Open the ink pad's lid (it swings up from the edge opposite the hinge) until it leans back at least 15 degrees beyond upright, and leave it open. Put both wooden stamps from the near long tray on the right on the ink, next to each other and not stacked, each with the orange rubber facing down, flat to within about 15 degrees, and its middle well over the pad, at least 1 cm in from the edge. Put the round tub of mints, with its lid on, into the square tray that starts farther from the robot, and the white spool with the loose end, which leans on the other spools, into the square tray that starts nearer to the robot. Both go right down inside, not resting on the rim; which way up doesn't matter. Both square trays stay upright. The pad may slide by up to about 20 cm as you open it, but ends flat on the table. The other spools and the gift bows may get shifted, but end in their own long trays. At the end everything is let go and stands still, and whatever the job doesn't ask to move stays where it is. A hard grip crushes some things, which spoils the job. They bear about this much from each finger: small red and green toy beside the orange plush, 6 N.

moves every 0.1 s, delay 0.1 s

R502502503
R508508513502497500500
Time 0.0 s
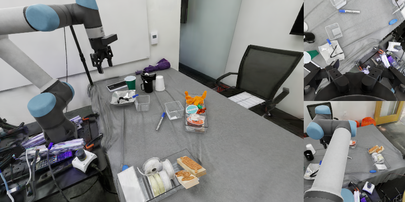C535 R435568421502600502472502404085

R517518528504493499500
R525530548507489499500
R530544570510484499500
R529558592513480499500
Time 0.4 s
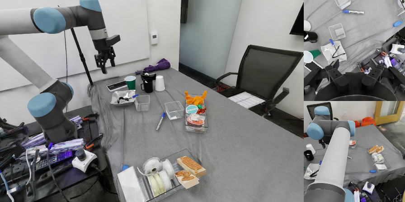C535 R440572428503600506478506403085

R522571613515476499500
R513559593512480500500
R502567605513478500500
R486575614514476501500
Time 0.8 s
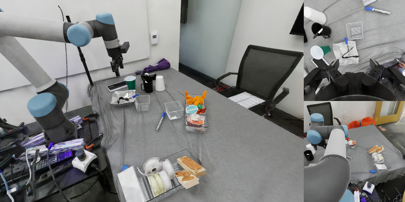C535 R445587452502599517496517402085

R484562592512481501500
R469571603513478502500
R451578609514476503500
R456563587512480503500
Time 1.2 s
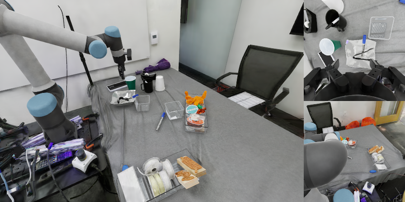C535 R441602477497596527513528405085

R440570591513478504500
R425572589513477505500
R437558569510481504500
R425561567510480505500
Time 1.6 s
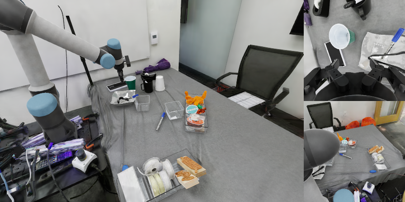C535 R427619499489592536529538412085

R420559559510481505500
R416557553510481505500
R421551544509483505500
R435540532506487504500
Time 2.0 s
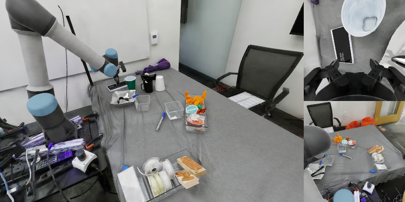C535 R410632513480589542540546421085

R455527519504491503500
R472517510502495502500
R484510504501497502500
R490506501
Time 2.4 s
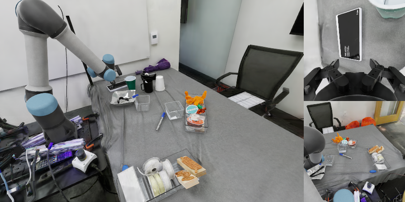C535 R400638518475587543545550426085

R494504499
R495503499
R496502499
R497502499
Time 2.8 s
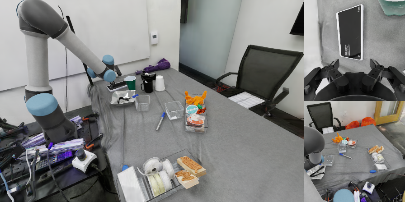C535 R399638518474587543545550426085

R498501499
hold
hold
hold
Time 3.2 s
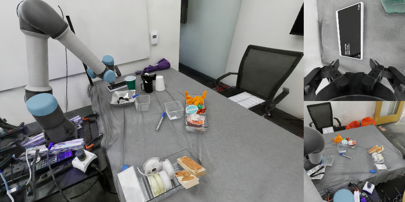C535 R398639517474586543545550426085

hold
hold
R501505502500500500465
R501511504500499500465
R501516505500499499465
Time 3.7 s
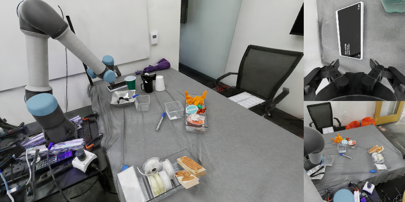C535 R398639517473586543545550426085

R501520506
R502519506500499499478
R501521506500499499492
R501522506
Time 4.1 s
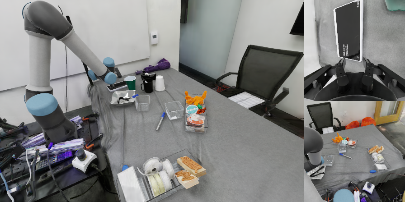C535 R398644519473586542546550427050

R500523505
R500521505
R501519504
R501516503
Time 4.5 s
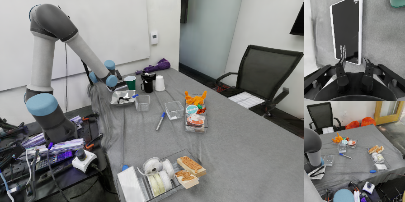C535 R397649520473586542546550427050

R500512505
R499508506
R498504508
R497502510
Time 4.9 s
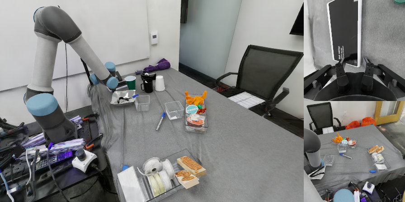C535 R397652521473586542546550427050

R497499509
R497498508
R498495507
R498492507
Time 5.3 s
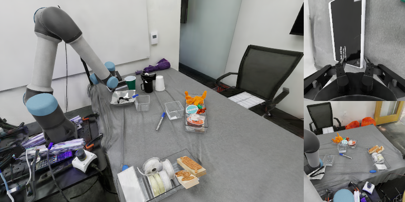C535 R395651523473586542546550427050

R499489506
R499486507
R499482507
R499478507
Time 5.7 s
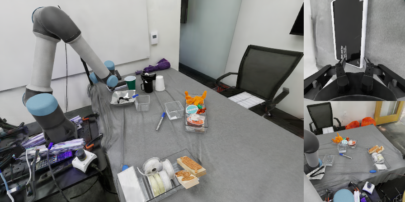C535 R394649524473587542546550427050

R500481506502500501500
R501485504503500502500
R501496502507500504500
R502505501510500505500
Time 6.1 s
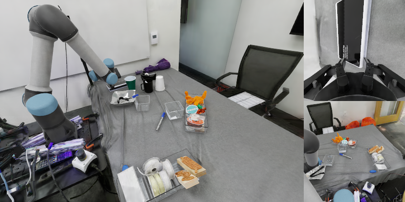C535 R394646525472586543546552428050

R503507500509501505500
R501507502510501505500
R500504504511501506500
R498496506508500505500
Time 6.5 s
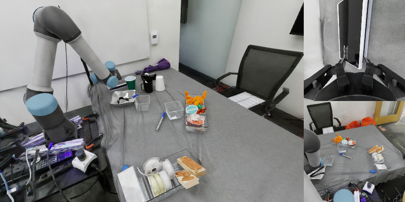C535 R394647525468581550543559432050

R496489508506500504500
R495479511503500502500
R493471513500500500500
R493466515497500498492
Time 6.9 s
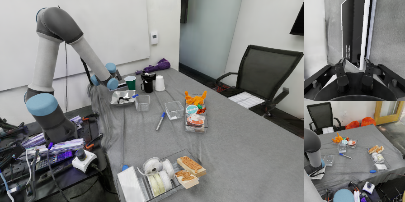C535 R393645527466577553541564435050

R492464517494500496492
R491465518493500495482
R491467519492501495482
R493475516494502496479
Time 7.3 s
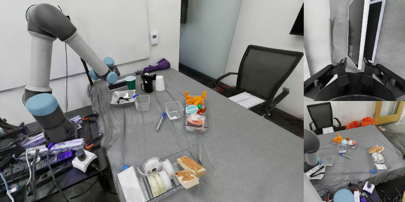C535 R390637531467580550543559432042

R495482513496503497480
R497489509498503498488
R499493507499504498490
R499495506500504499500
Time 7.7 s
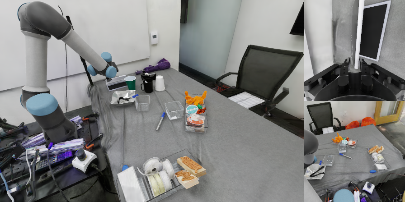C535 R388633534470583547543556429022

R500496506500504499500
R500496506500504499500
R501496505500504499500
R501497505500504499500
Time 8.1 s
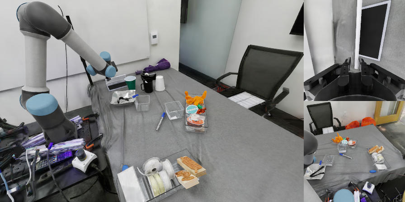C535 R388633535472583548541556428022

R501497505500504499500
R501498505501504499500
R501498504
R501499503
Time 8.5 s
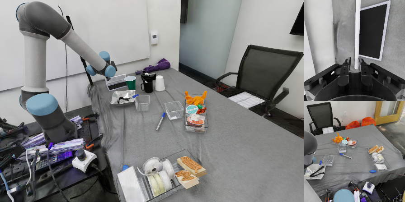C535 R388632536473583549539556427022

hold
hold
hold
hold
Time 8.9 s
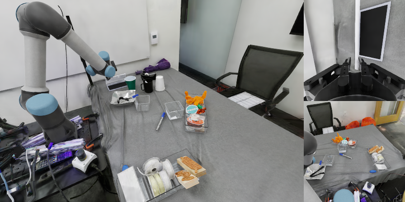C535 R388632536474582550538557427022

hold
R501500499499500500478
R501499499499500500478
R500498499499499500478
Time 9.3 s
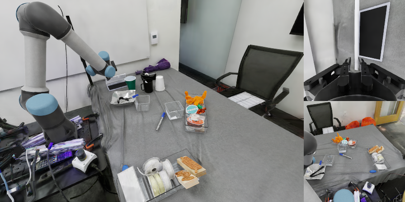C535 R388632536474583550538556426022

R500497500
R497490500494500497490
R493484498487500493490
R489481498481500490490
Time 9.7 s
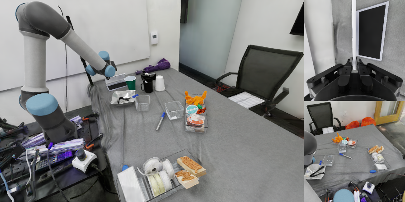C535 R387632535475585547539553425009

R487479497477501488490
R486480497475501487490
R485482498474501486490
R485485498474501486490
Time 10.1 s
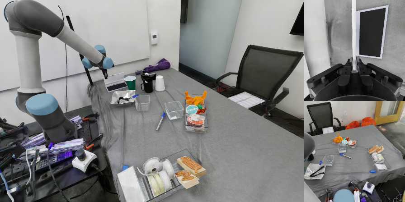C535 R384629534484594529542533416010

R484487499474500486490
R484490499474500486490
R484493499473500487490
R484496499473501487490
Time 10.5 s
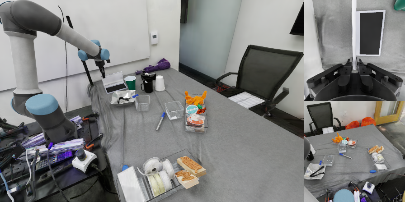C535 R380626534496600508545509411010

R484498499473501487490
R484501499473501487490
R484503498473501486490
R486505498475501487490
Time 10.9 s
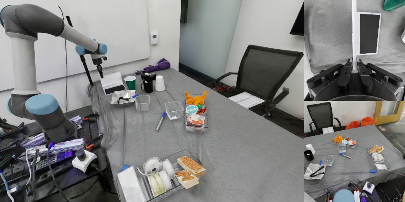C535 R376627533507599485543483411010

R487505498476500488490
R490505499481500491490
R492504499485500493490
R495503500490500496490
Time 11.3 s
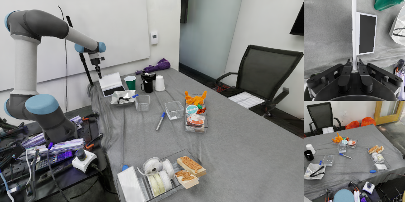C535 R374628533516593467540463416010

R497504500494500497490
R498503501497500499490
R499503501
R500502501499500500520
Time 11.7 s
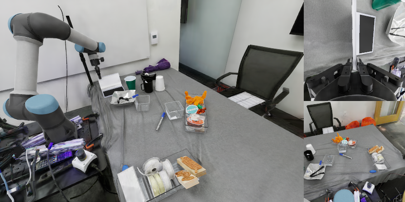C535 R373630532518591462539458418010

R500502501500500500520
R500501501500500500520
R500500501500500500520
R498491506505500502513
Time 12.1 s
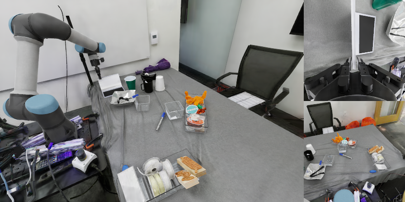C535 R373630532518591462539458418029

R495481511510500505500
R494467514513500506513
R493455515515500507513
R495445511512500506537
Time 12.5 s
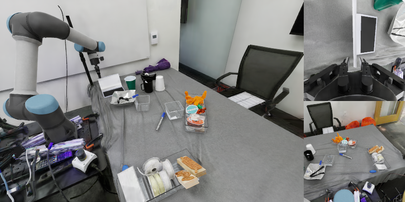C535 R372626535515594468541465416030

R497438507508500504537
R498450504505500503527
R499463502503500502524
R500476501502500501512
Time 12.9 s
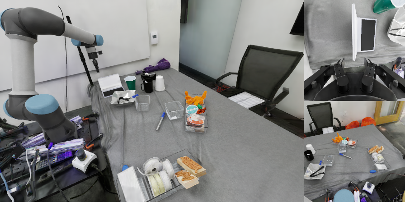C535 R371614536513596474542471414067

R500486501
R500491501
R500493501
R500495501
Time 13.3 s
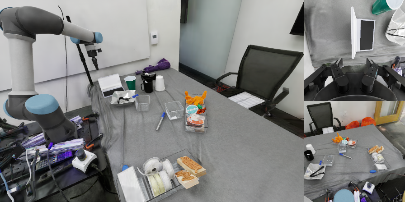C535 R371611536513596475542472414067

R500496501
hold
hold
hold
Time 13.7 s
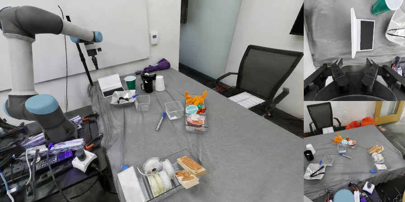C535 R371610537512596476542473413067

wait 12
R504501500500501500500
R515501500500503500500
R531502500500506501500
R553502499500509502500
R577502496500513503500
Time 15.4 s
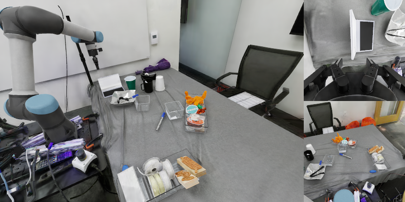C535 R375610537511596475539473412067

R600503492501517504500
R622503484502521504500
R599502485502517504500
R614503476502520504500
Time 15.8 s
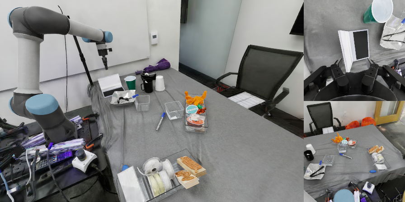C535 R399611535505597474527474407067

R629503465503522504500
R605502470502518504500
R625503456503522504500
R593502464502516503500
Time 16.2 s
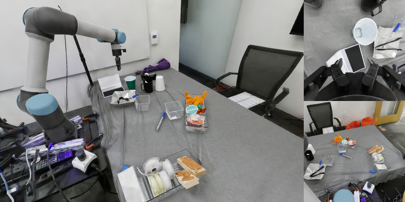C535 R427612528498597476512476404067

R615503447503521504500
R635504425504525504500
R612503435504521504500
R630503412505525504500
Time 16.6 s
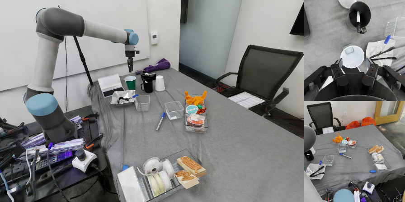C535 R455613515491597479496479402067

R595502431504519503500
R612503406504523503500
R584502426503518502500
R602503396505523502500
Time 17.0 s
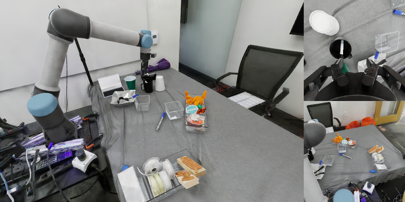C535 R482614497486598484479481404067

R577502418504518502500
R593503386505523502500
R571502410504518501500
R583503376505523501500
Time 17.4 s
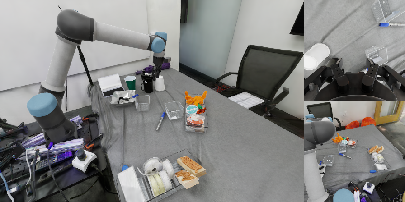C535 R503615474482598490463484409067

R562503402504518501500
R571503368505523501500
R552502397504518500500
R558503363505523500500
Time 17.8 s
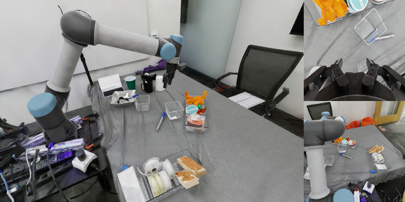C535 R520616447480598496448486416067

R542502393504517500500
R545503360505522499500
R533502392504517500500
R532503361505521499500
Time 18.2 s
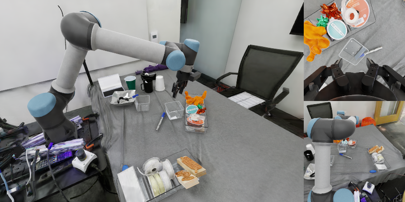C535 R532617418480598503435489425067

R522502392504516499500
R519503363505520499500
R512502395504516499500
R508502369505519498500
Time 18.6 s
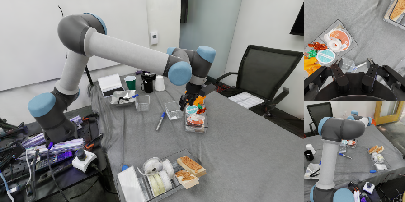C535 R538617389482598509424492436067

R504501400504515498500
R498502377504518498500
R490503361504520498500
R490502386503517498500
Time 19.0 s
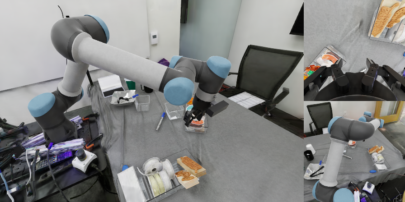C535 R539618361485598514415494447067

R483502377503518498500
R477502378503518497500
R472502379503518497500
R470502387503517497500
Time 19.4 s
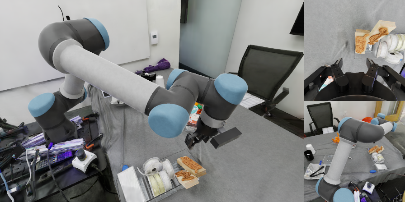C535 R535619331489598518408497461067

R472501405503514497500
R478501430502510498500
R486500455502506498500
R492500474501504499500
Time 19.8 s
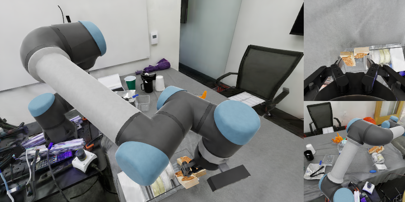C535 R529619309493598521404499471067

R496499487
R498499494
R499499497
hold
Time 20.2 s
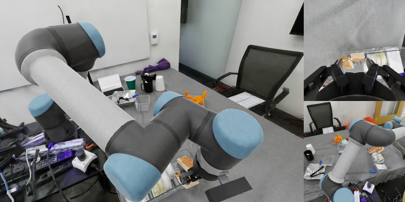C535 R528619306493598521404500472067

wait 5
R498499500
R492498499
R490498498
R490498499
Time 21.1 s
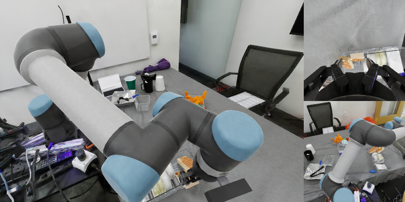C535 R527619306494597522404500473067

R493497499
R495497499
R497497499
R498498500
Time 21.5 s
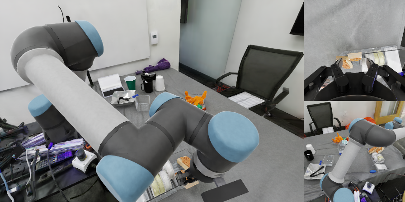C535 R526619306494597522404500473067

R499498500
R499498500
hold
hold
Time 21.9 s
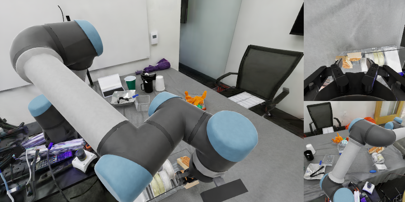C535 R525619306494597522404500473067

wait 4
R500506501
R500512503
R500518504
R499522505
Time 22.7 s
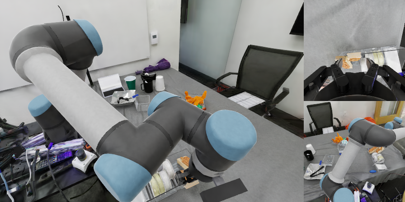C535 R525620306494598521404500473067

R499526506
R499527507
R499529508
R499529508
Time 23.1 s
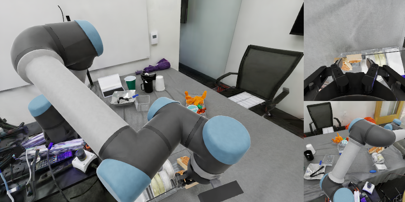C535 R525624307494598521404500473067

R499527508
R499526507
R500525507
R500520506
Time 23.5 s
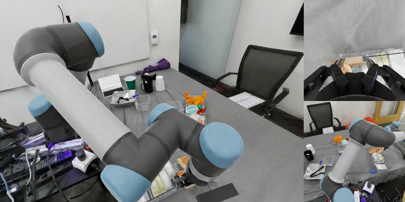C535 R524630308494598521404500473067

R500515505
R500510504501499501460
R500507503501499501460
R500505503501499501460
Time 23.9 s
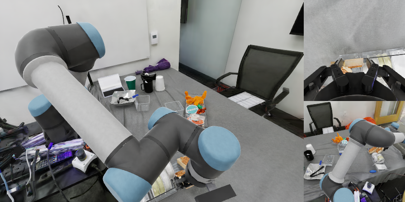C535 R524632308494598521404500472067

R501503502
R501501501500500500460
R501500501500500500460
R500498502498500499460
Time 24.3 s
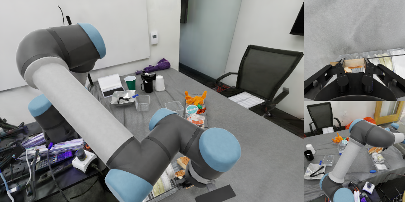C535 R524633309493597521404500472049

R500496502496500499460
R501490499496500498490
R502483496495500498490
R503476491495500498490
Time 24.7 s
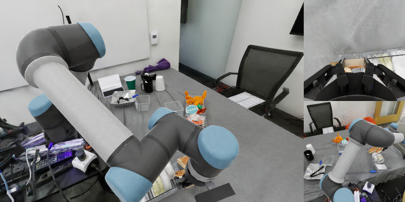C535 R524633309494598519404500472048

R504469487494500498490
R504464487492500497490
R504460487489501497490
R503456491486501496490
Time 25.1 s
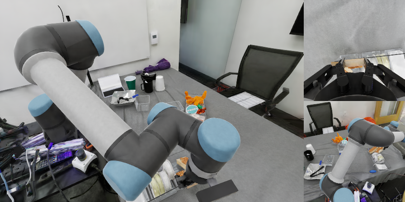C535 R525627306495599514404500472047

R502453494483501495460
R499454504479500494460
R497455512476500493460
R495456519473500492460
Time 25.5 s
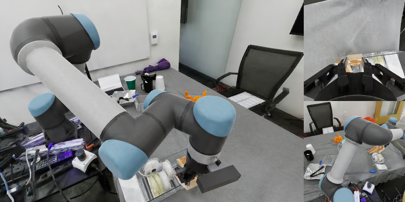C535 R525618306499600500404499472034

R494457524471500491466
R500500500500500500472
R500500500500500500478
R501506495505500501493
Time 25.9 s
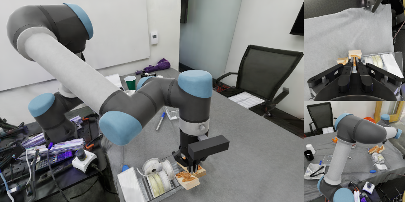C535 R525612309503599486404499471001

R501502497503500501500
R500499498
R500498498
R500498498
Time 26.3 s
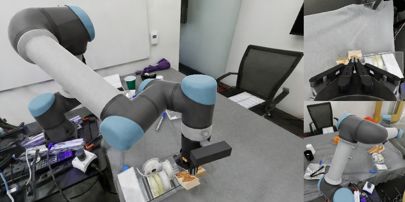C535 R525614309502599488404498471001

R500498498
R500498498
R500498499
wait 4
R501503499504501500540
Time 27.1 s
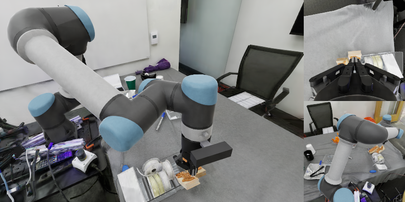C535 R525613308502599489404498471001

R501506497508501501540
R501510495513501502540
R501515494518501504540
R501518492521502505540
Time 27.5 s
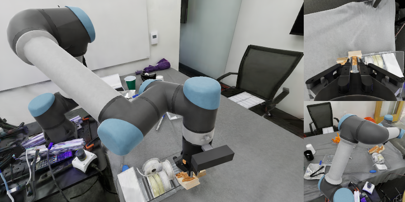C535 R525614308501600496404500472027

R501520492522502505539
R500519492521502505526
R500518493520502504526
R500520496514501503516
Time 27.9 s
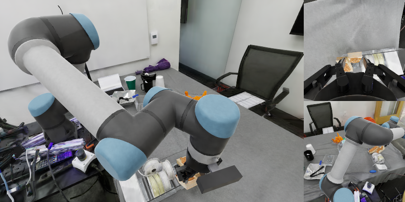C535 R525618306497599514404500474064

R499522499510501502500
R499524502505500502500
R499520503503500501500
R499520504
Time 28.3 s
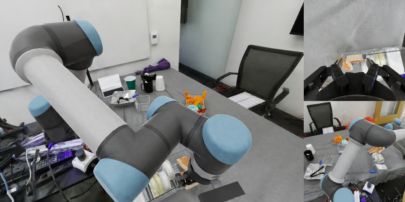C535 R525623305495598521403501474067

R498522505
R498522505
R498523505
R498523505
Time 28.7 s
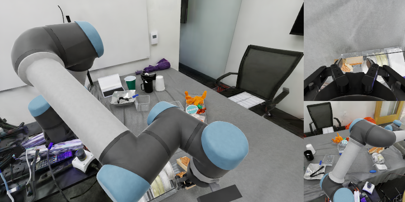C535 R525627306495597522403501474067

R499518505
R499514504
R500510504500500501460
R500506503500500501460
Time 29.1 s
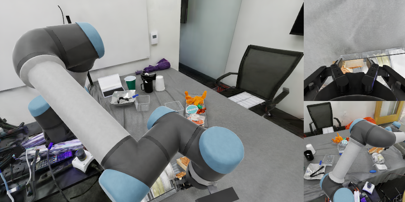C535 R525630306495597522403501474067

R500504503500500501460
R500503502
R499502502500500500460
R499501501500500500460
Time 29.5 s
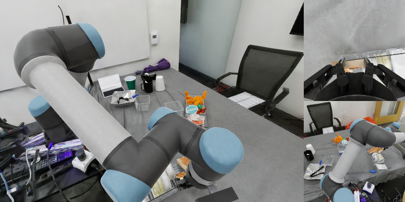C535 R525631307495597522403501474049

R499499502498500500460
R499496502496500499460
R500489499495500499490
R500483495495500499490
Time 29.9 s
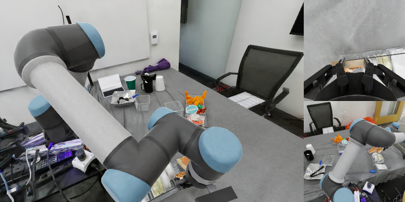C535 R525631307495598521403500474049

R502475490494500499490
R503469486494500498490
R503464486491500497490
R503460487489500497490
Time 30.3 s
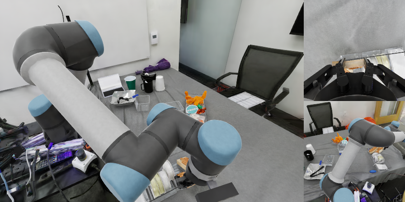C535 R525627306496599517403500474049

R502456490486500496490
R501454494483500495490
R499456502479500494490
R497458509476500493490
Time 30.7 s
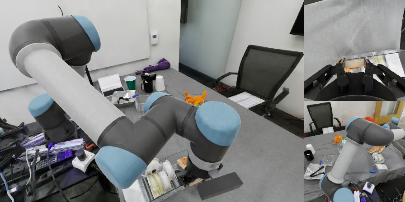C535 R526618304499600505403500474049

R496460515473500493490
R495462519471500492490
R494463521470500492490
R493463522470500492490
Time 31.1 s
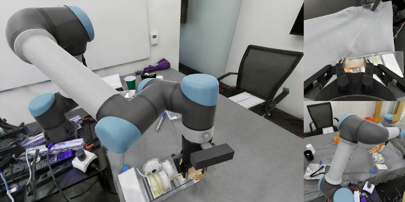C535 R525610308505599484403500474049

R493463523470500492490
R493463523470500492490
R493463523469500492490
R493463524469500492490
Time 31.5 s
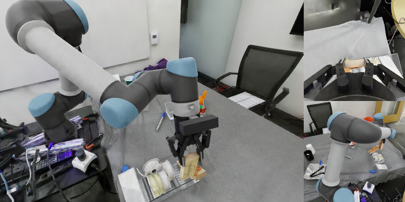C535 R523603313511591460404500474049

R492463524469500492490
R492463524470500491490
R493470518477500493490
R495478512484500495490
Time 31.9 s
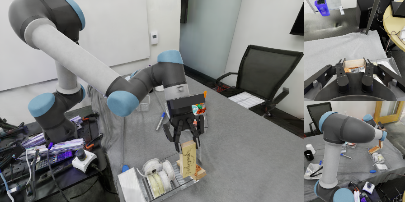C535 R522596319517578439404500473049

R496484506491501497490
R498489503495501498490
R498492501497500499490
R499493500
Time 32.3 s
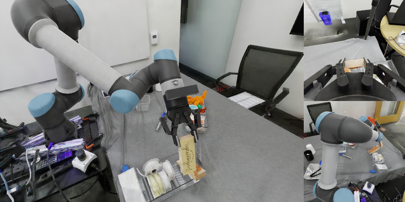C535 R521593321518573434404500474049

R499494499
R499496499
R500497499
hold
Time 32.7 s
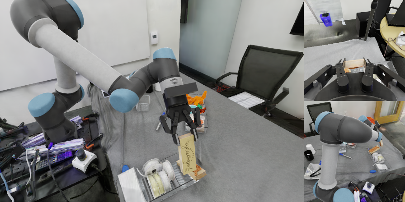C535 R521592321519572433404501473049

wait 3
R498507509
R489520535502501500490
R475539571
R455558607
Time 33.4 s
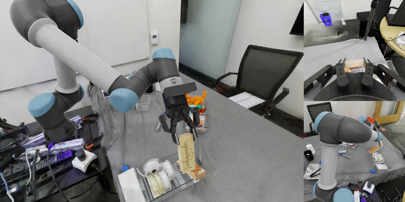C535 R519594325519572433404500473049

R458550594
R440558610
R452543581
R435548591
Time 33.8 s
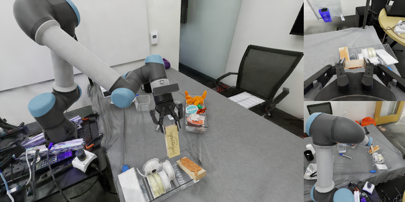C535 R508607350518573434403501474049

R422549592499500500490
R434539573
R431536567
R443528550
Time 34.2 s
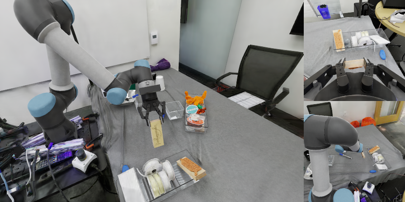C535 R492618369518573434403500474049

R459519534
R473512521
R485506511
R492503505
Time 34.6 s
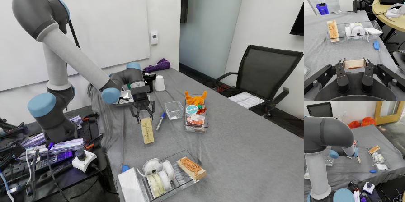C535 R482622377518573434403500474049

R497501502
hold
R502499499
R503499498
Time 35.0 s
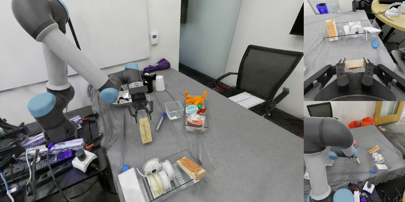C535 R481623378518572433403500474049

R503499498
R503499498
R502499499
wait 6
R499507501
R499513502
R499516503
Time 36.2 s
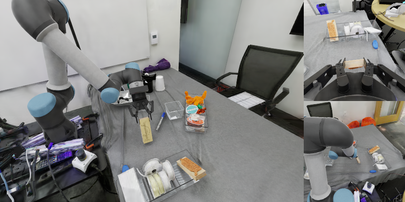C535 R481623378518572433403500474049

R498516507
R497516512
R495513517
R494511520
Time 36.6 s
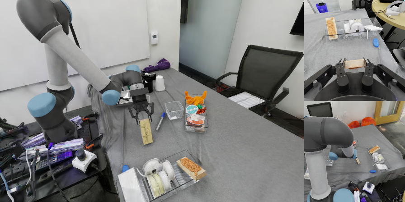C535 R481627380518573434403500474049

R494509521
R493509522504500501490
R493510523508500503490
R493511522512500504490
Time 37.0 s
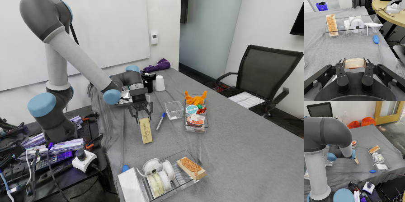C535 R480629384518573434403501474048

R493512523515500505490
R493513523517500505490
R494512522518500504490
R494514522519500504490
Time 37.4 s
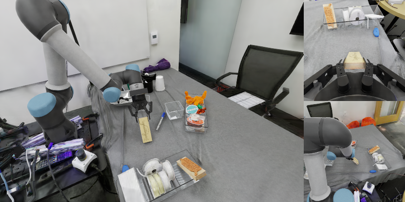C535 R478631389515581444403500474047

R495515521519500504490
R495514520518500504490
R494516520519500505490
R494517519519500505490
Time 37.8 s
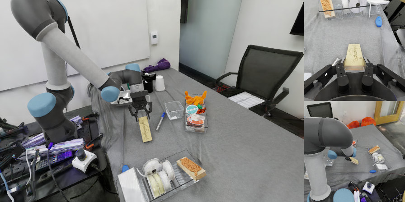C535 R477635394512589457403500474047

R495516518518500505490
R495517517519500505490
R495518517519500505490
R495518516518500504490
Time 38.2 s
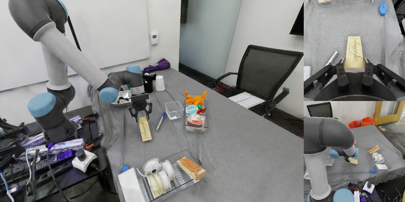C535 R476639398508595471403500474047

R495519515519500504490
R495521515519499505490
R495521514519499505490
R495522513519499505490
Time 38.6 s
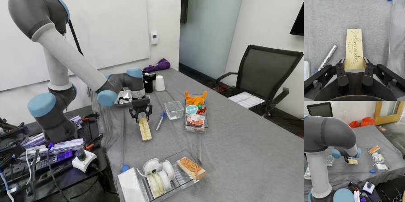C535 R476643401504599485403500474047

R495523512519500505490
R495522511518500505490
R496517508514500504490
R496512506510500503490
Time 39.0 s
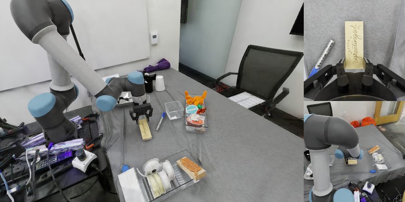C535 R475648403500600500403500474047

R497489504506500502490
R497468503503500501490
R498449502
R499435502
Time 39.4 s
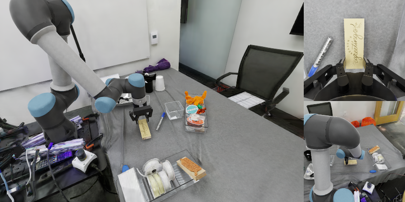C535 R474645404498600504403500474047

R500428501
R500424501
R500441501
R500459501
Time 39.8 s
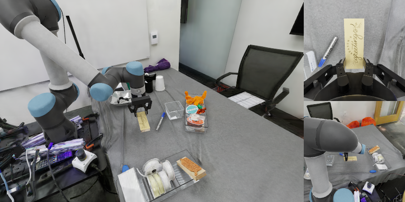C535 R474628404498600505403499474047

R500476501
R500487501
R501493501
R501496501
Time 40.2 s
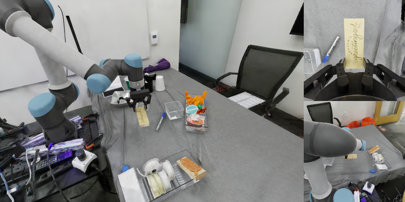C535 R474623404498600505403499474047

R501497501
hold
hold
hold
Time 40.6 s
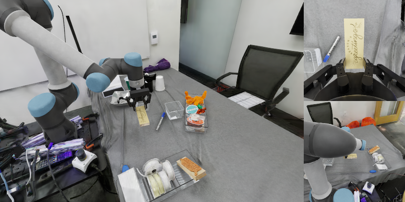C535 R474622404499600505403500474047

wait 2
R500501504
R499502517
R498502536499499501490
R495503560499498501490
R490504585498496502490
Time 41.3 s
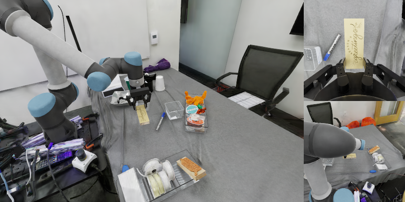C535 R474622410499600505404500473047

R481506608497495502490
R469507627496495502490
R472506603497496501490
R459507613496496501490
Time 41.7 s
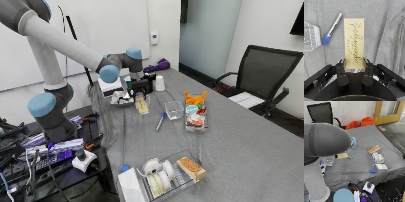C535 R469623436498600503405499470047

R445508622496495501490
R453507597496496500490
R436508609496495500490
R419509615496495499490
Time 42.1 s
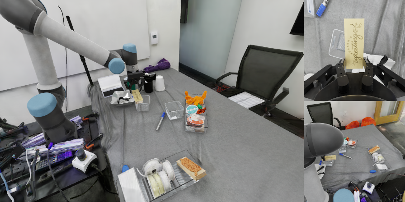C535 R458624462497600501406498466047

R431508592497496500490
R414509599496495499490
R400510598496495499490
R418509577497496499490
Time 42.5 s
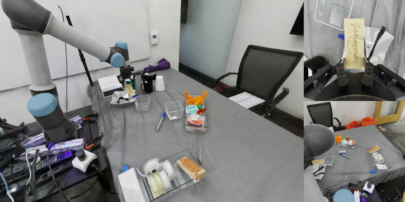C535 R439625486498600498407497463047

R405509577497496498490
R398510572497496498490
R390510568497496497490
R413508551497496498490
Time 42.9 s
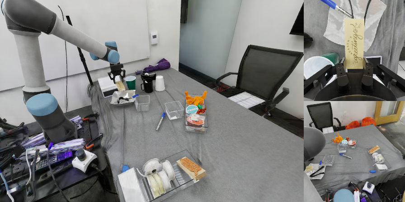C535 R416627505499600497409498459047

R417508542498497498490
R429507532498497498490
R444507524498498498490
R461505515
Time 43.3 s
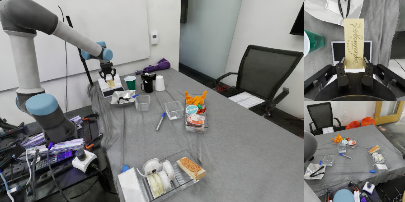C535 R396628515501600496410499457047

R477504508
R488504503
R494503501
R497503500
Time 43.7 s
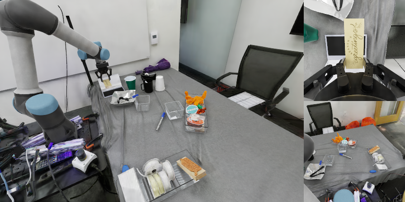C535 R390629517501600495410499456047

R499503499
R500502499
hold
hold
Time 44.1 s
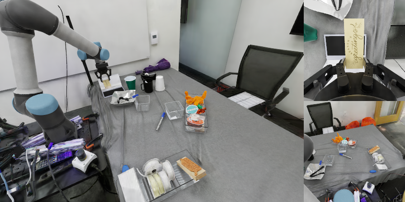C535 R390630517502600494410499456047

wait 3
R501505500
R501511499
R501517499
R500522499
R500524498
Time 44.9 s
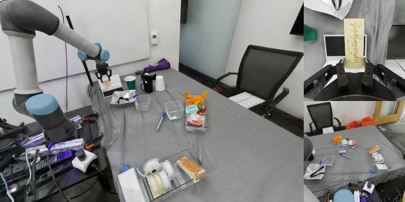C535 R390632517502600494410499456047

R500522498
R500523498
R500523498
R499525498
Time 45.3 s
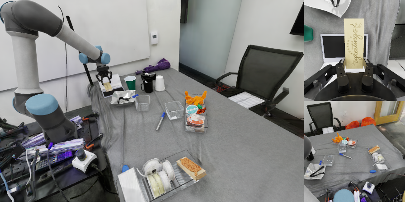C535 R390637517502600494410499456047

R499525498
R499526498
R499523498
R500522499
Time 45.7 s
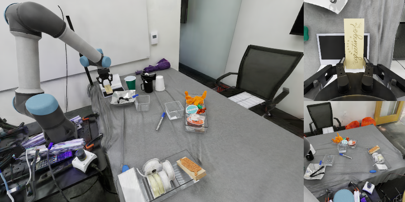C535 R390643517502600494410499456047

R500522499
R500518499
R500515499
R500511499
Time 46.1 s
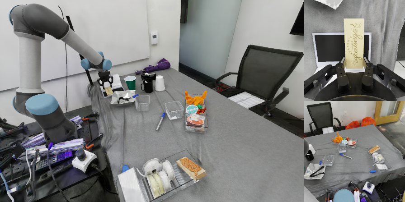C535 R390648517502600494410499456047

R500507499
R500505499500500500514
R499504499500500500514
R499503499500500500514
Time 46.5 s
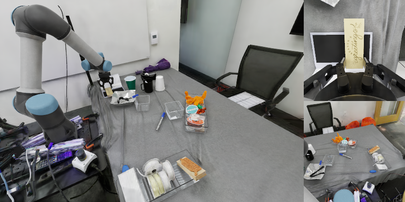C535 R390649517502600494410499456047

R499503499500500500514
R500482499500500500513
R500461499
R500441500
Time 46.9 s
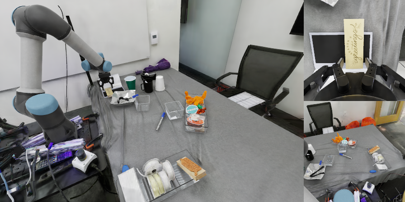C535 R390648516502600494410499456061

R500426501
R500419501501500500506
R500415501501500500506
R500433501501500500506
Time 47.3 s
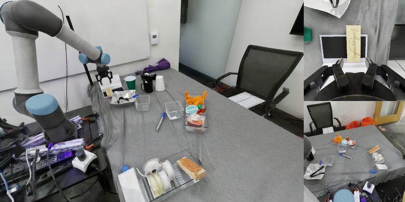C535 R390632516502600494410499456061

R500452501501500500506
R500470501
R500483501
R500490501
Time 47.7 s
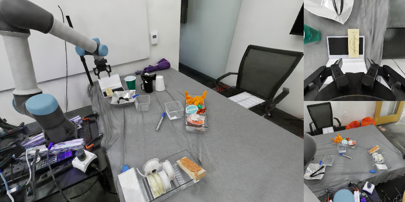C535 R390621516502600494410499456067

R500494501
R500497501
hold
hold
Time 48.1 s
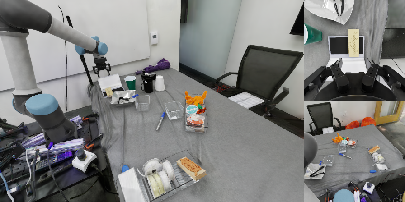C535 R390619516502600495410499456067

hold
R500502500
R500502500
R500502500
R500502500
R500502500
R500502499
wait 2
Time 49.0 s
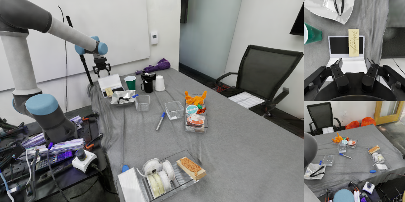C535 R390620516502600495410499456067

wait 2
R504500500
R515500500
R534499500499500501500
R557498499499499502500
R583497496499499503500
R607497489500499504500
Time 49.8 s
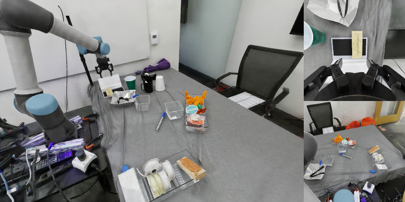C535 R399620516501600494410498456067

R630497480500499505500
R607497481500500504500
R621497470501500505500
R636498455501500505500
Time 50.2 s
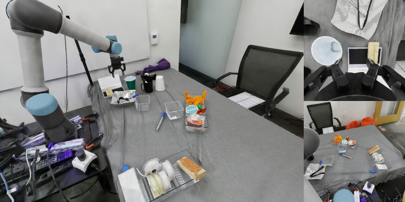C535 R427620513497600493411495455067

R611498460501499504500
R630498442502499505500
R597498453502499504500
R617499432503499504500
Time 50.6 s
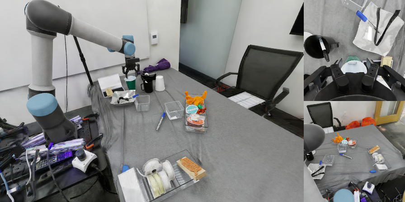C535 R456619502493600494411492455067

R589499445502500503500
R612500419503500504500
R586499435503500503500
R607500404504500504500
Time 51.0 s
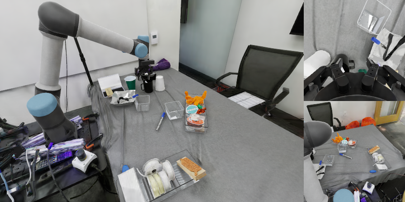C535 R481620486490599496412490454067

R582500423503500503500
R599500391505500503500
R575500413504500502500
R589501379505499502500
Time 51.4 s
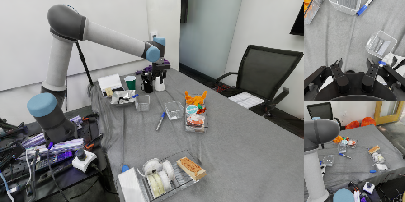C535 R504620465488599499412489454067

R567501404504499502500
R577502370506499502500
R557501398505500501500
R563502364506500501500
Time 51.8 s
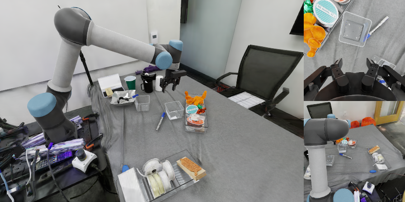C535 R522621439486599503412489453067

R546501394505500501500
R549502361506500500500
R535502392504500500500
R535503361506500500500
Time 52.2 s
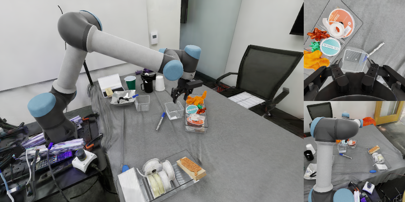C535 R534621410485599507412490453067

R524502393504500500500
R521503365506500499500
R514502397504500499500
R510503373505500499500
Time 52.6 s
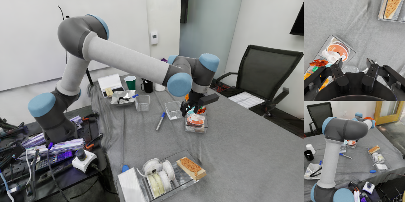C535 R541622381485598511412492452067

R503503358506500498500
R500503384505500498500
R494503376505500498500
R488503380505500497500
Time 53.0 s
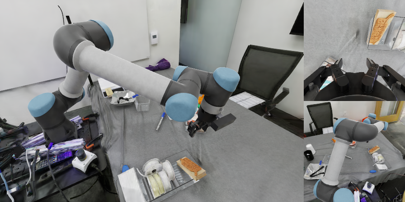C535 R542623351487598515412495452067

R484503384505500497500
R483503397504500497500
R485502421503500498500
R490501448
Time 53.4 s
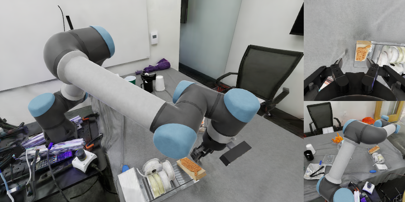C535 R539624324489598519412499452067

R494500470
R497499485
R499499493
R500499497
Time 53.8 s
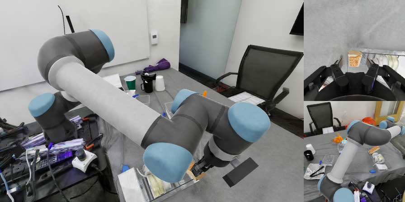C535 R537625317489597520412500452067

hold
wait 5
R499506502
R499512502500502500500
R498517503
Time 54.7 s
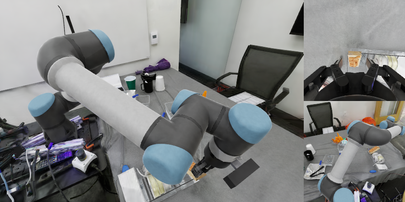C535 R537625316489597520412500452067

R497522504
R496524504500503500500
R496525504
R496521504
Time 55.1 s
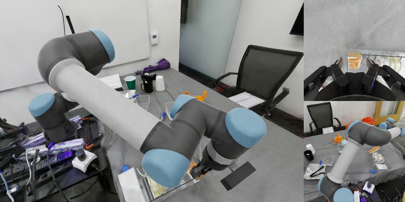C535 R537630317490597520411500453067

R497521504
R497521504
R497521504
R497521505
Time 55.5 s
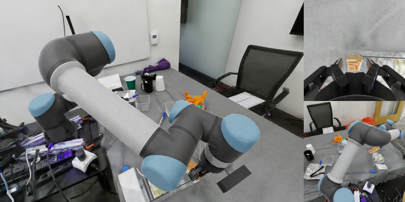C535 R536634318490597520411500454067

R497520505
R498516505
R499512504
R499507503500501500460
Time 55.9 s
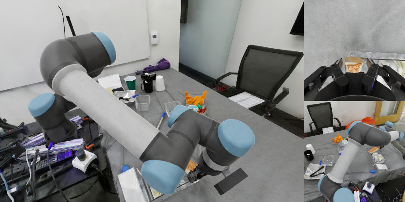C535 R536638318490597520411500455067

R500504503500500500460
R500501503500500500460
R500500502
R500500502500500500460
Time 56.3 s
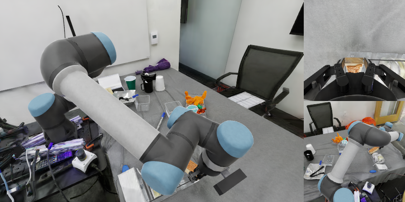C535 R536639318490597520411500455048

R500500502500500501460
R500498502500500501460
R500495502500500501460
R500491502
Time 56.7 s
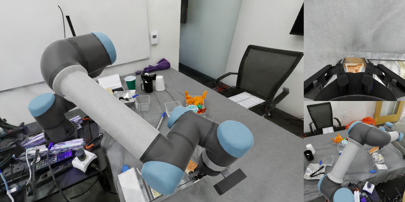C535 R536639319490597520411500455048

R500486501
R500472501
R500459501
R499454504492500496490
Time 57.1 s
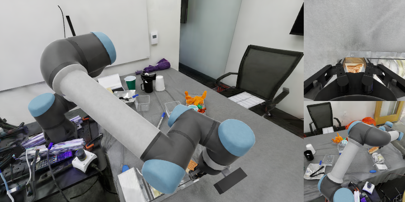C535 R535636319489597521411500455048

R497453507485500492490
R495456511478500489490
R494458513474500487490
R493460514471500486490
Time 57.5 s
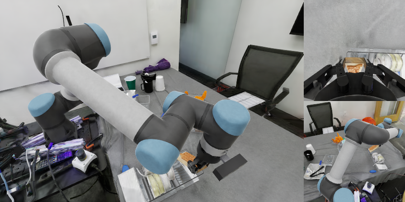C535 R535626321495599509411500455048

R492460515470500485490
R492460515470500485490
R491460515470500485490
R491460516470500485490
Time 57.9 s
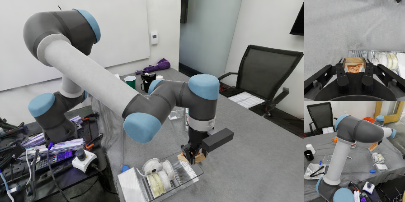C535 R533618324508599485411500455048

R491460516469500485490
R491460516469501485490
R491460516469501485490
R491459516470501485490
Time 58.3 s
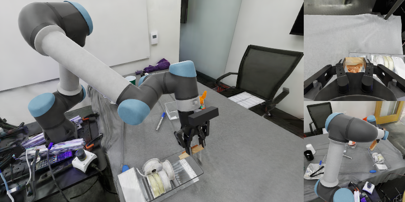C535 R531610328519590462411500454048

R491459516470501485490
R490459516470500485490
R490459516470500485490
R490458517469500485490
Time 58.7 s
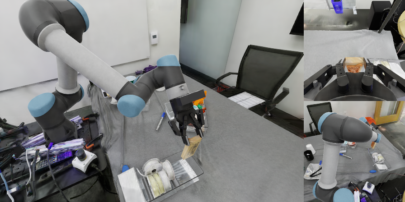C535 R530601332530575441411500455048

R490458517469500485490
R489459517470501485490
R489460517470501485490
R490470514477501489490
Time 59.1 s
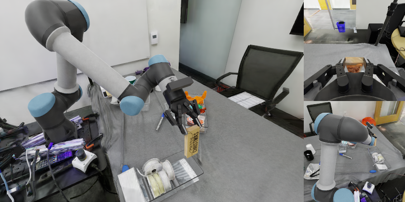C535 R528591335538554425411500454048

R492480510484501492490
R494488506491501496490
R496494503495501498490
R497497502
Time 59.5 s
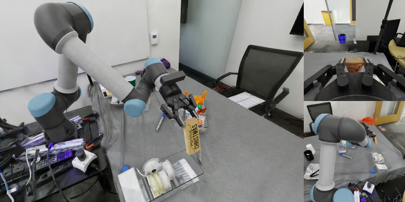C535 R527587338541542419411500455048

R498498501
R498499500
hold
hold
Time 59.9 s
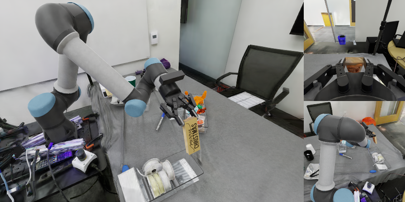C535 R526586338541540418411500455048

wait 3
R495510506
R478536522
R453566543
R424591561
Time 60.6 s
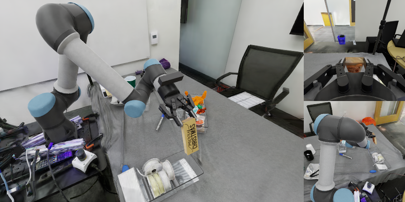C535 R523591341541540418411499455048

R432578553
R415578556
R411568551
R419554543
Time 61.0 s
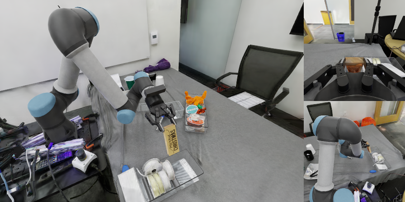C535 R505612354541541418411499455048

R439537531
R461522519
R479511510
R490505504
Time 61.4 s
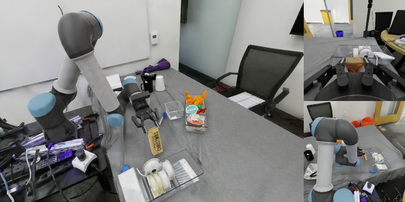C535 R490620361541541418411499455048

R496502502
hold
hold
hold
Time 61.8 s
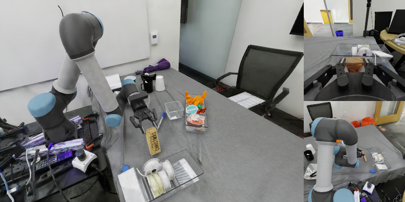C535 R489621362541540418411500455048

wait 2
R500505501
R500511502
R499514502
R498515506
R496514510
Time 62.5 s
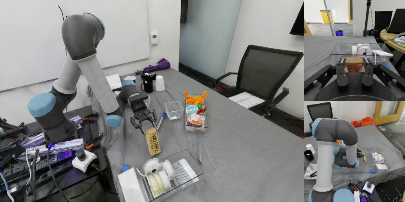C535 R489624362541540418411500455048

R494511514
R492509517
R493507516
R492508517507499503490
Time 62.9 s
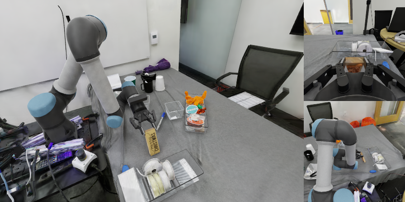C535 R487626365541540418410500455048

R491509518513499506490
R492508516514499507490
R491510517518500509490
R491511518521500511490
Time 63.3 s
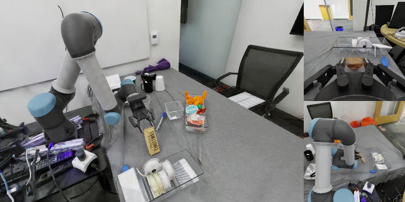C535 R486627369539549422411500455048

R492510515518500509490
R491512516520500510490
R491513517522500511490
R492512515519500509490
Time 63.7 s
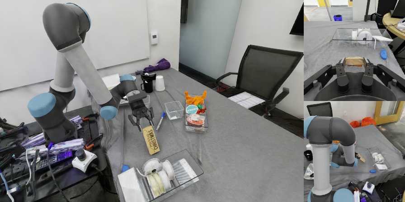C535 R484630373535563431411500455048

R491513516521500510490
R491514516522500511490
R492512514519500509490
R492514514520500510490
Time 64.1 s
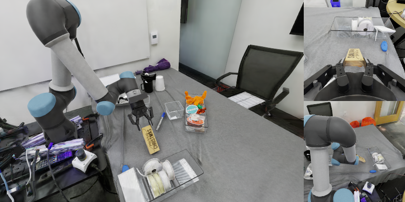C535 R482633377529576442411500455048

R492515515522500510490
R494513512518500508490
R494514513520500509490
R494515513522500510490
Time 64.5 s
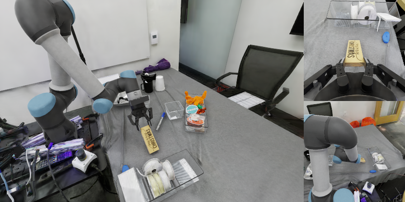C535 R480636380522586455411500455048

R495513511519500509490
R495514512520500510490
R495515512522500510490
R496513510518500508490
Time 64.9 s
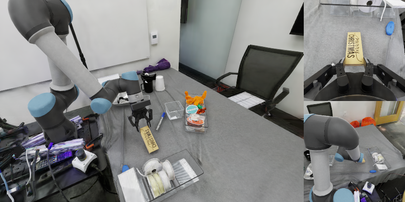C535 R479640382515594469411499455048

R496515510520500509490
R496516510522500510490
R497513508519500508490
R497516508520500509490
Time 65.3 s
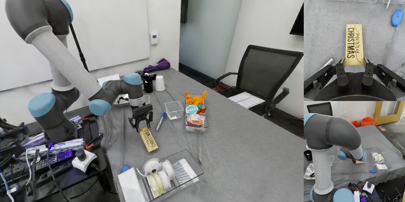C535 R478644384507599485411499455048

R497518508522500510490
R498516507519500508490
R499511505514500506490
R499507504509500504490
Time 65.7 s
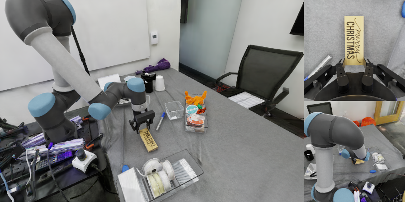C535 R477648386500600500411500455048

R500481502505500502490
R500458501503500501490
R500436501
R501420500
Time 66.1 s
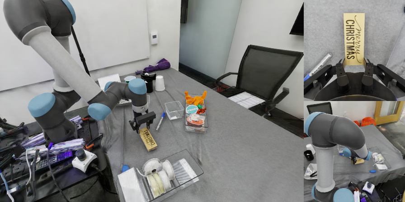C535 R476643386497600504411499455048

R501412500
R501430500
R501428501
R501426501
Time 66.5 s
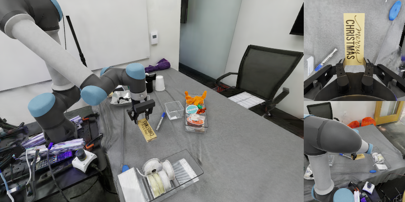C535 R477625386497600504411499455048

R501419501
R501412501
R500430501
R500428501
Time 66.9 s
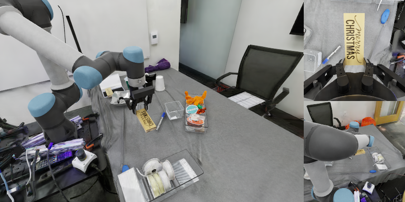C535 R477607386497600504411499455048

R500448501
R500463501
R500476501
R500486501
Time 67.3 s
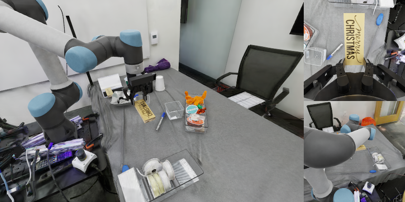C535 R477595386497600504411499455048

R501492501
R501498500
hold
R500504499
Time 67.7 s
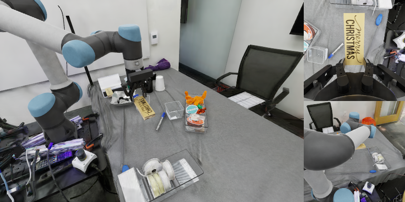C535 R477593387498600505411500455048

R500504499
R500504500
R500504500
R499503500
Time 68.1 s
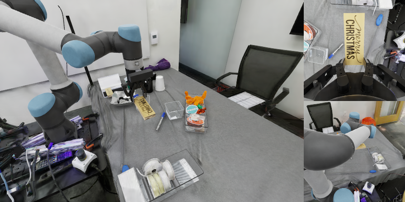C535 R477593386498600505411501455048

R499503500
hold
hold
hold
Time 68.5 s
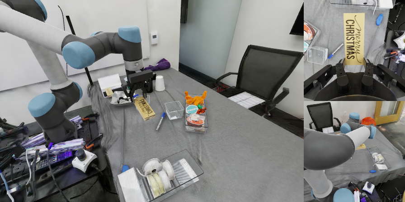C535 R477594387498600505411500455048

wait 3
R501500504
R504501514
R507503531
R510505553499500501490
R512508576
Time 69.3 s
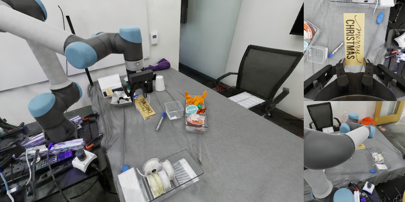C535 R477595391497600505411500455048

R511511599498500500490
R506514621497500500490
R503511599
R495513613
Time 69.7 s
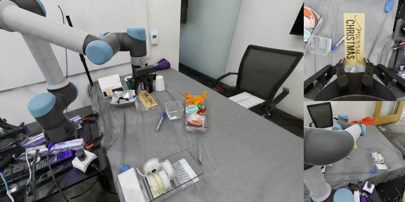C535 R479598415496600503411498455048

R485516627497500499490
R485513604
R473516622
R458519635498500499490
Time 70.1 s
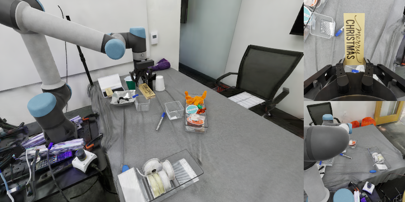C535 R476601441497600501411497455048

R463515610
R447518624498500499490
R458513591
R441517605499500498490
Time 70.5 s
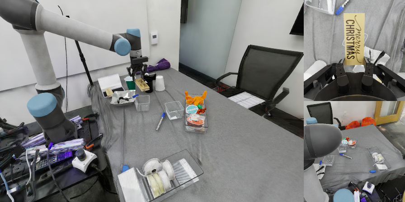C535 R465606470497600500411497455048

R423520615
R434517594
R418519600499501498490
R407521599
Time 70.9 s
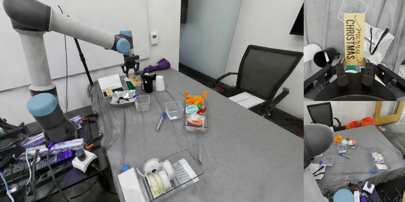C535 R449610494498600499411497455048

R424516577
R415518577499500498490
R413517571
R411517566500500497490
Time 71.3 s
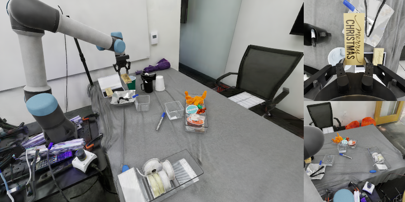C535 R428615513499600498410498456048

R418516556
R435512542
R457507528
R475504517
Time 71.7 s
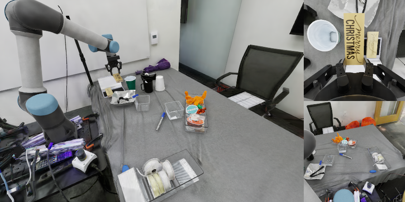C535 R409619525500600497410499456048

R488501509
R495500505
R498499503
R499499503
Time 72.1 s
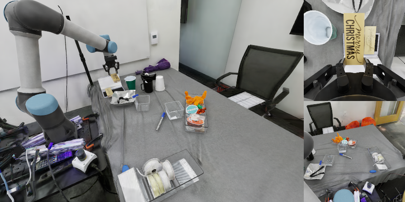C535 R406620527501600498410499456048

R500499502
R500499502
hold
hold
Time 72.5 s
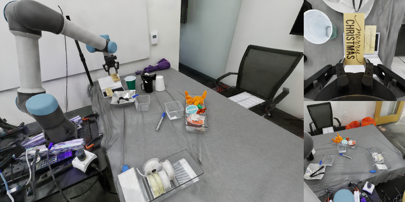C535 R406619527501600498410500456048

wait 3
R500506499
R500512499
R500518499
R500522499
R500525499
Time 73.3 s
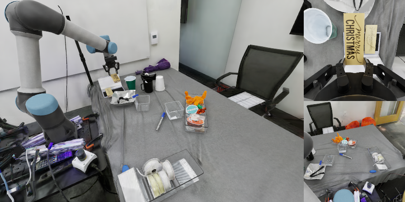C535 R406622528501600498410500456048

R500525499
R500525498
R500526498
R500526498
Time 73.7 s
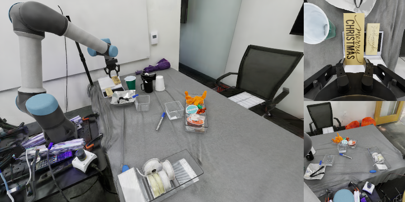C535 R406627528501600498410500456048

R500526498
R500527498
R500526498
R500526498
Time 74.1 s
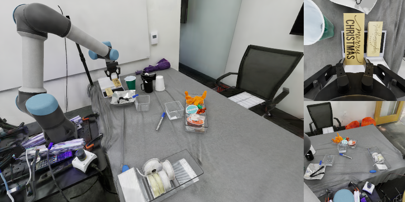C535 R406633528501600498410500456048

R500526498
R499526497
R499526497
R499526497
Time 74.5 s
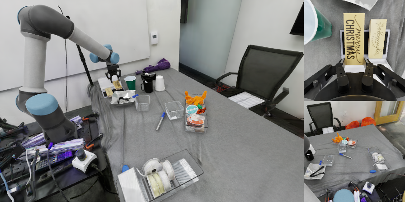C535 R406639528501600498410500456048

R500525498
R500524498
R500524498
R500520498
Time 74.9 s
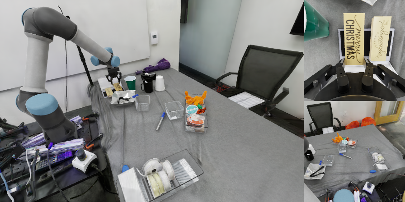C535 R407645528501600498410500456048

R500517497
R499512497
R499508497
R500506497500500500514
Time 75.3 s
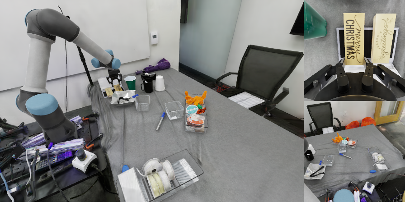C535 R406648528501600498410500456048

R500504498500500500513
R500504498500500500513
R500503498499500500513
R500482498499500500510
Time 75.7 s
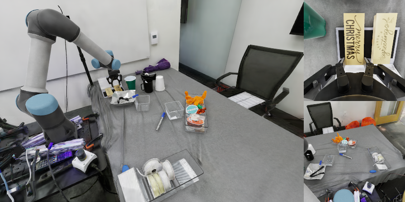C535 R406649528501600498410501456061

R500461499
R500441499500500500491
R500426500500500500491
R500418501501500500486
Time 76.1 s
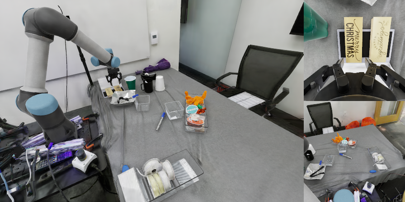C535 R406640527501600497410500456059

R500415501501500500486
R500433501501500500492
R500452500501500500494
R500470500
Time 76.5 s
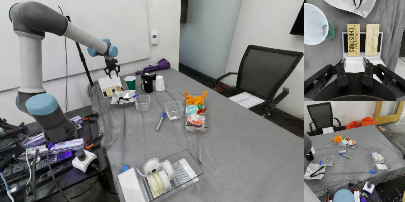C535 R406623527501600498410500456046

R500483500
R501489501
R501493501
R501494501
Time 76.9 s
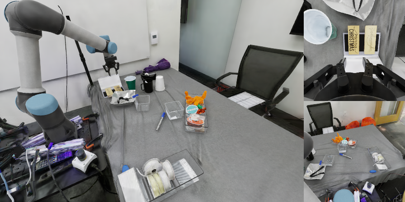C535 R406620527501600498410500456046

R500496501
hold
hold
hold
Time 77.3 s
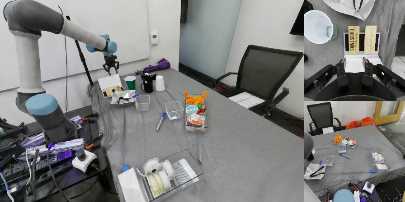C535 R406619527501600498410500456046

hold
R500502500
hold
hold
hold
hold
R500502500
R500502500
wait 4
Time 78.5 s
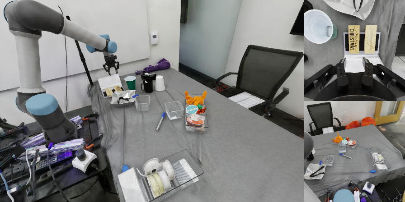C535 R407619528501600498410500456046

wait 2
R504499498
R517499493500503500500
R537499484500507500500
R561498472500512500500
R586498457500518500500
R608497440500523500500
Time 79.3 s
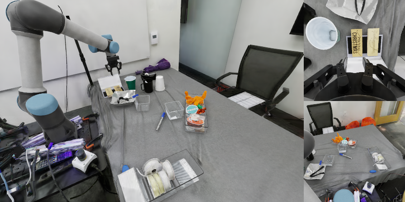C535 R417619524501600498408500462046

R589497449500519500500
R601496433500522500500
R612495415500526500500
R591496427500521500500
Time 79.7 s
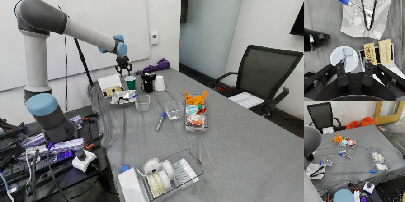C535 R441619510500600498402500479046

R603495405501526500500
R575496426501519500500
R587496401501524500500
R565496422501519500500
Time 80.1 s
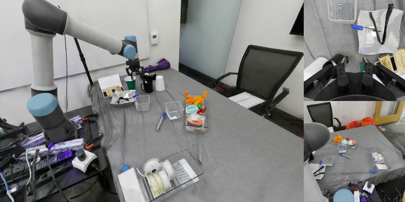C535 R464619490500600498400500499046

R578495393501525500500
R559496416501519500500
R569495384501525500500
R551496409501519500500
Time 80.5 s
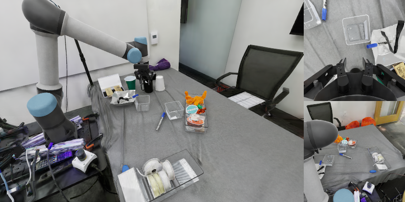C535 R482618468499600498401500517046

R558495376500526500500
R542496403500520499500
R545496371500526499500
R532496399500520499500
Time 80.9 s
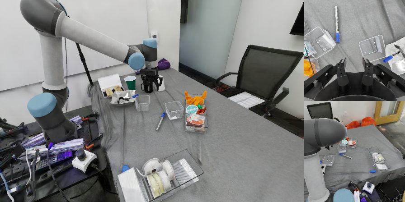C535 R495618442499600499406500535046

R532496368500526499500
R521496398500520500500
R518496369501525500500
R511496399501519500500
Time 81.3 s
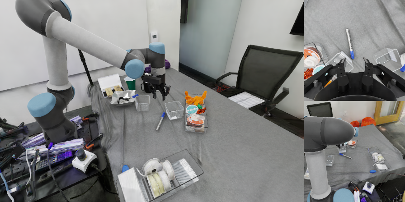C535 R503617415499600499415500552046

R506496373501524499500
R497496355500528499500
R494496381500523499500
R485496369500525499500
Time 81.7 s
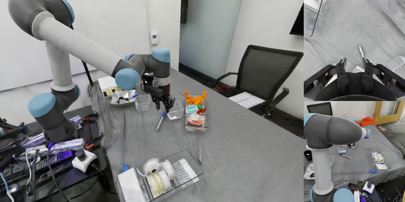C535 R505617384499600500427500569046

R476496368500526499500
R479496396500520499500
R472496394500521499500
R469496400500520499500
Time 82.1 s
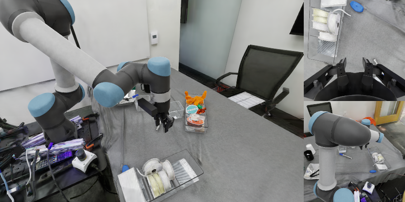C535 R501617355499600500442500581046

R466496405500520499500
R467496417500517500500
R473497437500513500500
R481497460500509500500
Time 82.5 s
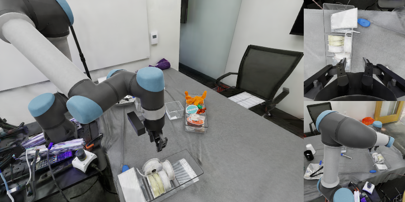C535 R494616333500600500455500589046

R488497477500505500500
R493498489
R496498495
R497498498
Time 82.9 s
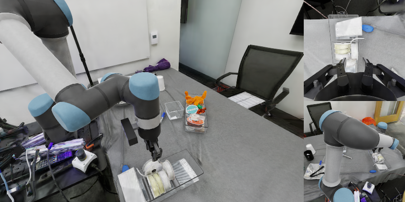C535 R491616328500600500459500591046

R498498499
R498498500
hold
hold
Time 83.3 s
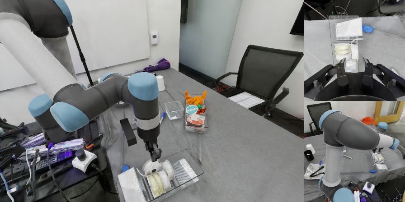C535 R491616328500600500459500591046

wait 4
R501506500
R500512500
R500518499500499500500
R500523499
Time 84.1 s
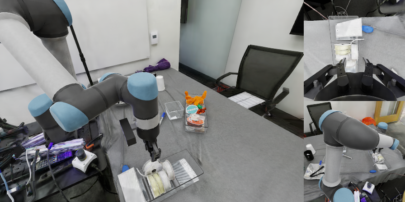C535 R491617328500600500459500591046

R500525499
R499527499501498500500
R499527500
R499522500
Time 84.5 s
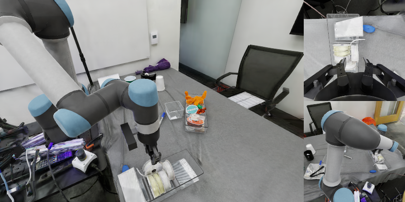C535 R490622328500600500458500591046

R500522500
R500523500
R501525500
R501526500
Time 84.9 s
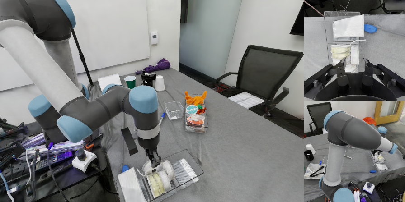C535 R490627328500600500457500590046

R501523500
R501522500
R501520500
R500516500
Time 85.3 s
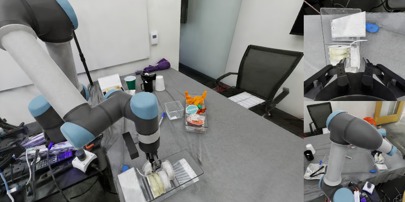C535 R490632327500600500457500590046

R500512500
R500508501500500500460
R501504501500500500460
R501502501500500500460
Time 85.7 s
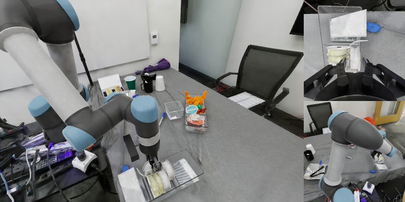C535 R490634327500600500457500590046

hold
R501501501500500500466
R501500501500500500476
R501478501500500500476
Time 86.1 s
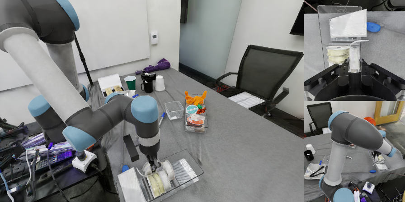C535 R490634327500600500457500590023

R501455501500500500476
R501434500
R501418500
R501432500
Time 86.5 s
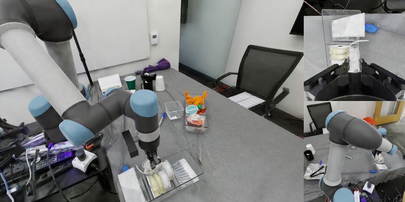C535 R490624328499600500457500590023

R500450500
R500469500
R501483500
R501490500
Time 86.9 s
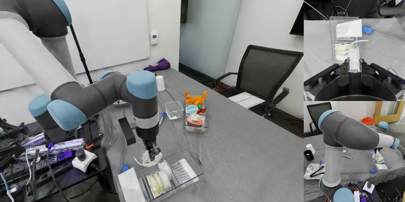C535 R490613328499600500457499590023

R501493499
R501495499
R501497500
hold
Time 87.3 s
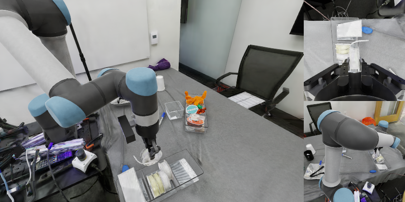C535 R490612328500600500457500590023

hold
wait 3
R502502505500498500490
R507502521500491500490
R514504546500480500490
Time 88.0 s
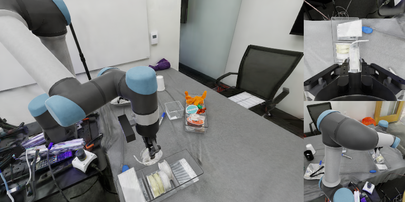C535 R491611328500600500456500590023

R521505577500467500490
R524506609500453500490
R522507638500441500490
R516506614500451500490
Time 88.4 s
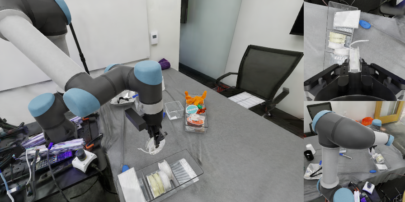C535 R496612348500600500432500574023

R508507630500445500490
R499508644500439500490
R496506617500450500490
R486507633500443500490
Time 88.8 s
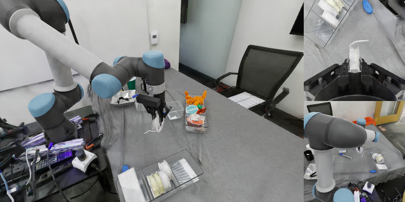C535 R498614380500600500406500535023

R474507643500438501490
R475506614500450501490
R464507623500444501490
R455507623500443500490
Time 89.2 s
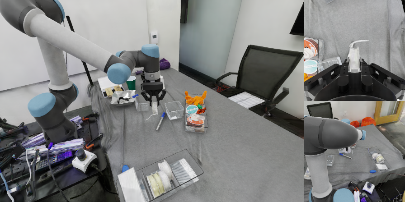C535 R493615410500600500401500490023

R462506596500454500490
R455506596500453500490
R453505588500456500490
R453505580500459500490
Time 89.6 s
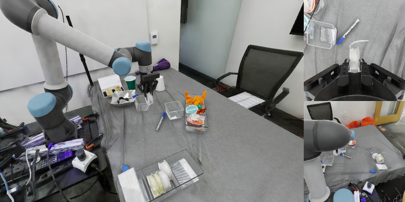C535 R483617435500600500413500451023

R460504563500467500490
R472503543500477500490
R482502525500487500490
R490502512500493500490
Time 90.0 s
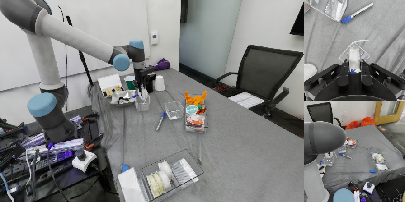C535 R474617449500600500428500430023

R495501505500497501490
R497501502
R498501501
hold
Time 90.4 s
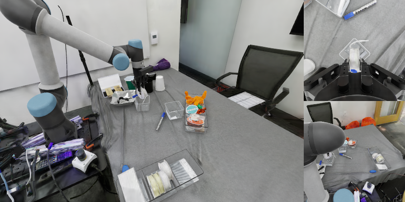C535 R473617451500600500430500428023

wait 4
R500505499
R499510499
R499516499
R499521499
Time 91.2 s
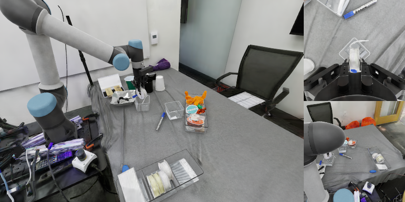C535 R473619451500600500430500428023

R499524499
R499526499
R499526499
R499527499
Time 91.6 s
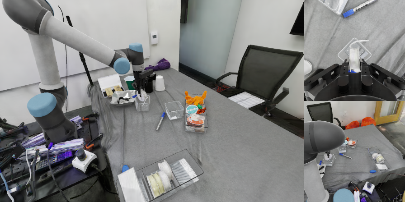C535 R473624451500600500430500428023

R499521499
R499521499
R499521499
R499523499
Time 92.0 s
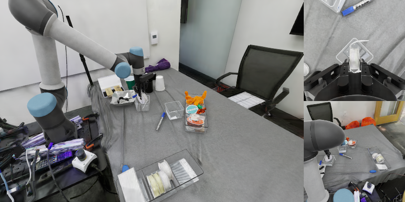C535 R473629451500600500430500428023

R499525499
R499526499
R499526499
R499523499
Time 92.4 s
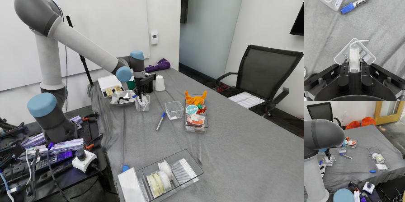C535 R473634451500600500430500428023

R499520499
R498514499
R498510499
R498507499500500500515
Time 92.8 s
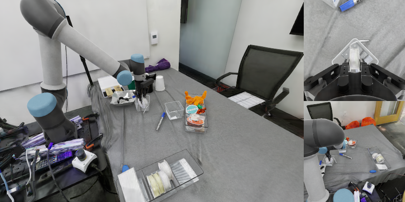C535 R473638451500600500430500428023

R498505499500500500515
R499504499500500500515
R499503499500500500515
R499487499500500500513
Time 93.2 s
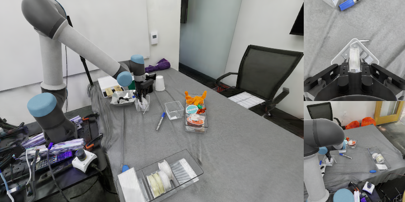C535 R473639451500600500430500428038

R499472499
R499457499500500500521
R500445499500500500521
R501454500500500499521
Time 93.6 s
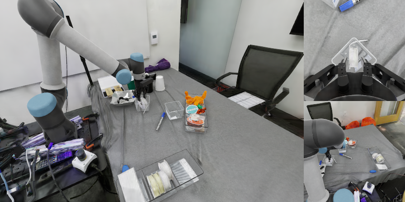C535 R472633451499600500431499428039

R502465500500500499521
R502478500500500499508
R502487500
R502491500
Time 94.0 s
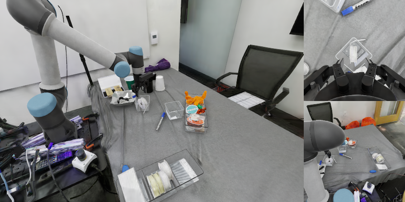C535 R472626451499600500431500428060

R502494500
R502495500
R501497500
hold
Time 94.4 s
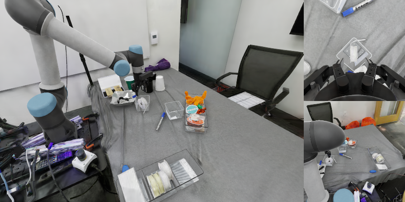C535 R472625451500600500431500428060

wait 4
R502501499
R508500499500497500500
R518499499500493501500
R530498498499489501500
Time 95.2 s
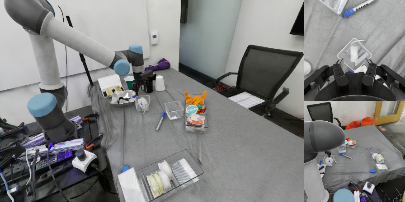C535 R473624451500600500432500427060

R542497496499484502500
R554497494499480502500
R564497492498476503500
R573497489498472503500
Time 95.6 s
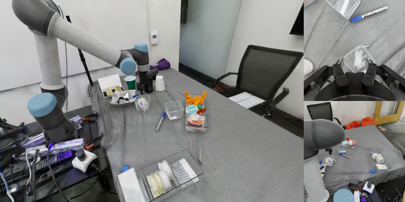C535 R484623450499600499442499418060

R580498487498469504500
R585499483499466504500
R588501480499464505500
R590503477499463505500
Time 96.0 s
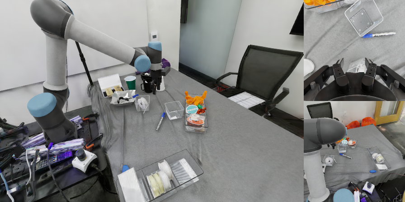C535 R503622448497600497466497406060

R589505473499462505500
R587507470500461506500
R584509468500461506500
R579511466501462506500
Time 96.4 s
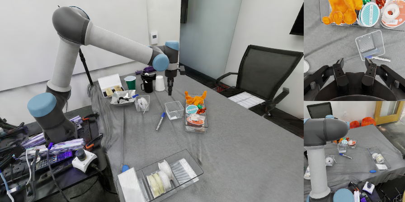C535 R525622443495600495498495400060

R574512465501463506500
R567513464501465506500
R560514465501467506500
R553515466501470506500
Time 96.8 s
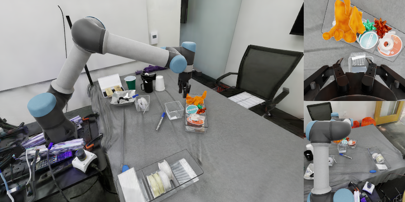C535 R542624435492599494528496404060

R545514469501474505500
R537514472501478505500
R528512477501482504500
R520510482501487503500
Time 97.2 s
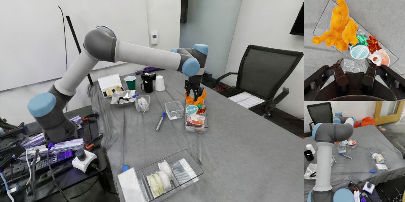C535 R553626429490599492548498412060

R512508488501492502500
R507507492501495502500
R503506495
R501505496
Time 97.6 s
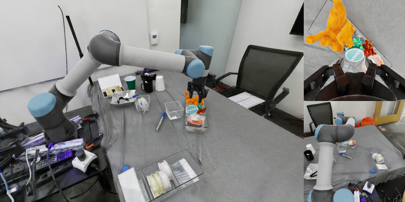C535 R556627426489599492554500416060

R500505497
R500504498
R500504498
R500503499
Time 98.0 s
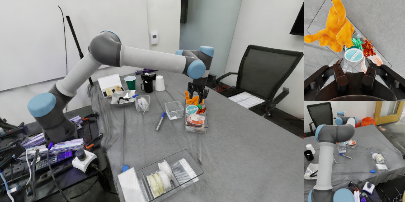C535 R556628426488599492555500416060

hold
hold
hold
hold
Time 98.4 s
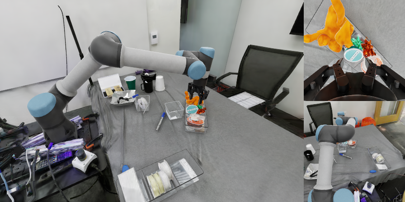C535 R556628425488599493555501416060

hold
R500505501
R500511501
R499517502
R499522502
R498524503500501500500
R498521503
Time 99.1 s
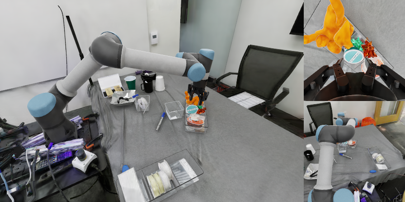C535 R556632425488599493554500416060

R498521502
R498521502
R498518502
R499515502
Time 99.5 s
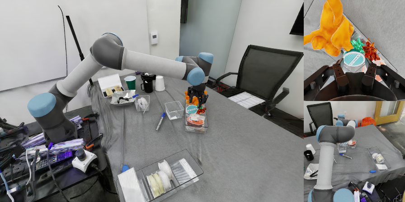C535 R556637426488599493554500416060

R499512502500500500506
R499510502500500500506
R498509502500500500512
R498509502500500500512
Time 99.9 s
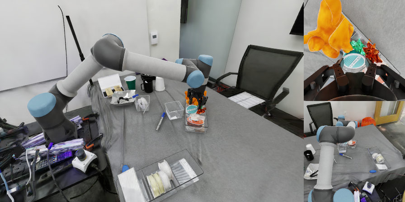C535 R556639426488599493554500416065

R498509502499500500513
R498509501499500500512
R498509501499500500514
R498510501500500500513
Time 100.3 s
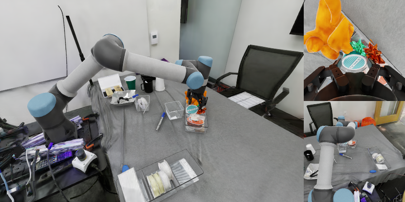C535 R556641426488599493554500416077

R498509501500500500508
R498509501500500500507
R498510500
R498511500
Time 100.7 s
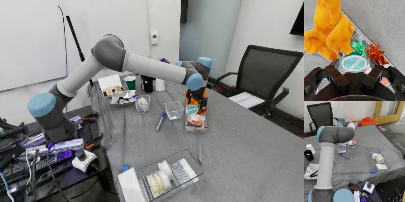C535 R556642426489599493554500416085

R497511500
R496511499
R496509499
R495508498
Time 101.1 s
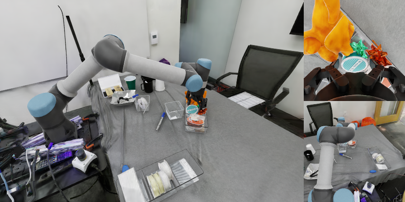C535 R556644426489599493554500416084

R496506498499500501460
R497505498499500501460
R498503499499500500460
R498503499
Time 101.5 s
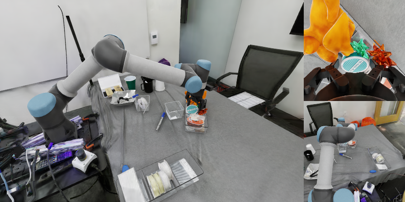C535 R555645426488599493554500416075

R499502499500500500460
R499502499500500500460
R499485499500500500460
R498467499
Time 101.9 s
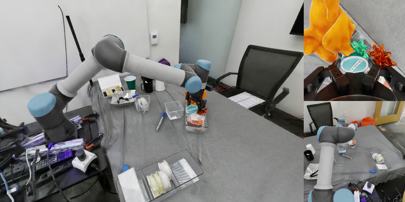C535 R555645426488599493554500416075

R498450499
R499436499
R500446499
R501459499
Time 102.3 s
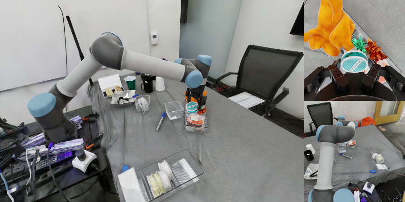C535 R554635425488599493553501416075

R501474500
R501484500
R501489500
R501492500
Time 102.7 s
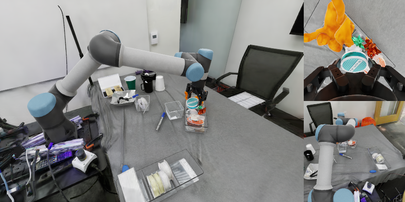C535 R554630425488599493553501416075

R501493500
R501495500
R500497500
hold
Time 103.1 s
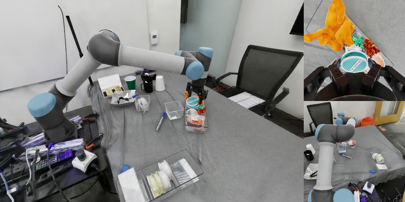C535 R555628425488599493553500416075

hold
R500502500
R500503500
R500503500
R500503500
R500503500
R500503500
R500503500
R500502500
R500502500
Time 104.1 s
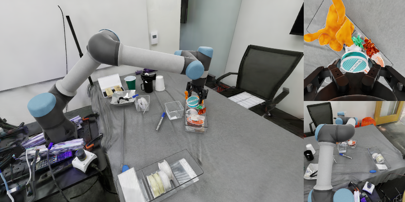C535 R555628425489599493554500416075

hold
hold
hold
hold
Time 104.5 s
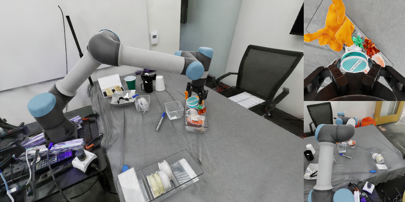C535 R555628425488599493554500416075

hold
R498499500500499500490
R494498499502496498490
R488497499505493496490
R479495500509488494490
R470492500513484491490
R460491501515481488490
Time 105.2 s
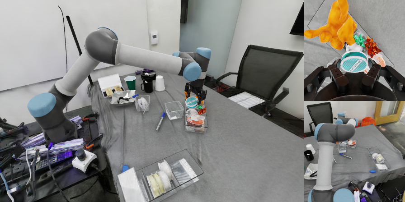C535 R552629425492600497559502420075

R450489502516478486490
R443489503516477484490
R438489504515477483490
R439489505513478484490
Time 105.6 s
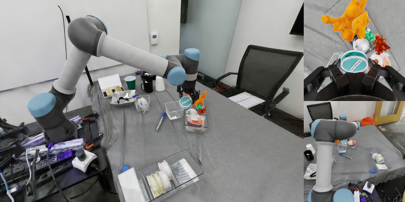C535 R540627425502600509573505432074

R444490505511481485490
R456492504508485488490
R470493503505490492490
R482495502503494495490
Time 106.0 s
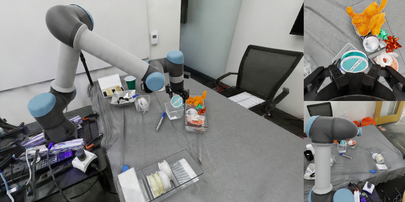C535 R528626426511598519583501444074

R490496501502497497490
R495496501
R497497501
R498497501
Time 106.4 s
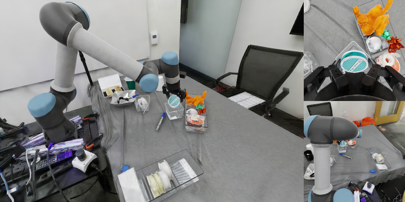C535 R526625426513597520585500447074

R499497500
R499498500
hold
hold
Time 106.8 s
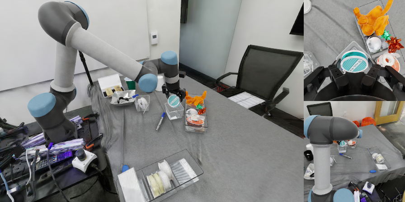C535 R525624426513597521585500447074

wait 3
R500506500
R499512500
R498516500
R498521500
R498524500
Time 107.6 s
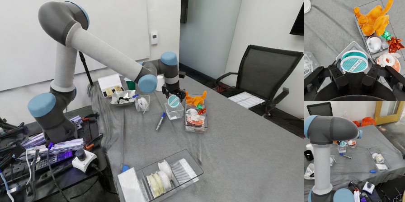C535 R525626426514597521585499447074

R498526500
R499528500
R499529500
R499527500
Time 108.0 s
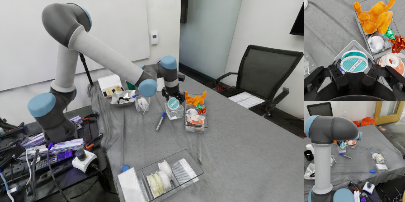C535 R525631426514597521585499447074

R499527501
R500527502
R500524502
R500522503
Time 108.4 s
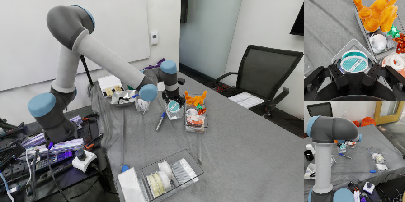C535 R525637426514597521585499447074

R500521503
R500518503
R500515503
R500512503500501501514
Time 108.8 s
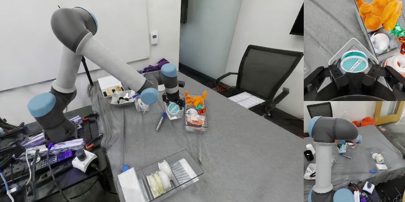C535 R526641427514597521585499447074

R499510503500501501505
R499508502500501501505
R499506502500500501505
R499505502500500501505
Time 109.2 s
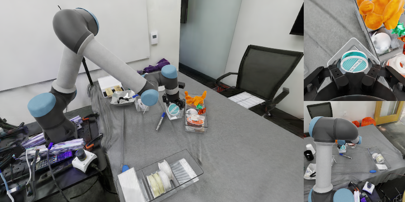C535 R526642427514597521584500446080

R499504502
R498498501
R497492499
R497480498
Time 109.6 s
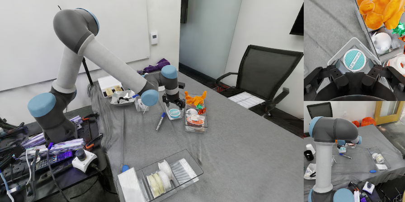C535 R525642427513597521584500446079

R497469497
R498449497
R499432497
R500419497
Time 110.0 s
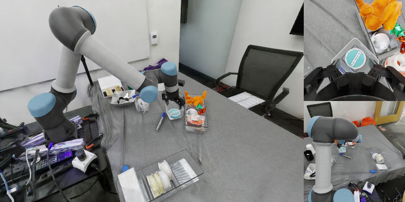C535 R524635427512597521584501446079

R500410498
R501428498
R501448498
R501469498
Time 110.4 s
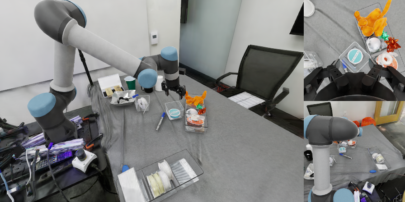C535 R524616427512597521584501446079

R501482498
R501490499
R501494499
R501497499
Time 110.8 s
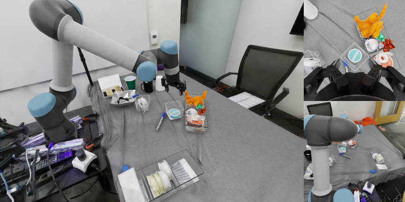C535 R525612426513597521584501446079

hold
hold
R500502500
R500503500
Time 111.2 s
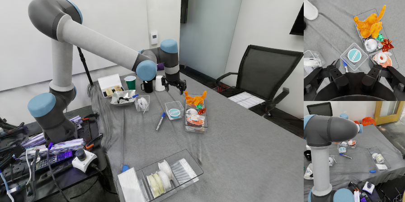C535 R525611426513597521584500446079

R500503500
R499503501
R499503501
R499503501
R499503501
R499502500
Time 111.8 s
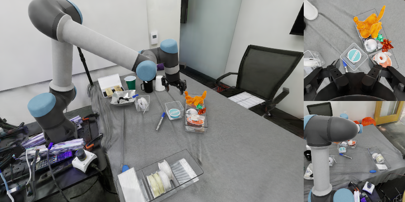C535 R525612426513597521584500446079

hold
hold
hold
hold
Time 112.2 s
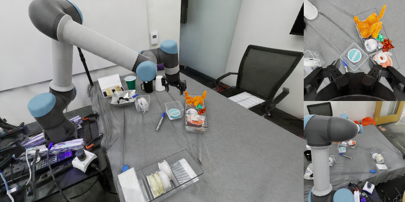C535 R525612426513597521584500446079

hold
hold
hold
hold
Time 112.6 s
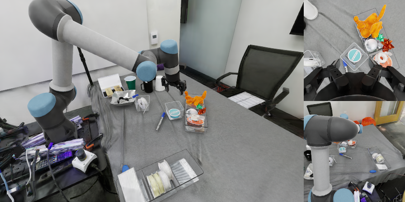C535 R525612426513597521584500446079

hold
hold
hold
hold
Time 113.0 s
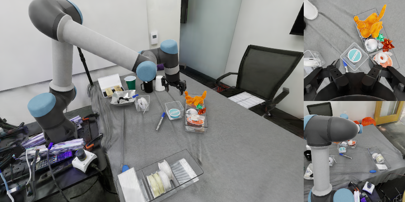C535 R525612426513597521584501446079

hold
hold
hold
hold
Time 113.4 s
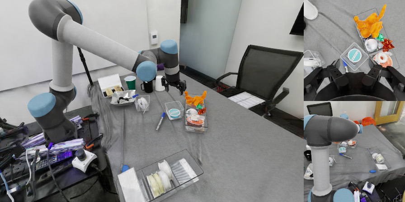C535 R525612426513597521584501446079

done
